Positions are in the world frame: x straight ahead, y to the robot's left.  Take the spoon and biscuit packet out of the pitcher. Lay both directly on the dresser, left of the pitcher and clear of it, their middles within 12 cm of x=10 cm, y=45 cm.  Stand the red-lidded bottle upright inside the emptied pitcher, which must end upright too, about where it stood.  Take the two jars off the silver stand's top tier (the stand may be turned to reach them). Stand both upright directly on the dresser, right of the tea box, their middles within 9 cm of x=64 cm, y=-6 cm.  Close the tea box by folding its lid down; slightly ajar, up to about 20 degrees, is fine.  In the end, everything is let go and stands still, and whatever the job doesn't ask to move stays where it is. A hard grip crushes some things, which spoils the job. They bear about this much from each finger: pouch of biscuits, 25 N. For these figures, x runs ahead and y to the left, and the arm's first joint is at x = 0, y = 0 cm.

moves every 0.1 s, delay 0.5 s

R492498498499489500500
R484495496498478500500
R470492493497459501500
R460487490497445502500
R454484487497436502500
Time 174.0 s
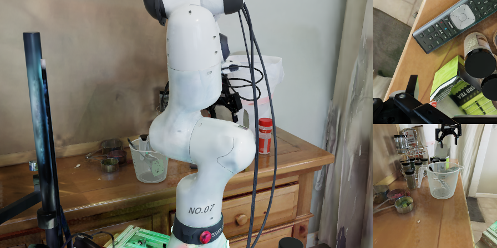C519 R535611581521598501427515567087e503500471

R454482484497431502500
R454483483497429501500
R454484483497429501500
R454487483497428501500
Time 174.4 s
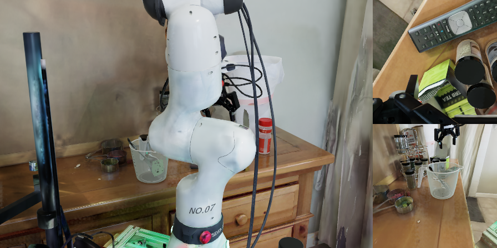C519 R531611581521598502417516553087e503500471

R453489484497428501500
R453490485497428500500
R453491485497428500500
R453493485497428499500
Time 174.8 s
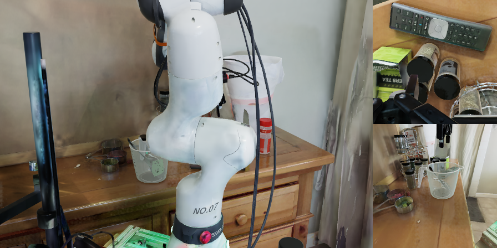C519 R516608578515599509403516480087e501500461

R453494484496428499500
R453495483496428498500
R453496483496428498500
R453496484497428497500
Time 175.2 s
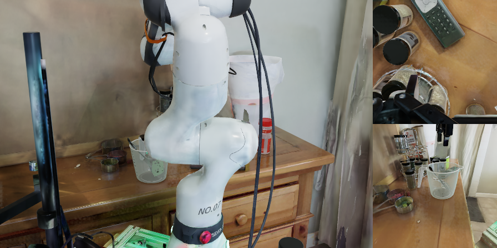C519 R502605575508599512441514420087e504501454

R453497484497428497500
R457498486498434497500
R460498488498440498500
R469499492498453498500
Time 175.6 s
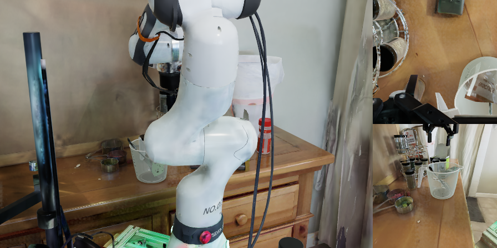C519 R488605572503599512510511401087e508501453

R476499495498464499500
R486498498498478500500
R493497501498487500500
R497497502498493501500
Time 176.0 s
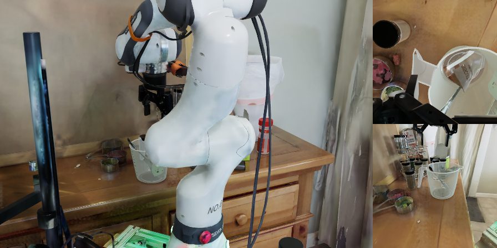C519 R474605568500599511572507431087e511501453

R498496502498496501500
R498496502498497501500
R498496501
R497497501
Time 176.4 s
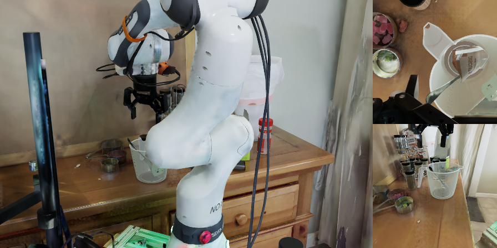C519 R467606566499599510591505459087e513501454

R498498501
R498500500
hold
hold
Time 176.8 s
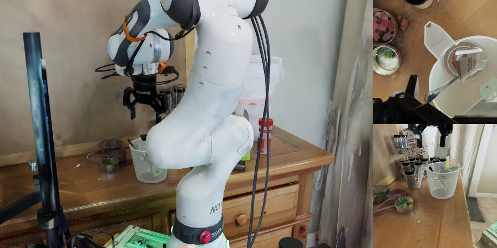C519 R467605566499600510593505462087e513501455

hold
hold
hold
R500506491498500502460
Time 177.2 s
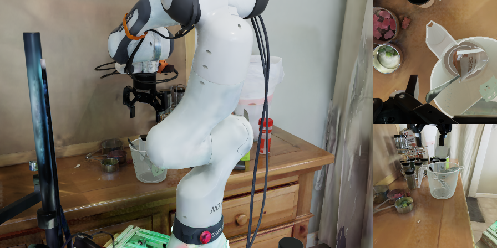C519 R467605566498600508593505464087e513501456

R499513482496499503460
R499521471493498505460
R500528463491497506460
R501534462491497506460
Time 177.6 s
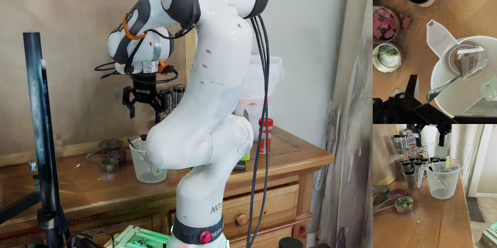C519 R466605566498600508593505464087e513501456

R502537465493498506465
R502540475496499505475
R502542486500499504484
R501538495502500503494
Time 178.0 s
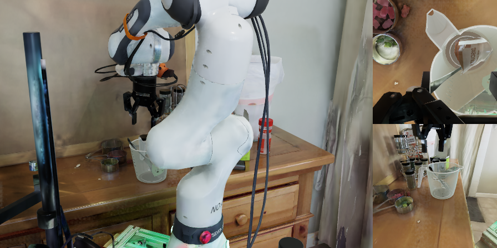C519 R465608562494600503593506464059e513501456

R501534499503500502500
R501527501
R501522501
R502518501
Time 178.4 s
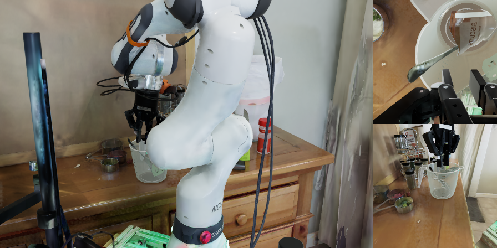C519 R465618553489599493594508466022e514501457

R502516500
R503515500
R503515499
R504512499502501499500
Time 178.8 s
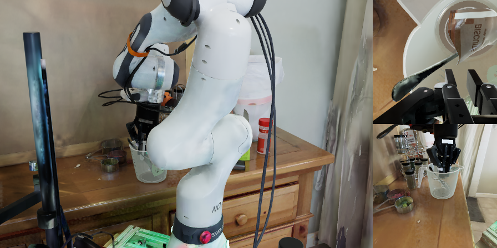C519 R465627552487599493594510466018e513500461

R505510498501501498500
R506506498500502494500
R508504498499503491500
R510501498498504486500
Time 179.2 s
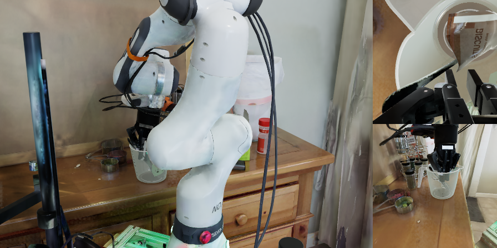C519 R466631552487599494593510466018e512500464

R512498498496505482500
R514496499495506480500
R515496500495507481500
R515497502496506483500
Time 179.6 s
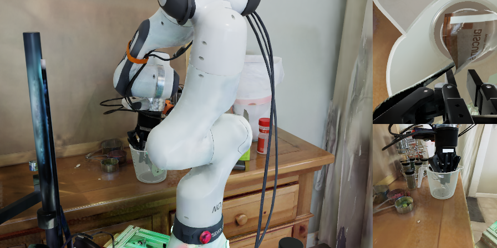C519 R466633551488599493593509466018e511500466

R516498503497506485500
R516498503497506486500
R517498502497506487500
R514498503499504489500
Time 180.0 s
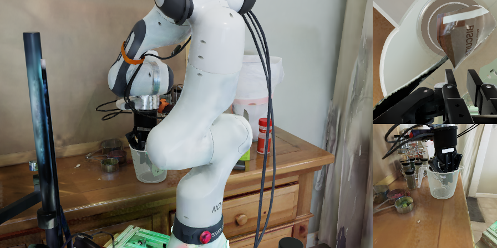C519 R468633549501599487592494462018e509500467

R512499504501503492483
R510500505502502494483
R509500504502501495486
R509500504502501495500
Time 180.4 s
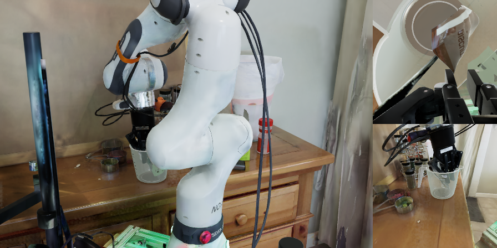C519 R470632548511598482590483459018e507500470

R509500504502501495500
R507500503502501496500
R505500502
R503500501
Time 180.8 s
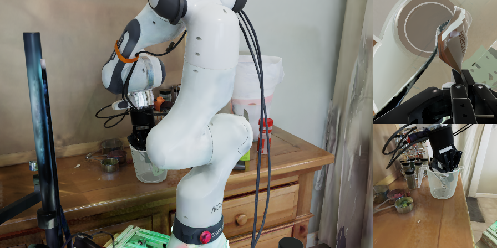C519 R471632547515597479587477457004e505500472

R502501500
hold
hold
hold
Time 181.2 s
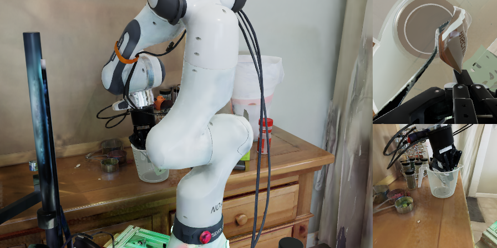C519 R472631548518596480586475456002e505500472

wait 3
R499490502
R497480505
R497464506502499503498
R497451507505497505498
R499433505510495510498
R502420502513492514498
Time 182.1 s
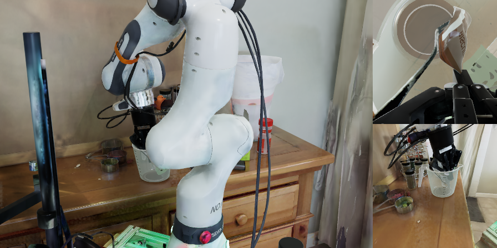C519 R473631548519596480586474456002e505500471

R494417495513492514498
R485419489512493514498
R453441478505496507498
R424462470499498500498
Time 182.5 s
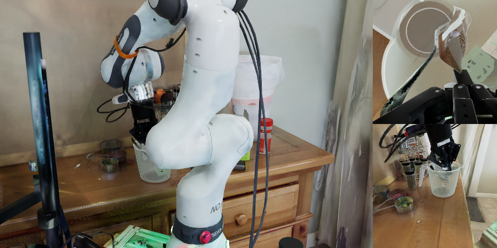C519 R473626550519596480586474455002e506500470

R406483468494500495498
R399498471492502493498
R411507478490503493498
R423511485490504495498
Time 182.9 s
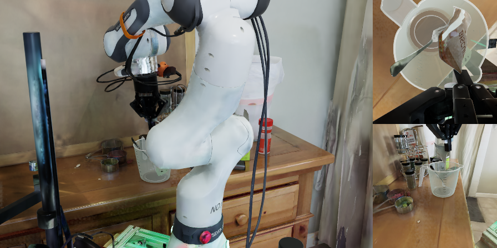C519 R473603552512599494589486457002e513501453

R441510491491504497498
R453507493492503499498
R468501494494502501498
R478497495496502502498
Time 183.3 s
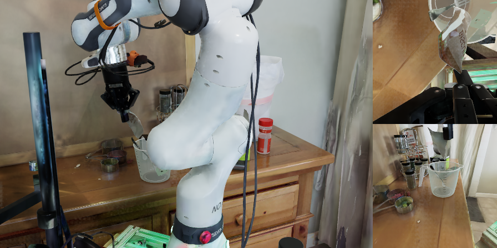C519 R451596543519598494589480458002e510501454

R485494494497501503498
R488493494498501503498
R489493493498500503498
R489494493498500503498
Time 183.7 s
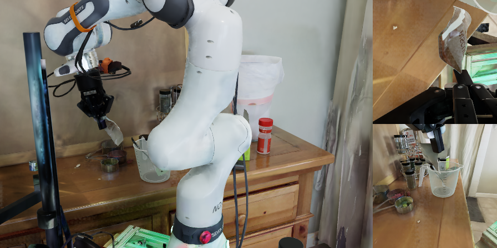C519 R436601540525596487586472457002e501500466

R490495494498500503498
R493497496
R497498498
hold
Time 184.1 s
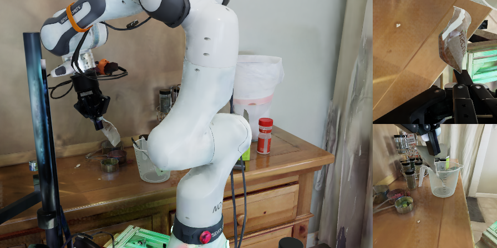C519 R434601541526596486585470457002e499501469

hold
hold
hold
hold
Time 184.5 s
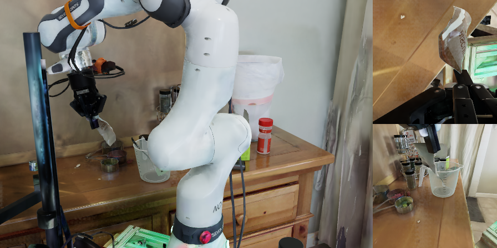C519 R432599539524596485586472457002e499501469

hold
hold
R493505504499500497498
R485509507498500495498
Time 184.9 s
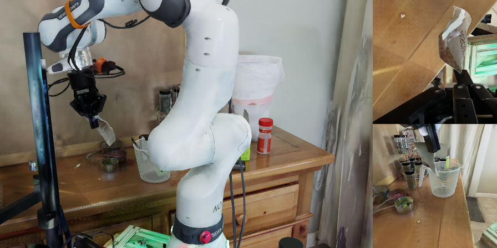C519 R432599539523596484586472457002e499501470

R468519511496500489498
R454529515495500483498
R443543510493500478498
R436554504492500475498
R439561493492500475498
R443563486493500476498
R455556483495500481498
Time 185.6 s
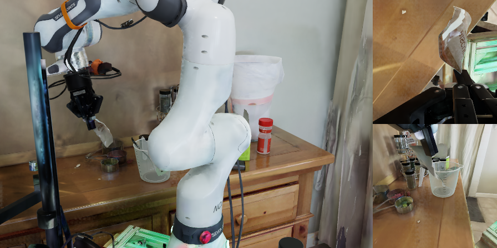C519 R428601539527594481585467458002e495502475

R465548484497501485498
R480540492500501490498
R492535500502501494498
R499527506503500497498
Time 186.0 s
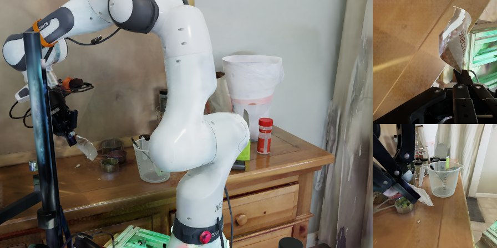C519 R415612537544586474578449463002e479510494

R501522508504500499498
R499514508504500500498
R498509509505500501498
R498505509505500501498
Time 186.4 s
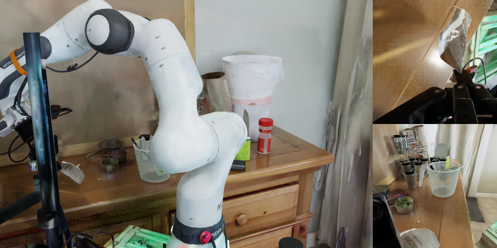C519 R404631528558574467567433468002e462527505

R497504509505500501498
R497504508504500501498
R497504508504500501498
R497503506503500501498
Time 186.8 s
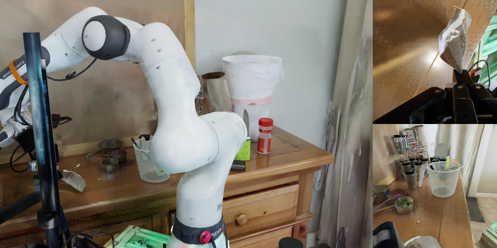C519 R405636527561572466565431469002e459530507

R498503504
R499502502
hold
hold
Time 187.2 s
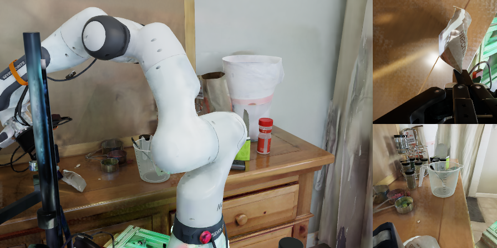C519 R405637528561572467565431468002e459531507

hold
hold
hold
R500500499500500500516
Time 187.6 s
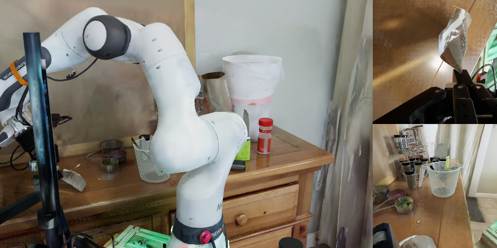C519 R404637530560574469566433466002e460531508

R500500499500500500516
R500500499500500500513
hold
R494503503
R489507506
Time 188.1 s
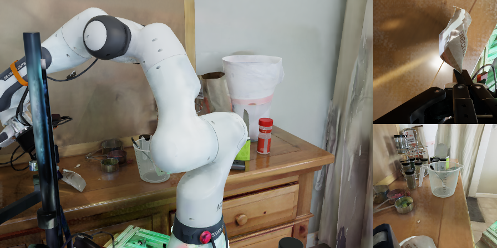C519 R404637530560574469566433467003e460531508

R484498508
R481488509
R481469510500501500500
R482452511
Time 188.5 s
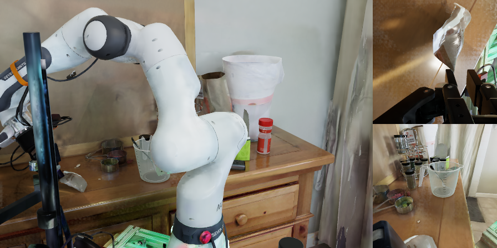C519 R404638530560574469566433467018e459531508

R508445515503511505512
R534444518505520510512
R565446520507529514510
R588447521508534518500
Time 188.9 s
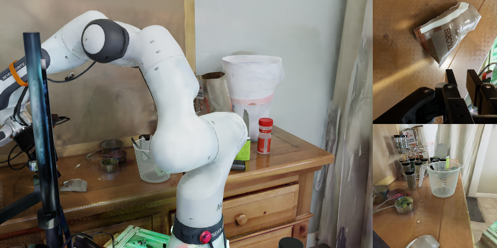C519 R400637532558575469567434466018e459533510

R604454518511536519500
R611461513513536518500
R612471510515535517500
R610479508516534517500
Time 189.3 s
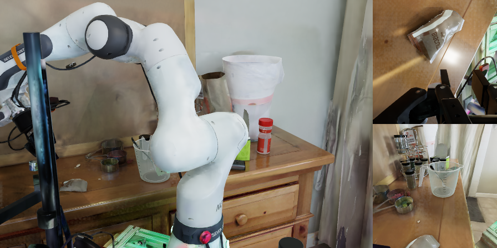C519 R398626537554578468567437460029e461531509

R601485507518535518500
R593489506519536518500
R576493503521537517500
R561496501523537516500
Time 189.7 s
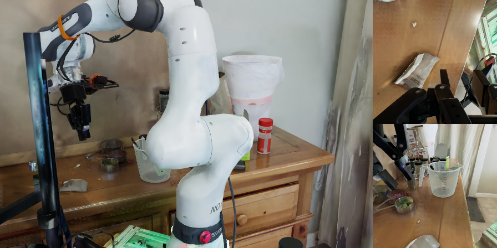C519 R425611550524589461555455430030e487509496

R539499495521532513500
R524501491518527510500
R511501488511518507500
R505500489507511505500
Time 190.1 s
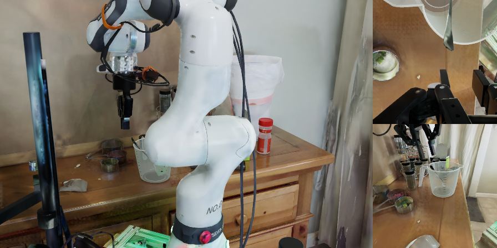C519 R454607558498596473529475408030e502501473

R502499492503506504500
R500498494502504504500
R499498495501503504500
R499498496501502504500
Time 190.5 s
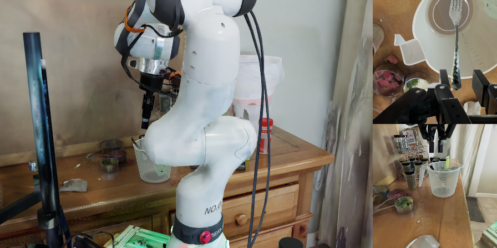C519 R467607561483599495502495400030e507501455

R500498496501501503500
R501498497
R501498498
hold
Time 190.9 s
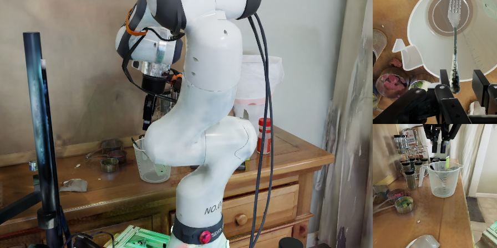C519 R468607559482598500496499400030e507502449

hold
hold
hold
hold
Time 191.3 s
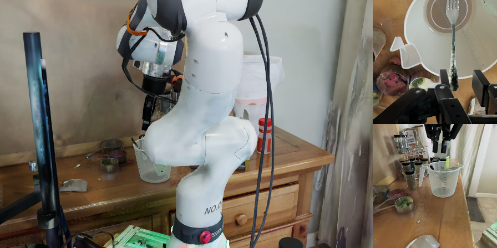C519 R468607558480598501493499400030e508502447

hold
hold
hold
hold
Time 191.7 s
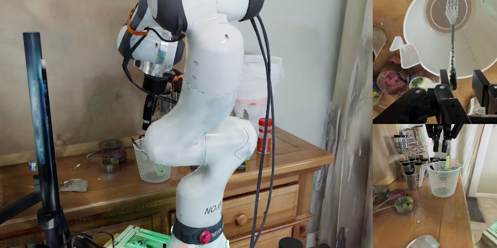C519 R468606558479598501494500400030e508502446

hold
R500511500500502500500
R500521500500503500500
R502539499500505500500
R502552498499506499500
R499555497499505499500
R496553498499504499500
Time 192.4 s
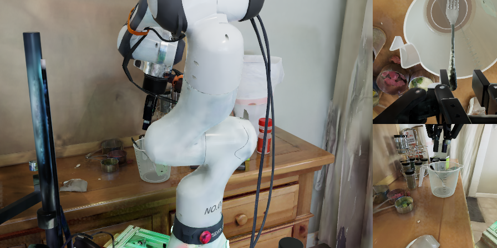C519 R468606558479598501495500400030e508502446

R493541500
R492531501
R493518501
R494508501
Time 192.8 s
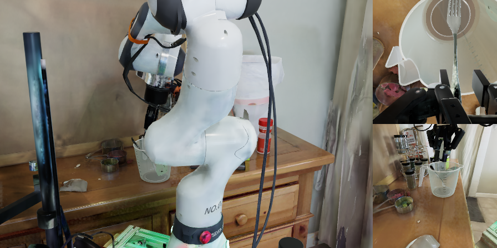C519 R469616558479598502490500400030e507501451

R495502501
R495499500
R495498500
R495499500
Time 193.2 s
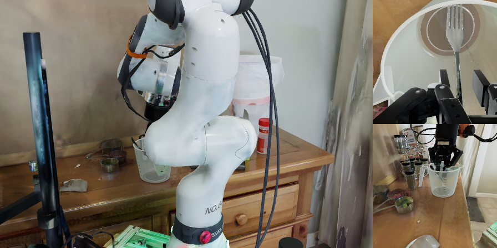C519 R469628557479598502487499401030e506500459

R496499500
R498499500
hold
hold
hold
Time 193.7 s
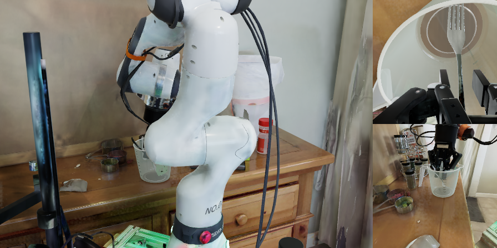C519 R468630558479598502487499401030e506500461

R500499500500500500470
R500499500500500500470
R500499500500500500473
R500499500500500500483
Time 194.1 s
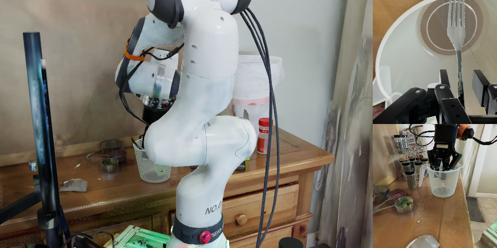C519 R467630558479598502488500401030e505500461

R500499500500500500493
R500499500500500500494
R500499500500500500495
R500499500500500500495
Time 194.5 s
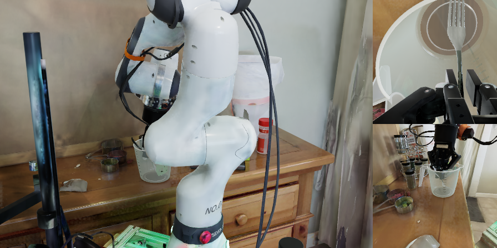C519 R467630558479598502488500401012e505500461

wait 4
R500489500
R500479500
R499458499
R500442498
R502428498
R506422498
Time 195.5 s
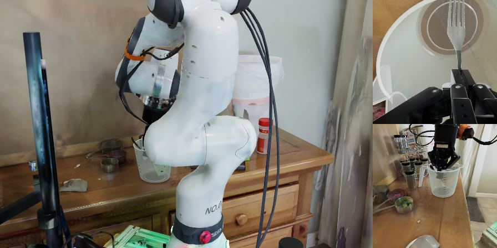C519 R467630558479598502488500401005e505500461

R486436493499503490495
R465453489497505482495
R446477486496506476495
R435495486495506474495
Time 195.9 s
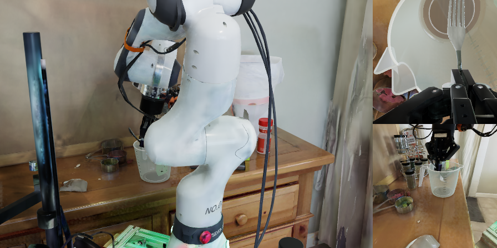C519 R464619558477597502489500401005e506501455

R441508491495506476495
R450514498495506480495
R465515505495505485495
R476514509495505488495
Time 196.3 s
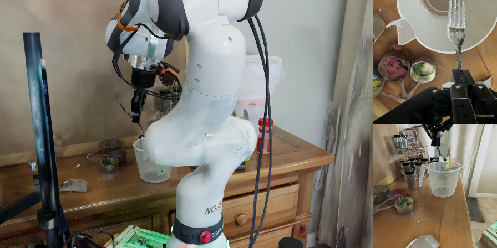C519 R458599556484599503488501401005e507503445

R489510511496504492495
R497506511497504494495
R503503511498503495495
R506501510499502496495
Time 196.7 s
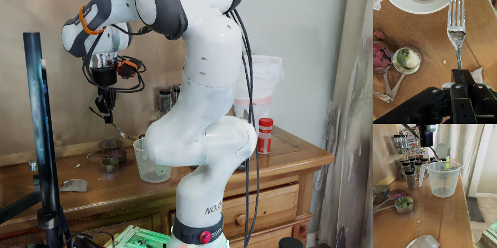C519 R439599549505600502485502401005e501502451

R507500509500502496495
R507501508500502496495
R505501506500502496495
R502502504
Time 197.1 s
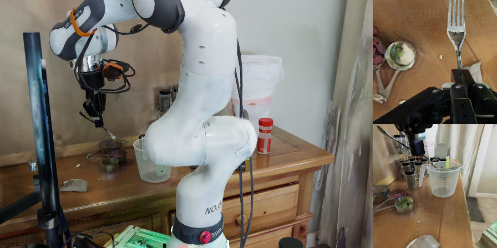C519 R433602550510599498483500402005e498501460

R500502502
hold
hold
hold
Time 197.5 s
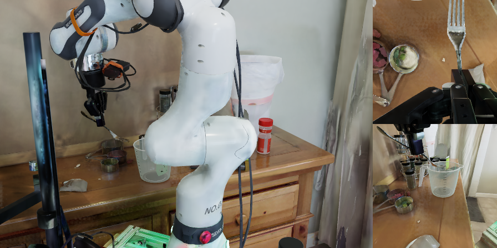C519 R434602551512599498481500402005e498501462

hold
hold
hold
hold
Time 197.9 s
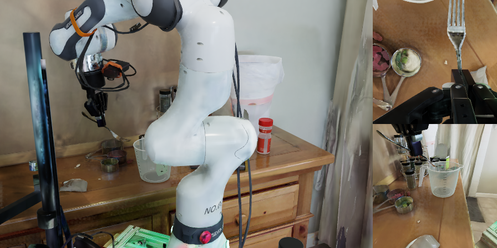C519 R434602552514599497480500402005e497501464

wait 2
R496509499499504495495
R491519499497509489495
R482539499494515482495
R472557500491520478495
R465572503487523477495
R461582505485524478495
R462584506484522481495
R466582505485520482495
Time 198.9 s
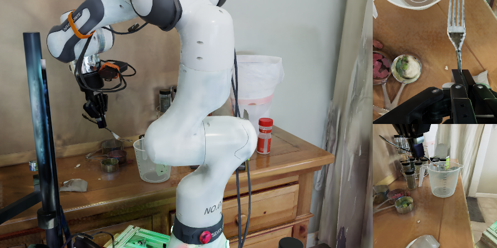C519 R435604551521598497476502403005e496501468

R474572504489514487495
R482560503493508492495
R487545501497503496495
R492532500
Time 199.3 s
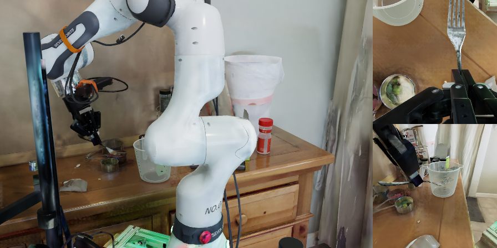C519 R430617550540591486459504409005e490506492

R494519499
R494512499
R494509499
R495508499
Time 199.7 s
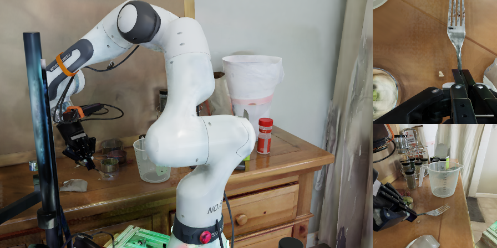C519 R424639551547582468445499417005e480525517

R496508498
R496509498
R496508498
R496507499
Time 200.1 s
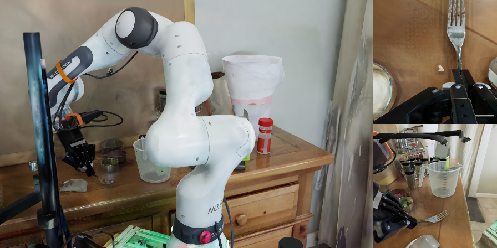C519 R423645551548581466443499418005e479529521

R497505500
R499502501
hold
hold
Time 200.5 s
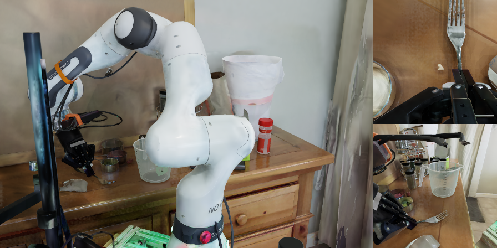C519 R423645551549581467444500417005e478529521

hold
hold
hold
hold
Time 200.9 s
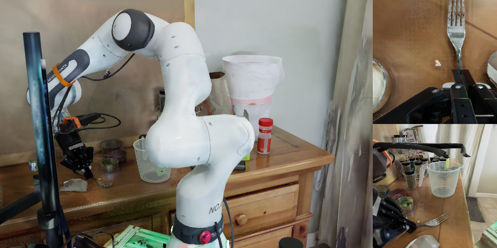C519 R422647551549581467444500417005e476530521

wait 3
R501499498499500500514
R500499498499500500514
R500499498499500500513
R500499498
R500487498
R500475498
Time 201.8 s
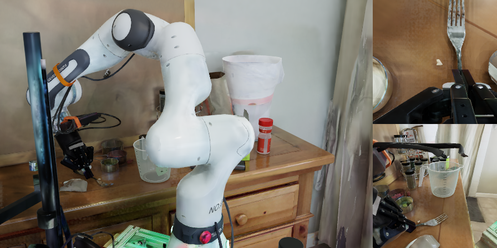C519 R422647551549581467444500417005e476530521

R503454501500500501500
R507437505
R523427522503497505540
R538425538504495508540
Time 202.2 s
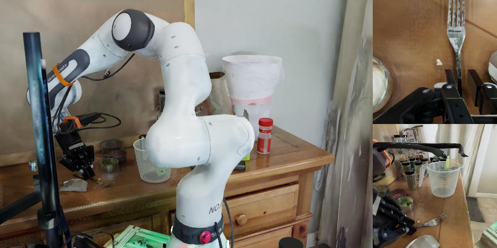C519 R422647551549581467444500417019e477530521

R553427552506493510537
R563431557506493511528
R567437559506492512519
R565443559506492513509
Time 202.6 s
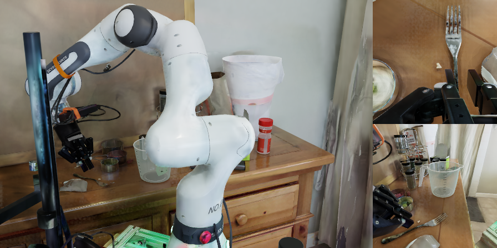C519 R421640552548581467444500417019e478528519

R564448560506492513500
R563451562507492513500
R562454565507491513500
R560454567506491513500
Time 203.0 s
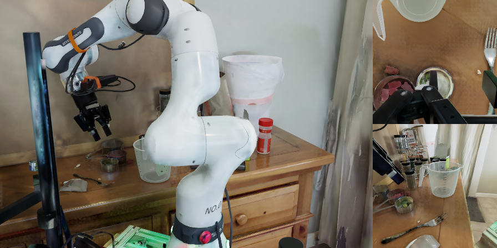C519 R432619567542587474448500415050e488517512

R555457566506491514500
R551460565506491516500
R542468557506490517500
R534474550506490517500
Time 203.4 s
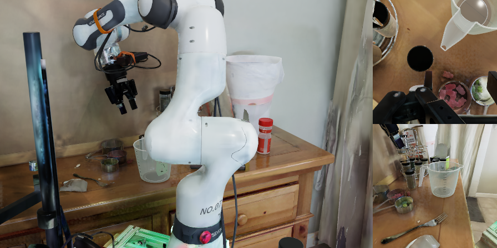C519 R455600590531594483454499411059e498510504

R523485539505490516500
R514493531505490516500
R504499520503493512500
R500501512502495507500
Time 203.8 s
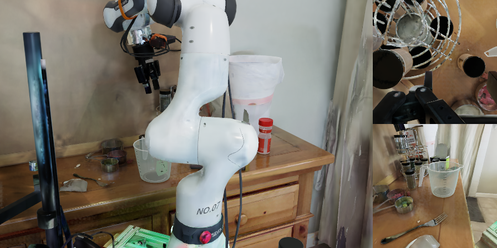C519 R473588609519598492461500408059e504509503

R496501507501497504500
R494500505501497503500
R495500505501498502500
R495500504
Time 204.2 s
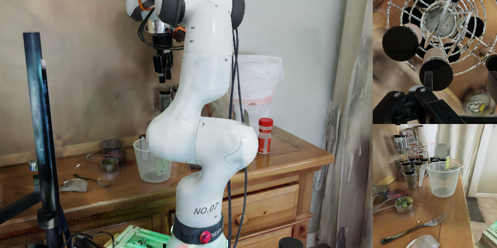C519 R482582619506600498468500405059e508509504

R497500504
R497501503
R498501502
R499500502
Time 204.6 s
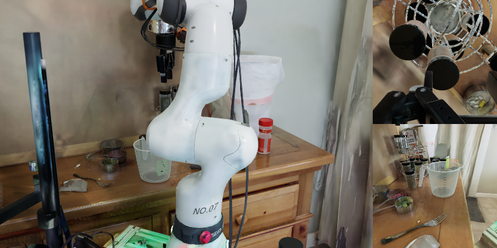C519 R483582621502600499471499404059e509510504

hold
hold
hold
hold
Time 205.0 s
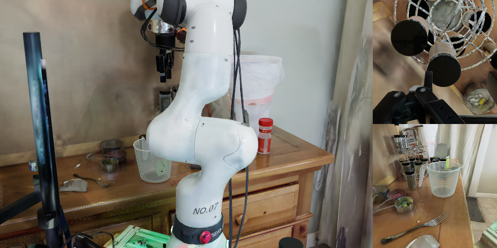C519 R482582622500600500472500404059e509510504

hold
hold
hold
hold
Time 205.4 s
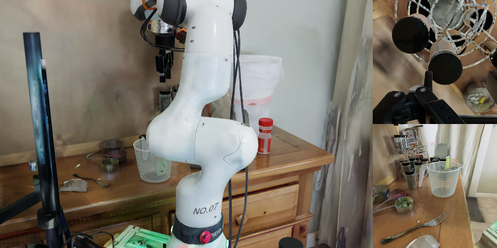C519 R482582622500600500472500404059e509510504

hold
R499504500501500507500
R498509502503500513500
R499516506505500518500
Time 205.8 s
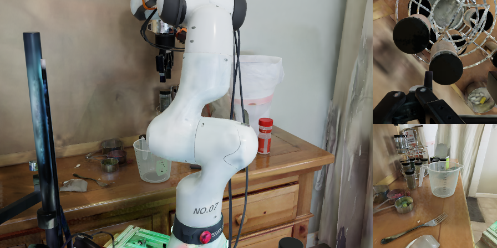C519 R482582622500600500472500404059e509510505

R502522507507500520500
R504528504506501517500
R504532501505501514500
R502529496504501508500
R500525494503500504500
R499516494
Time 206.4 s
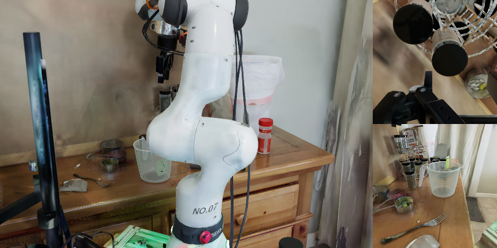C519 R480584625486599502473498404059e511510505

R499509494
R500504495
R500502495
R500501495
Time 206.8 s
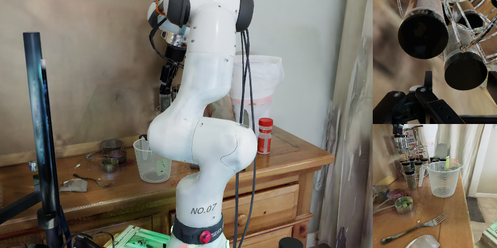C519 R481593627472596506472498404059e513510504

R500501495
R500501494
R501500495
R502499495
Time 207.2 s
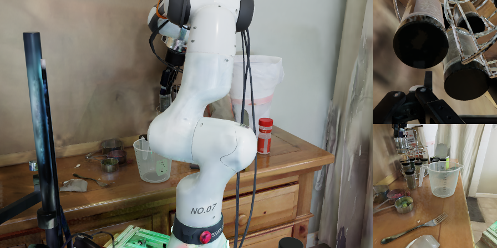C519 R481595627472596507473499404059e513510504

R501498497
R501498498
hold
hold
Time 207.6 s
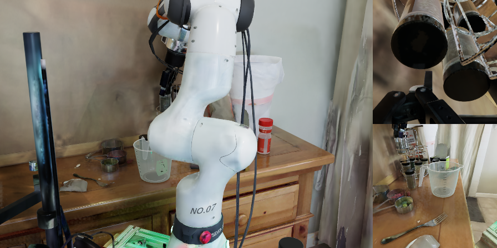C519 R480596627471595508473499404059e514510504

hold
R500501502
R500501502
R499501502
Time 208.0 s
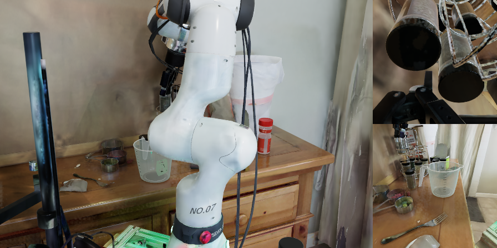C519 R481596625472596508472500404059e513509502

R499501502
R499501502
R499501502
R499501502500500500460
R499501502500500500460
R499501502500500500464
R499501502500500500474
R499501501499500500475
R499501501499500500475
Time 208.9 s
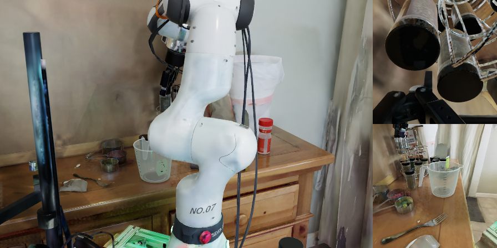C519 R481595625472596508472500404058e513509502

R499501501499500500475
hold
hold
hold
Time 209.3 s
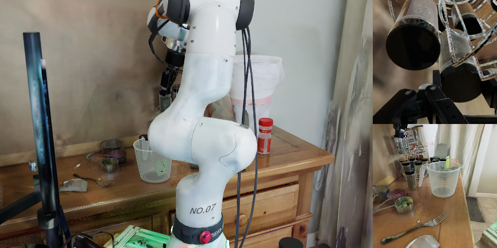C519 R481595625472596508472500404044e513509502

hold
R499489499
R500477499
R500454499
R500434501
R501412500
R502399498
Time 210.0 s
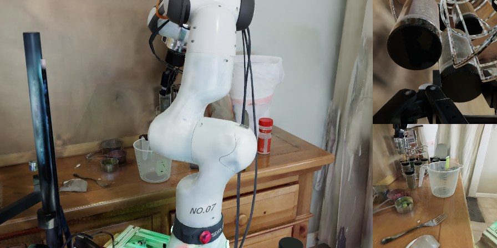C519 R481596626471595508472500404044e513509503

R527410487501506498490
R552426479501510498490
R579458470500514498490
R596481464500516499490
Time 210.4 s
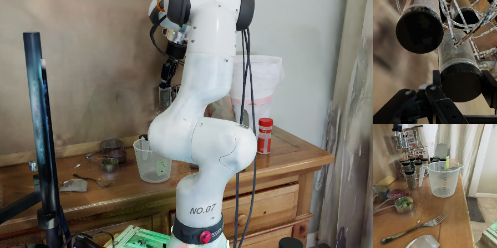C519 R481586626470595506474498404044e513509502

R602498461500516500490
R603508458500515500490
R601511458500515500490
R599511461501515500490
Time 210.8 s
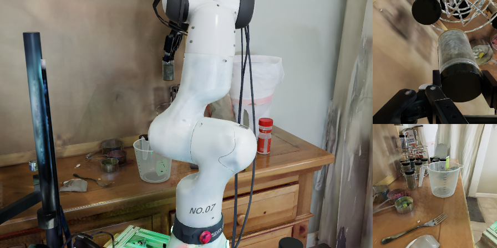C519 R484563626471595508471500404044e513508500

R598510466502515500490
R598510472502515500490
R598512479503515499490
R598513485503515499490
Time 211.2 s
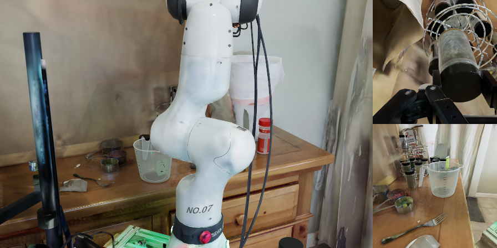C519 R518561618474596512455499411044e515505491

R596524491503514499490
R596532496502514500490
R585550500502511499490
R576565502502509499490
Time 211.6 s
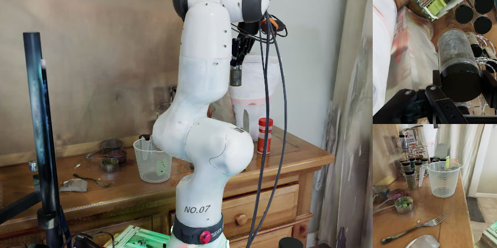C519 R549565609476596514442498419044e519504488

R555576502502506498490
R538580501501504498490
R520571498501502498490
R510559496
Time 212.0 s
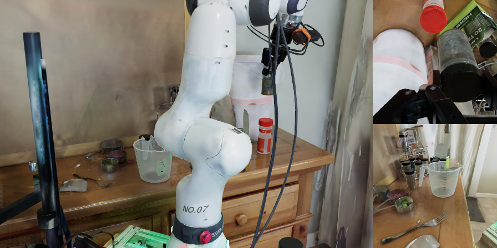C519 R577574605478596519430498429044e526506490

R506540495501500497490
R504525494502500497490
R503509495502500497490
R503499495502500497490
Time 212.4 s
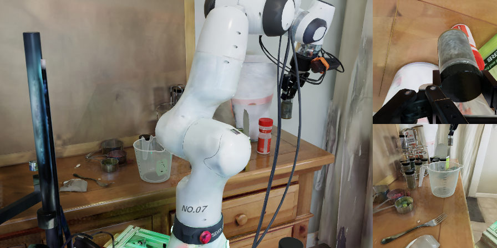C519 R594598606478595521425497434044e536512497

R503493495502500497490
R503492495502500497490
R502492495502500497490
R501493494
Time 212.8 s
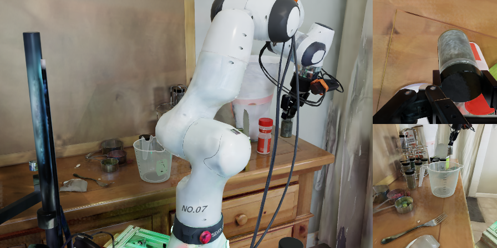C519 R595614606478596520424497435044e540515500

R500494493
R499495493
R500497495
R500500498
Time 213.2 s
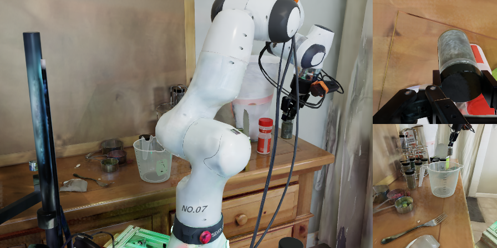C519 R596615606479596521424498435044e540515500

hold
R500502502
R501502502
R501501502
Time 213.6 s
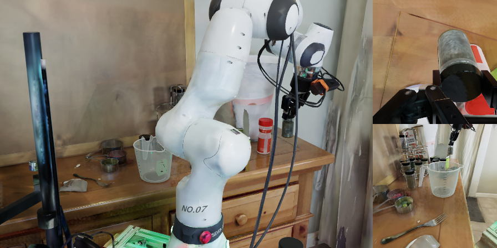C519 R596613605481596522424500435044e539514499

R501501502
R501501502
R501501502
R501501502
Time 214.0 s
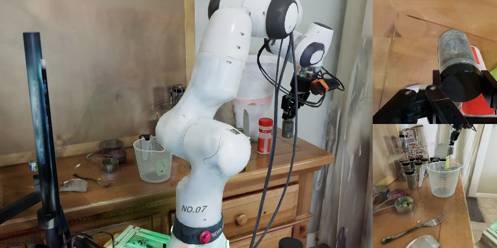C519 R595613604481596522424500435044e538513498

R501501502
R501511502
R501522502
R501537502
R500548501
R500545500
R499539500
R500526500
R499516500
R499507500
R499502500
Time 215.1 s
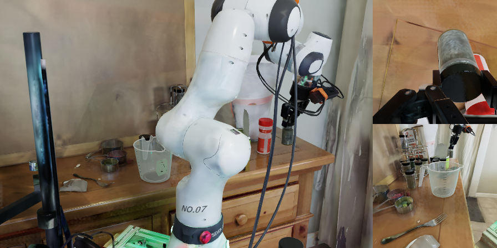C519 R596620605482596522424500435044e540515500

R498501499
R498501499
R498501499
R499501499
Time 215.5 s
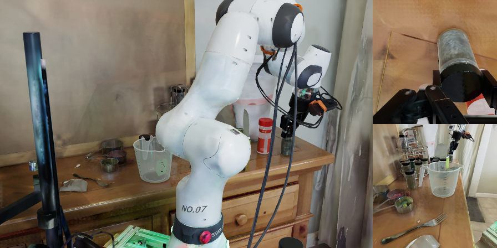C519 R596631605481596522424500435044e543518503

R499501499
R499501499
R499501499
R499501499
R499501499
R498501499
R498501499
R498501499500500501519
R498501499500500501519
R498501499500500501519
R500499501500500500512
R501485502
R502472503
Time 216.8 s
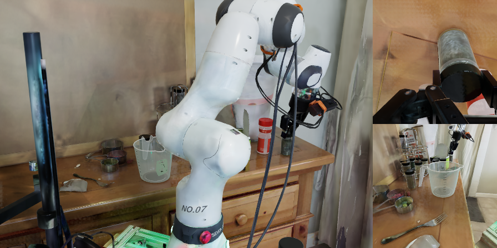C519 R596631605481596522424500434044e543518503

R492453501499507499460
R481437497496514498460
R457438490492527497460
R437446483488536495460
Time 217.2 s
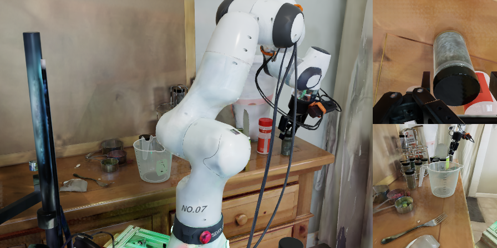C519 R595632604481596521425499434064e543518502

R431468478485540494460
R434486475484542494469
R457499477486537495479
R479506481488532495489
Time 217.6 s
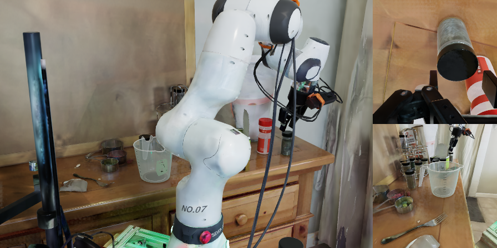C519 R595625606483596524422501438050e541516501

R497505486492522496500
R506502490495513496500
R509498492496507497500
R508496495497505497500
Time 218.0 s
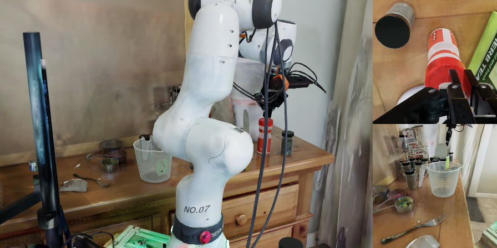C519 R573612604493598516404497473006e526507494

R507496496497504497500
R505496496497503497500
R504495497498502497500
R502495498
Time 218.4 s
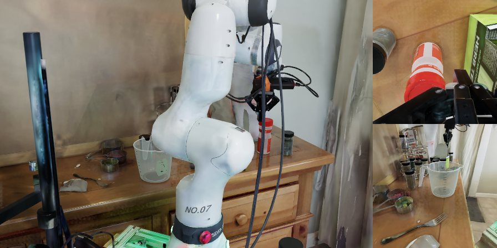C519 R568615601496599511400497492000e523506493

R501495499
R500497499
hold
hold
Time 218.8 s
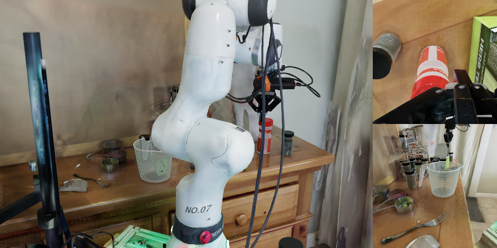C519 R570615601498599510400499495000e523506493

hold
hold
hold
hold
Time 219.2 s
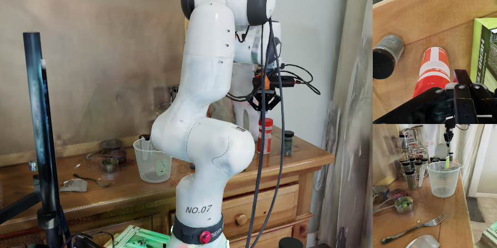C519 R570613600500600509400500496000e523506492

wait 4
R491502502500499501500
R481503503500498501500
R469505504
R459507504500497500500
R455509502
R456510500
R463513498
R470517496
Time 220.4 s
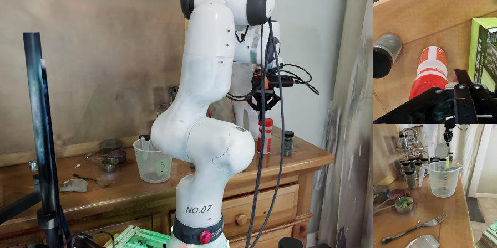C519 R568613601500600509400500495000e522506492

R480520495
R487523495
R493522496
R496521498
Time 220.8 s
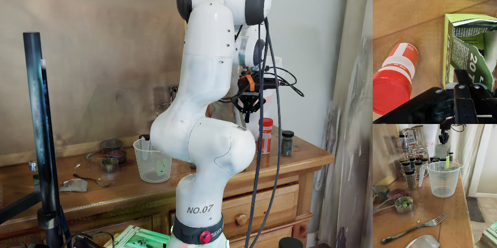C519 R555617603498600507400499492000e520506493

R497516501
R498510502
R498506503
R498503503
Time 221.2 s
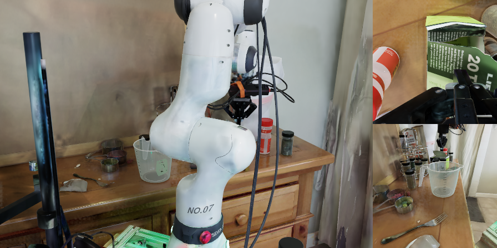C519 R549621602499600507400499492000e519506493

R498502503
R498502503
R499502502
R499502501
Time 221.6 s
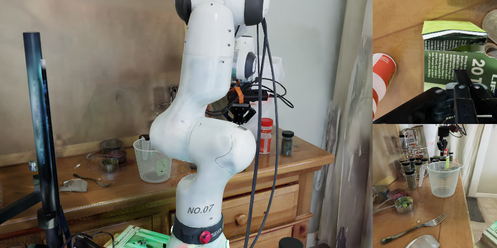C519 R548626601499600507400500492000e519506494

hold
hold
hold
hold
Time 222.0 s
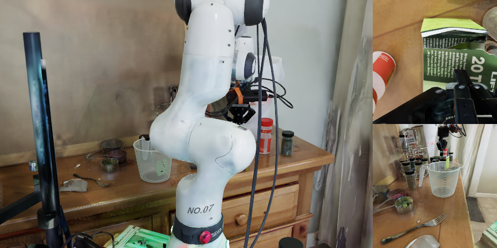C519 R548626601499600508400500493000e519506494

hold
hold
hold
hold
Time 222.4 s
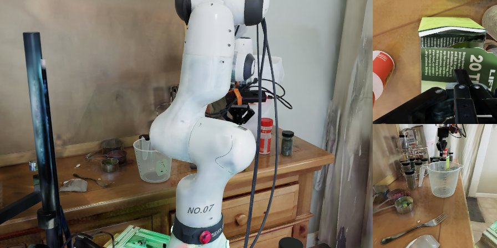C519 R547627602500600509400500493000e519506494

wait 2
R500487500
R500475500
R510458503500501501500
R519444504500502501500
R541447511501505501540
R558456518502506502540
R562476520502506503540
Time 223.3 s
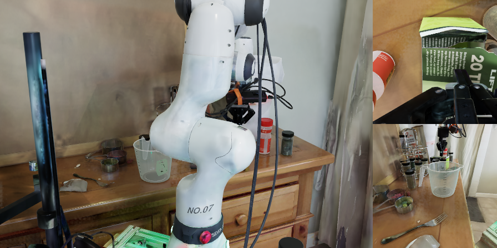C519 R548626602500600509400501493000e519506494

R561492522501505504540
R545504521500503504540
R531510520500501504540
R515508515500499504536
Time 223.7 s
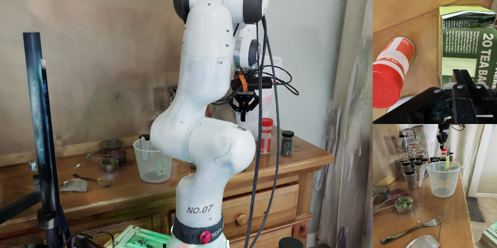C519 R556613604502599511400503497007e519505492

R505504511499498504526
R500500507499498503517
R498498505499498503508
R497498503499498503500
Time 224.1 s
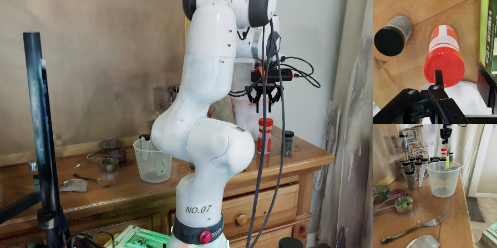C519 R574609608504599514400503505045e524507494

R497499502499498503500
R497500502499498503500
R498500502
R498501502
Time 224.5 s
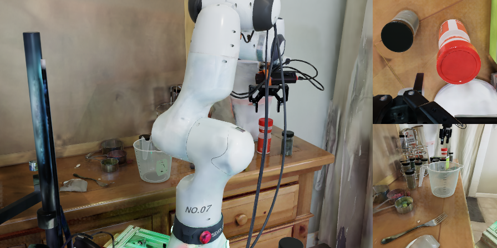C519 R577610611503599514400502506076e527509498

R499501502
hold
hold
hold
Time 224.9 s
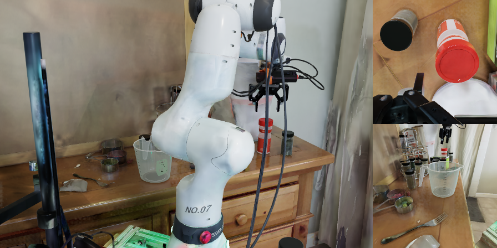C519 R577610611501599514400501504076e527509498

hold
hold
hold
hold
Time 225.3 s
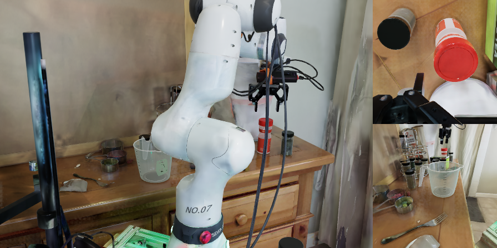C519 R576610612500599513400500503076e528510499

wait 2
R500508498
R500517497
R500528497
R501537498
R501535500
R502530501
R502519501
R502510501502500498500
R502504501502500498500
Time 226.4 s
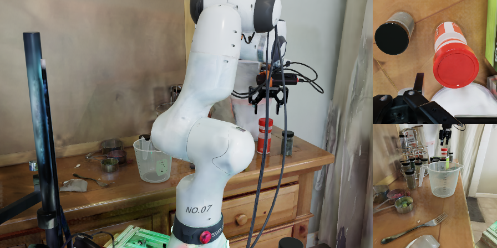C519 R576614611499599512400499504076e528510500

R502502501502500498500
R502502500502500498500
R502502500502500498500
R501502499
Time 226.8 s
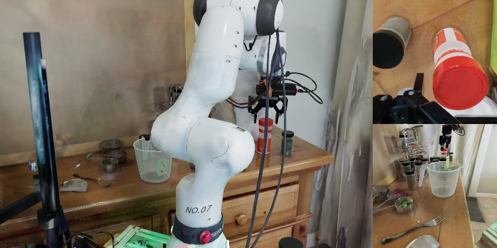C519 R576622611498599512400498504076e530512502

R501502498
R501500498
R501499498
R501498498
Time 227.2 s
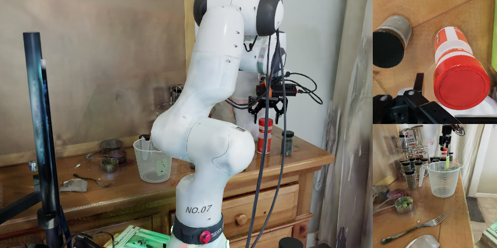C519 R576622611499599513400498504076e530512502

R501498498
R501498498
R500498498
R500499498
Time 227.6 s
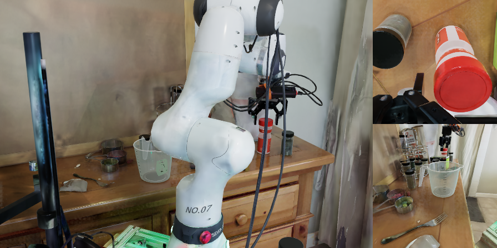C519 R576623611499599514400499504076e530512502

hold
hold
hold
hold
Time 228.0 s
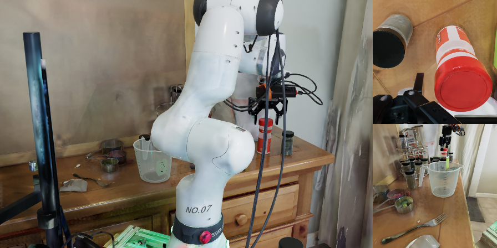C519 R576623611500599514400499504076e530512502

hold
hold
hold
hold
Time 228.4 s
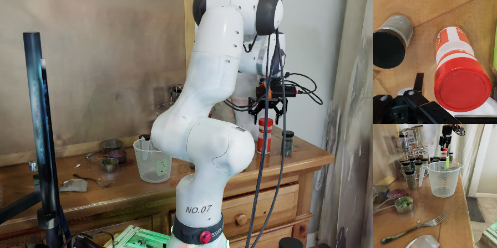C519 R576623611500599514400500504076e530512502

R500500501500500500460
R500500501500500500460
R500500501500500500460
R499500501500500500460
R499500501500500500465
R499500501500500500465
R499500501500500500465
hold
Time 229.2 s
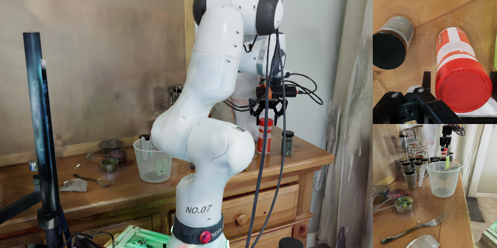C519 R577623611500599514400500504062e530512502

hold
hold
hold
R501489500
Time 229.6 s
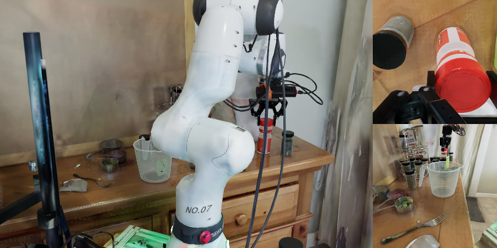C519 R577623611500599514400500504055e530512501

R501478500
R501456500
R500437499
R495424497
R491418494
R465436481500499502490
R441456469500498502490
R419474457499498503490
R406484448499498503490
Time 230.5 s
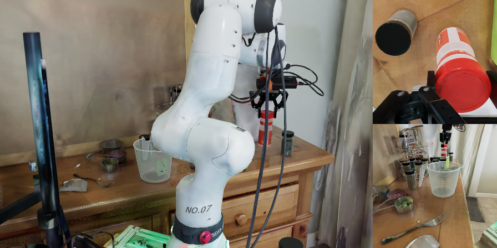C519 R577612611502599514400501504055e528510499

R402487443500498503490
R403487440500498502490
R405487438501498502490
R406487438501498502490
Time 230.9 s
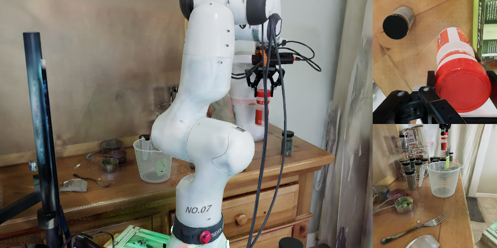C519 R569593608503599514400502503055e520505490

R407489439501498502490
R407490441502498502490
R408491442502498503490
R408492443502498503490
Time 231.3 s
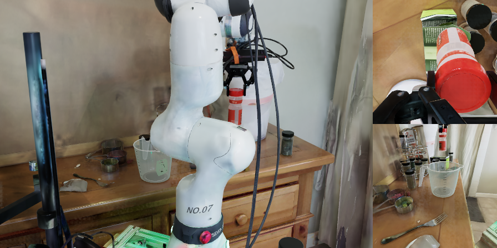C519 R542590596502599513400502499055e507501474

R415493447502498503490
R420494451502498503490
R432495458501499503490
R442496465501499503490
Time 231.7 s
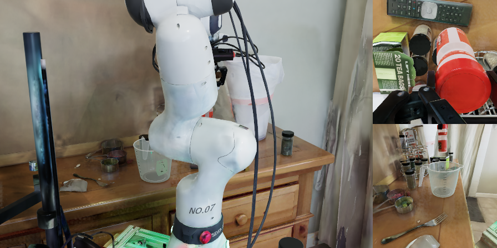C519 R514587581502599512400502496055e495502455

R456496474500499504490
R465497480500499504490
R477496487500499505490
R484496492500499505490
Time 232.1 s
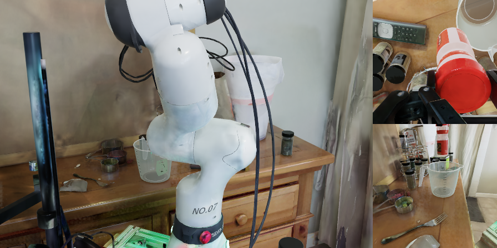C519 R489587567502599513400503494055e489507439

R488496495499499505490
R489496496499499505490
R489496497499499505490
R488496497499499505490
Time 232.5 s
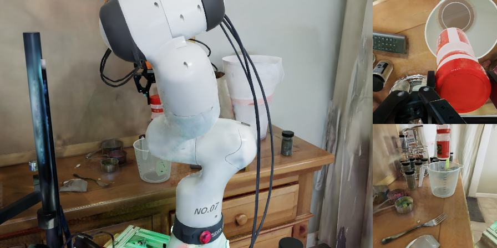C519 R478587560503599514400504494055e488510431

R490495497500499504490
R493495498
R496495499
R499496500
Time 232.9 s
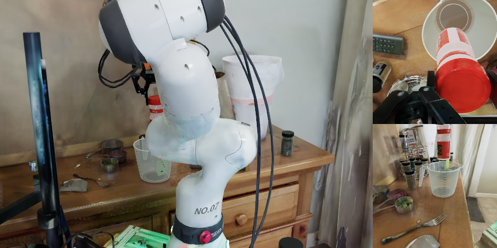C519 R477587559503599514400504494055e488511430

R501498501
hold
hold
hold
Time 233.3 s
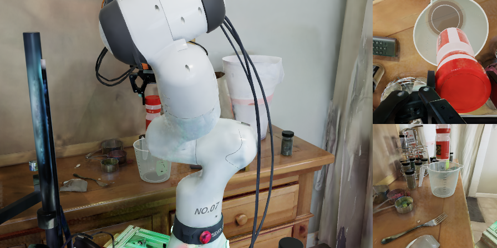C519 R474586558500599514400500494055e488511430

hold
hold
R499511500
R499520499
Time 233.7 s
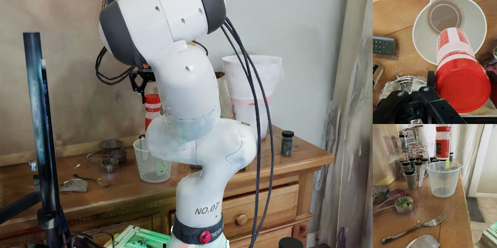C519 R474585558499599515400500493055e489511429

R499539499
R499554500
R499567502
R500572502
R500567502
R500560502
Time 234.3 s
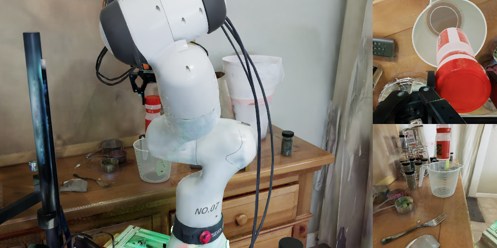C519 R474587557498599513400499493055e489511430

R499547503
R499536503
R499526503
R499519503
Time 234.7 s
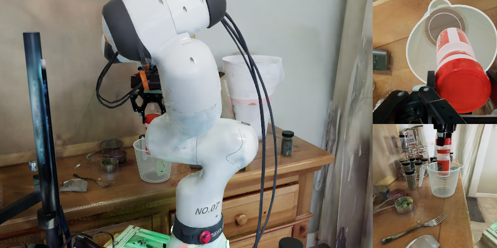C519 R474602557498599513400499493055e489509433

R499512503
R499508502
R499505502
R500504502
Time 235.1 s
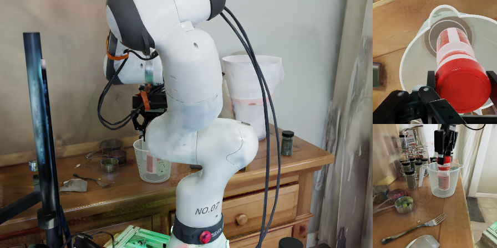C519 R474618557498599512400499492055e490506440

R500504502
R500504502
R500504501
R501503500
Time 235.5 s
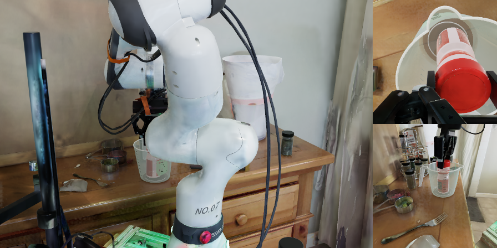C519 R474621557498599512400499492055e490505443

hold
hold
hold
hold
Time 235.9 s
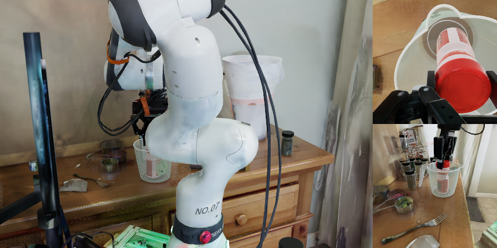C519 R474621557498599513400499492055e490505443

hold
hold
hold
hold
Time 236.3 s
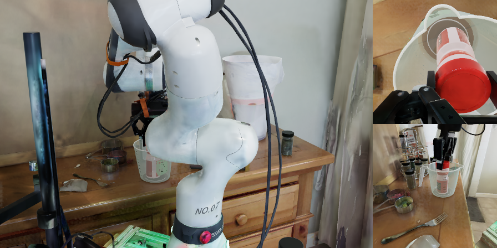C519 R474621558499599514400500493055e490505443

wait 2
R501500499499500499519
R501500499499500499519
R501500500499500500519
R501498500500500500512
R499484502
R498472502
R498451504
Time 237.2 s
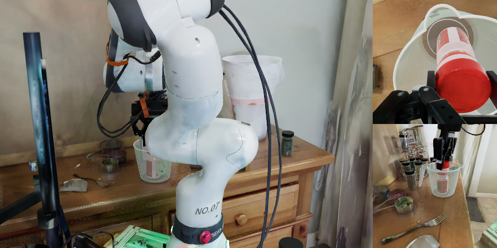C519 R474622558499599514400500493055e490505443

R499434506
R504420523500500500487
R511414539500500499487
R518417558499501499489
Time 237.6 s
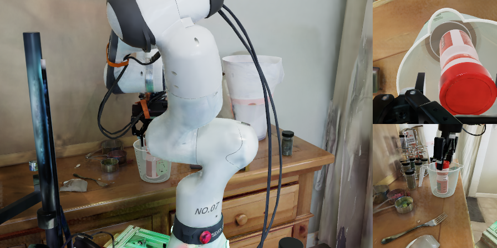C519 R474622557499599514400500494073e490505443

R523423573498502499500
R525438588496503500500
R526452598495503501500
R527471608495504502500
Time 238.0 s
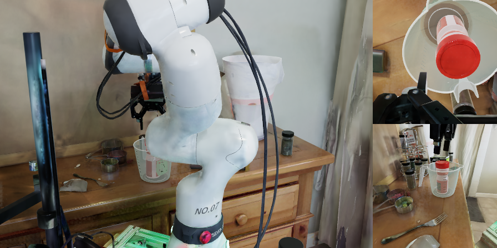C519 R474605561499599516400499495065e489507437

R527486614495504502500
R525498612495504502500
R522505608495504503500
R519510594496505503500
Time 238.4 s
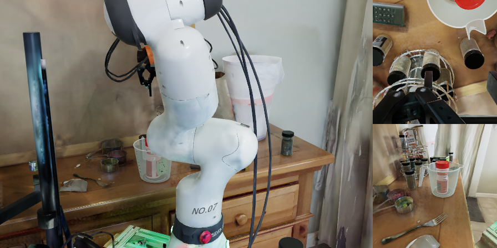C519 R479584575501598519400502497059e488505444

R517513581497505502500
R513516560497505501500
R508516543497505500500
R503512526498503500500
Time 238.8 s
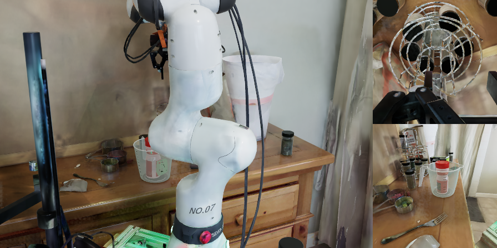C519 R489576607502598518400502501059e500501475

R501507515498502499500
R502503508498501498500
R503501505498501497500
R503502504498501497500
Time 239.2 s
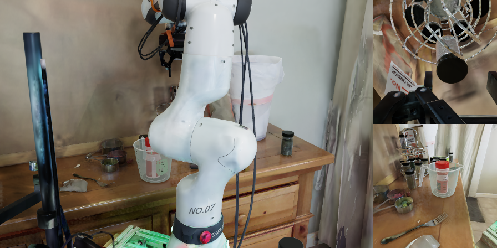C519 R494579627500598518400499504059e511506496

R503504504498501497500
R503505504
R503505504
R503503503
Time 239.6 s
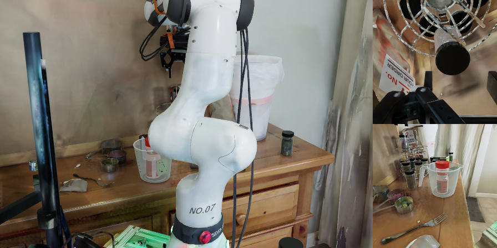C519 R494582632498599517400497506059e513509502

R502501502
hold
R500498499
R500498498
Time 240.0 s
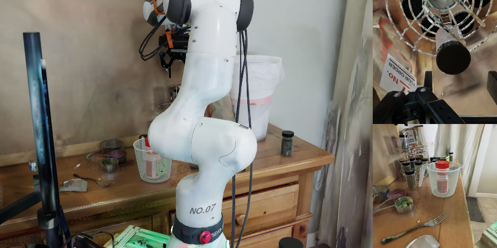C519 R494582633501599516400499507059e513509503

R500499498
R501499498
R501499498
R501499498
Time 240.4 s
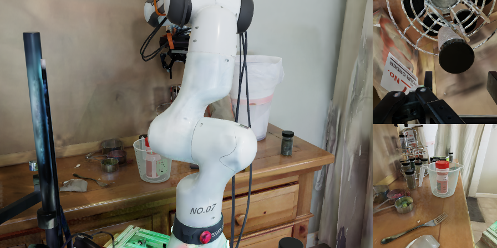C519 R495583634501599515400500507059e513510505

R501499498
R501499498
R501509497
R500519497
R500531496
R499539498
R499537501
R499532502
R499521504
R498513505
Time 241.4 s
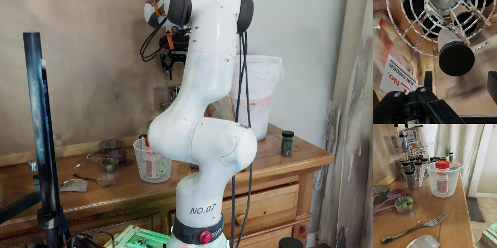C519 R495584633501599514400500507059e513511505

R498507505
R498505505
R498505505
R498505505
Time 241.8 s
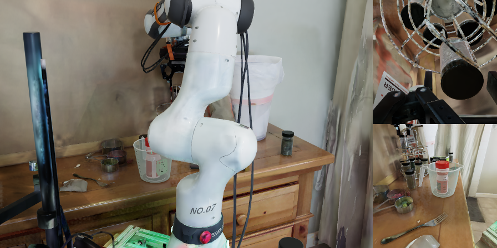C519 R495594632502599513400501507059e514511506

R498505504
R499504503
R500502502
hold
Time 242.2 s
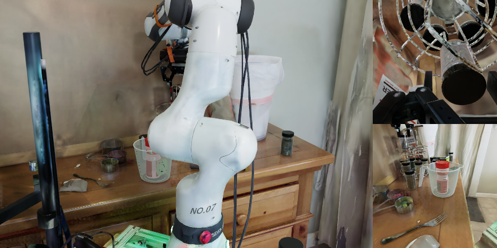C519 R495595632502599513400501507059e514511506

hold
hold
hold
R500499500500500500460
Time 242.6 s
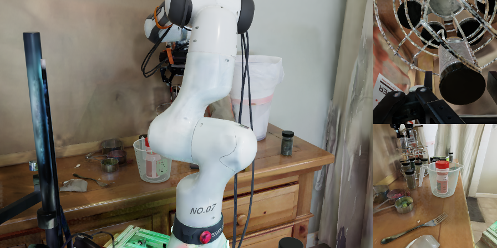C519 R495596633501599515400500507059e514511506

R500499500500500500460
R500499500500500500464
R500499500500500500474
R500499500500500500475
R500499500500500500475
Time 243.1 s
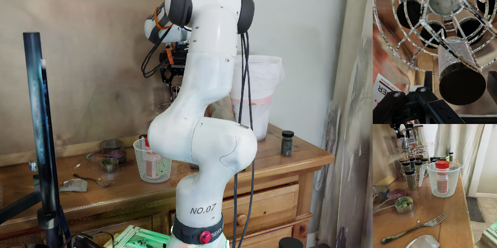C519 R495596633501599515400500507058e514511506

R500499500500500500475
hold
hold
hold
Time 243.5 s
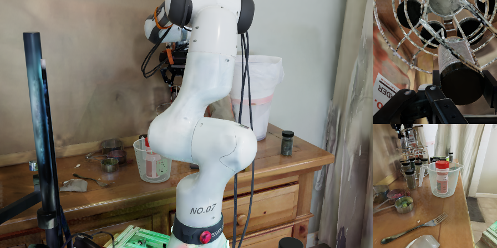C519 R495596633501599515400500507045e514511506

hold
R500487500
R500475500
R500453499
R499435497
R499414496
R498402494
R515415478
R532432463498499503490
R554467449497499503490
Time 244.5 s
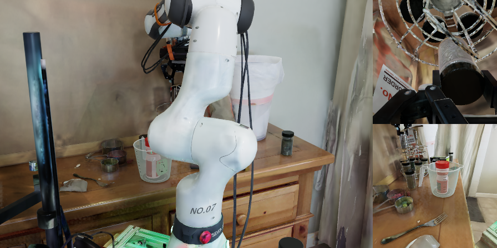C519 R495592634502599516400500508045e514511506

R572494439497500503490
R583517436497500502490
R587529436498501502490
R587536443
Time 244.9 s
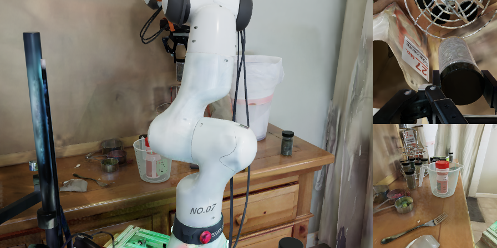C519 R498564633504598518401502510045e512509502

R586539450501501501490
R584543459
R583546467502500502490
R575557474502500503490
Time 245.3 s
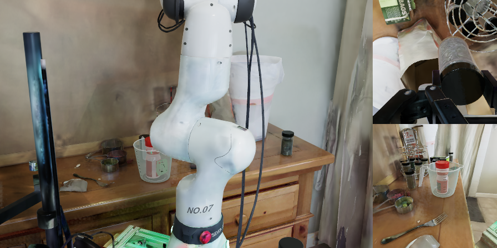C519 R521559619503599515401501512045e512504490

R569566480502499503490
R552575487502499503490
R538582493502498503490
R521576497502498503490
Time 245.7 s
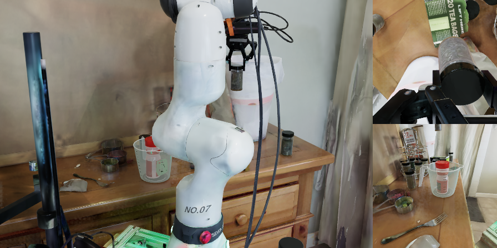C519 R550571606505599513401503516045e512502483

R510568499502498502490
R503550500502498501490
R500535500502497501490
R500518499
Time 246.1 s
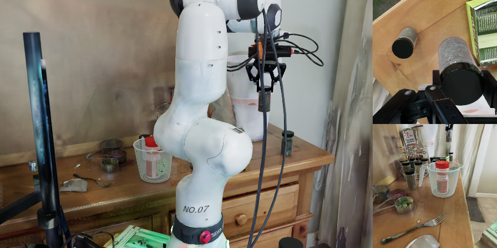C519 R573590599505599513402502518045e517503484

R501507499
hold
hold
hold
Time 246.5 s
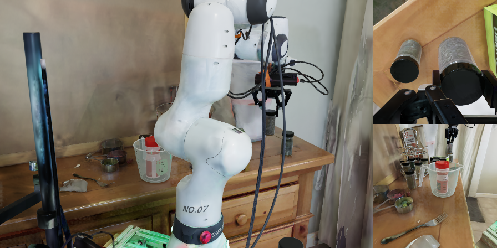C519 R577610599503599514402500518045e523505489

hold
hold
R499500498
R497500499
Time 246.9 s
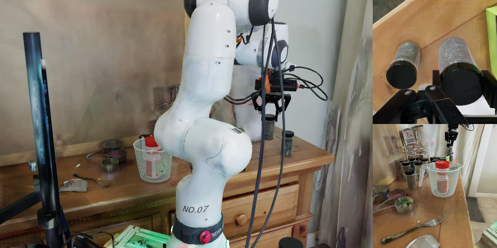C519 R577614599502599515402500517045e524506490

R496499499
R496499500
R497498500
R498498500
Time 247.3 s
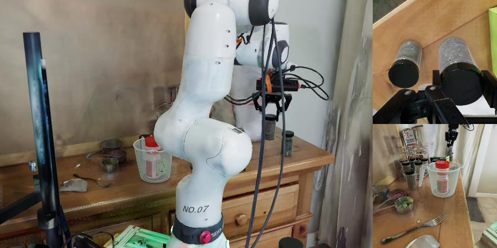C519 R577614599503599515401500516045e524506490

R498498500
R498499499
hold
hold
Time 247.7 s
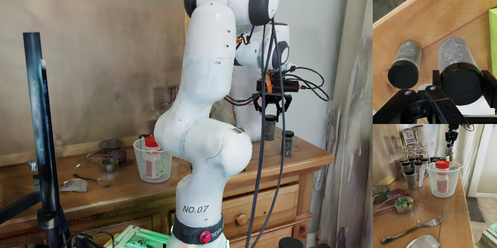C519 R577614599502599516401500515045e524506490

hold
hold
hold
hold
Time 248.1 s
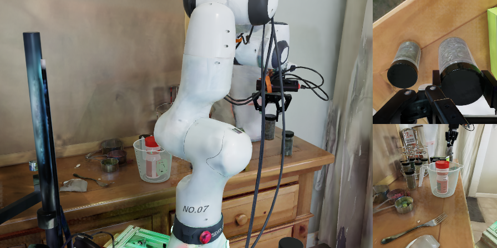C519 R577613598502599516401500515045e524505490

R501511501
R501521501
R501536501
R501548502
R502548504
R503543505
R504532505
R505522505
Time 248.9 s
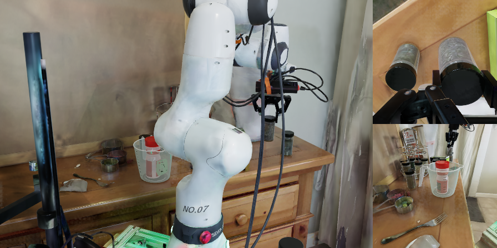C519 R576616598502599516401500515045e524506490

R505513505
R505508504
R504505504
R504505504
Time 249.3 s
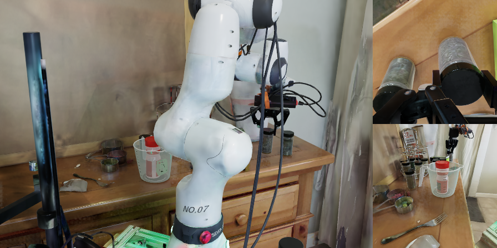C519 R576628597501599516401498516045e527507493

R504505504
R504505504
R504505504
R503504504
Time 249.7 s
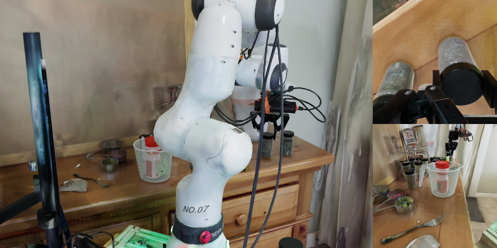C519 R576631598500599517401498516045e529509495

R502502504
R502501503
R501501502
hold
hold
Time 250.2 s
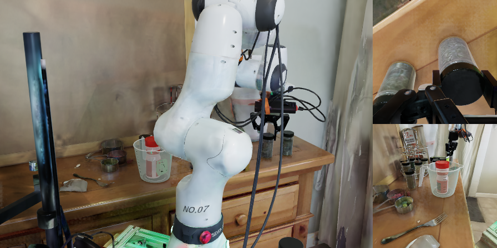C519 R576632598502599516401499515045e529509496

hold
hold
hold
hold
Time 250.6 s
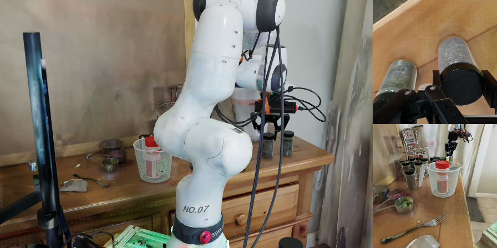C519 R577632599502599516401500515045e530509496

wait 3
R499501498499500500519
R499501498499500500519
R499500498499500500519
R500499499500500500512
R500486500
R500476500
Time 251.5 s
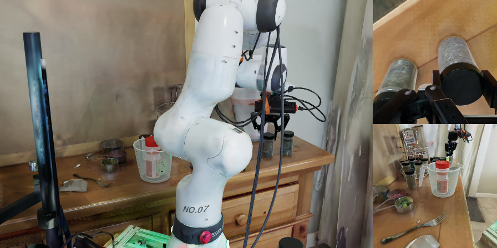C519 R577632599502599516401500516045e530509496

R500459500
R499445499
R497440497
R495440497
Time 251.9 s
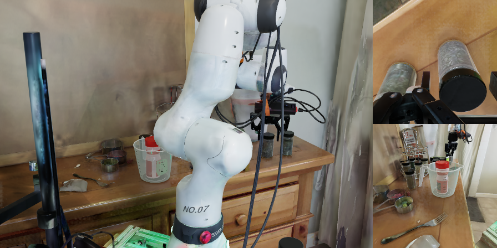C519 R577633598502599515401499515064e530510497

R493452496
R492464497
R491479498
R491488499
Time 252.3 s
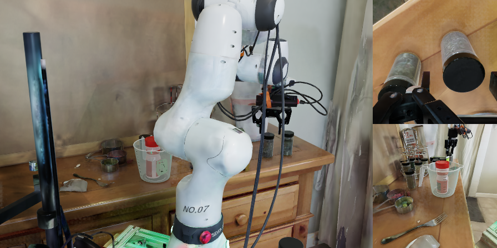C519 R578625599503599515401501515064e528508495

R492494500
R492495500
R492495500
R492495500
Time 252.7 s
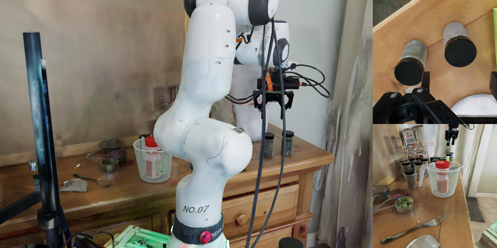C519 R579612599505599514401502516064e524506490

R493495499
R496495498
R499496497
R501498497
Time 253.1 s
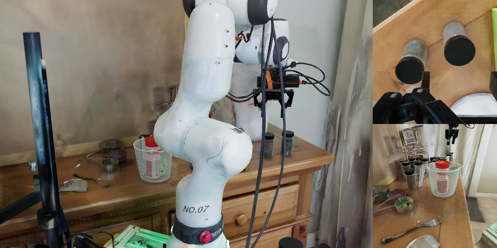C519 R579611598504599514401502516064e523505490

R501500497
R500502497
R500503498
hold
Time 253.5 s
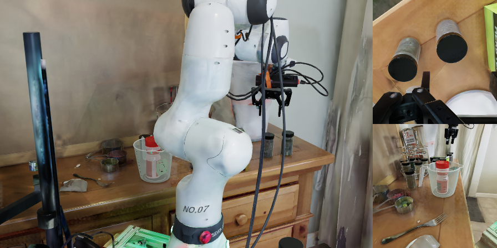C519 R577610599502599516401500516064e523505489

hold
hold
hold
hold
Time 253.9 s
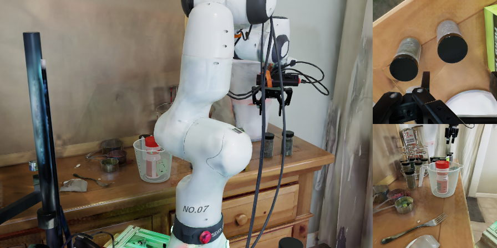C519 R577609598502599516401499515064e523505489

hold
hold
hold
hold
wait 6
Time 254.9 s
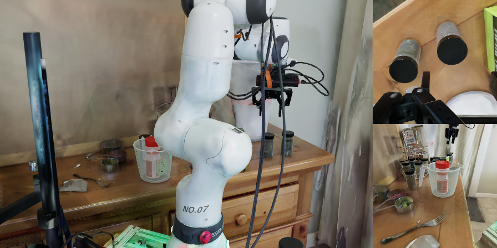C519 R577609598502599516401500515064e522505489

hold
hold
hold
hold
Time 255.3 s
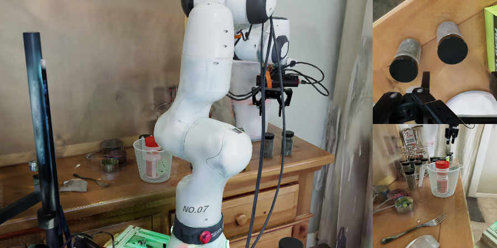C519 R577610598502599516401500515064e522505489

done
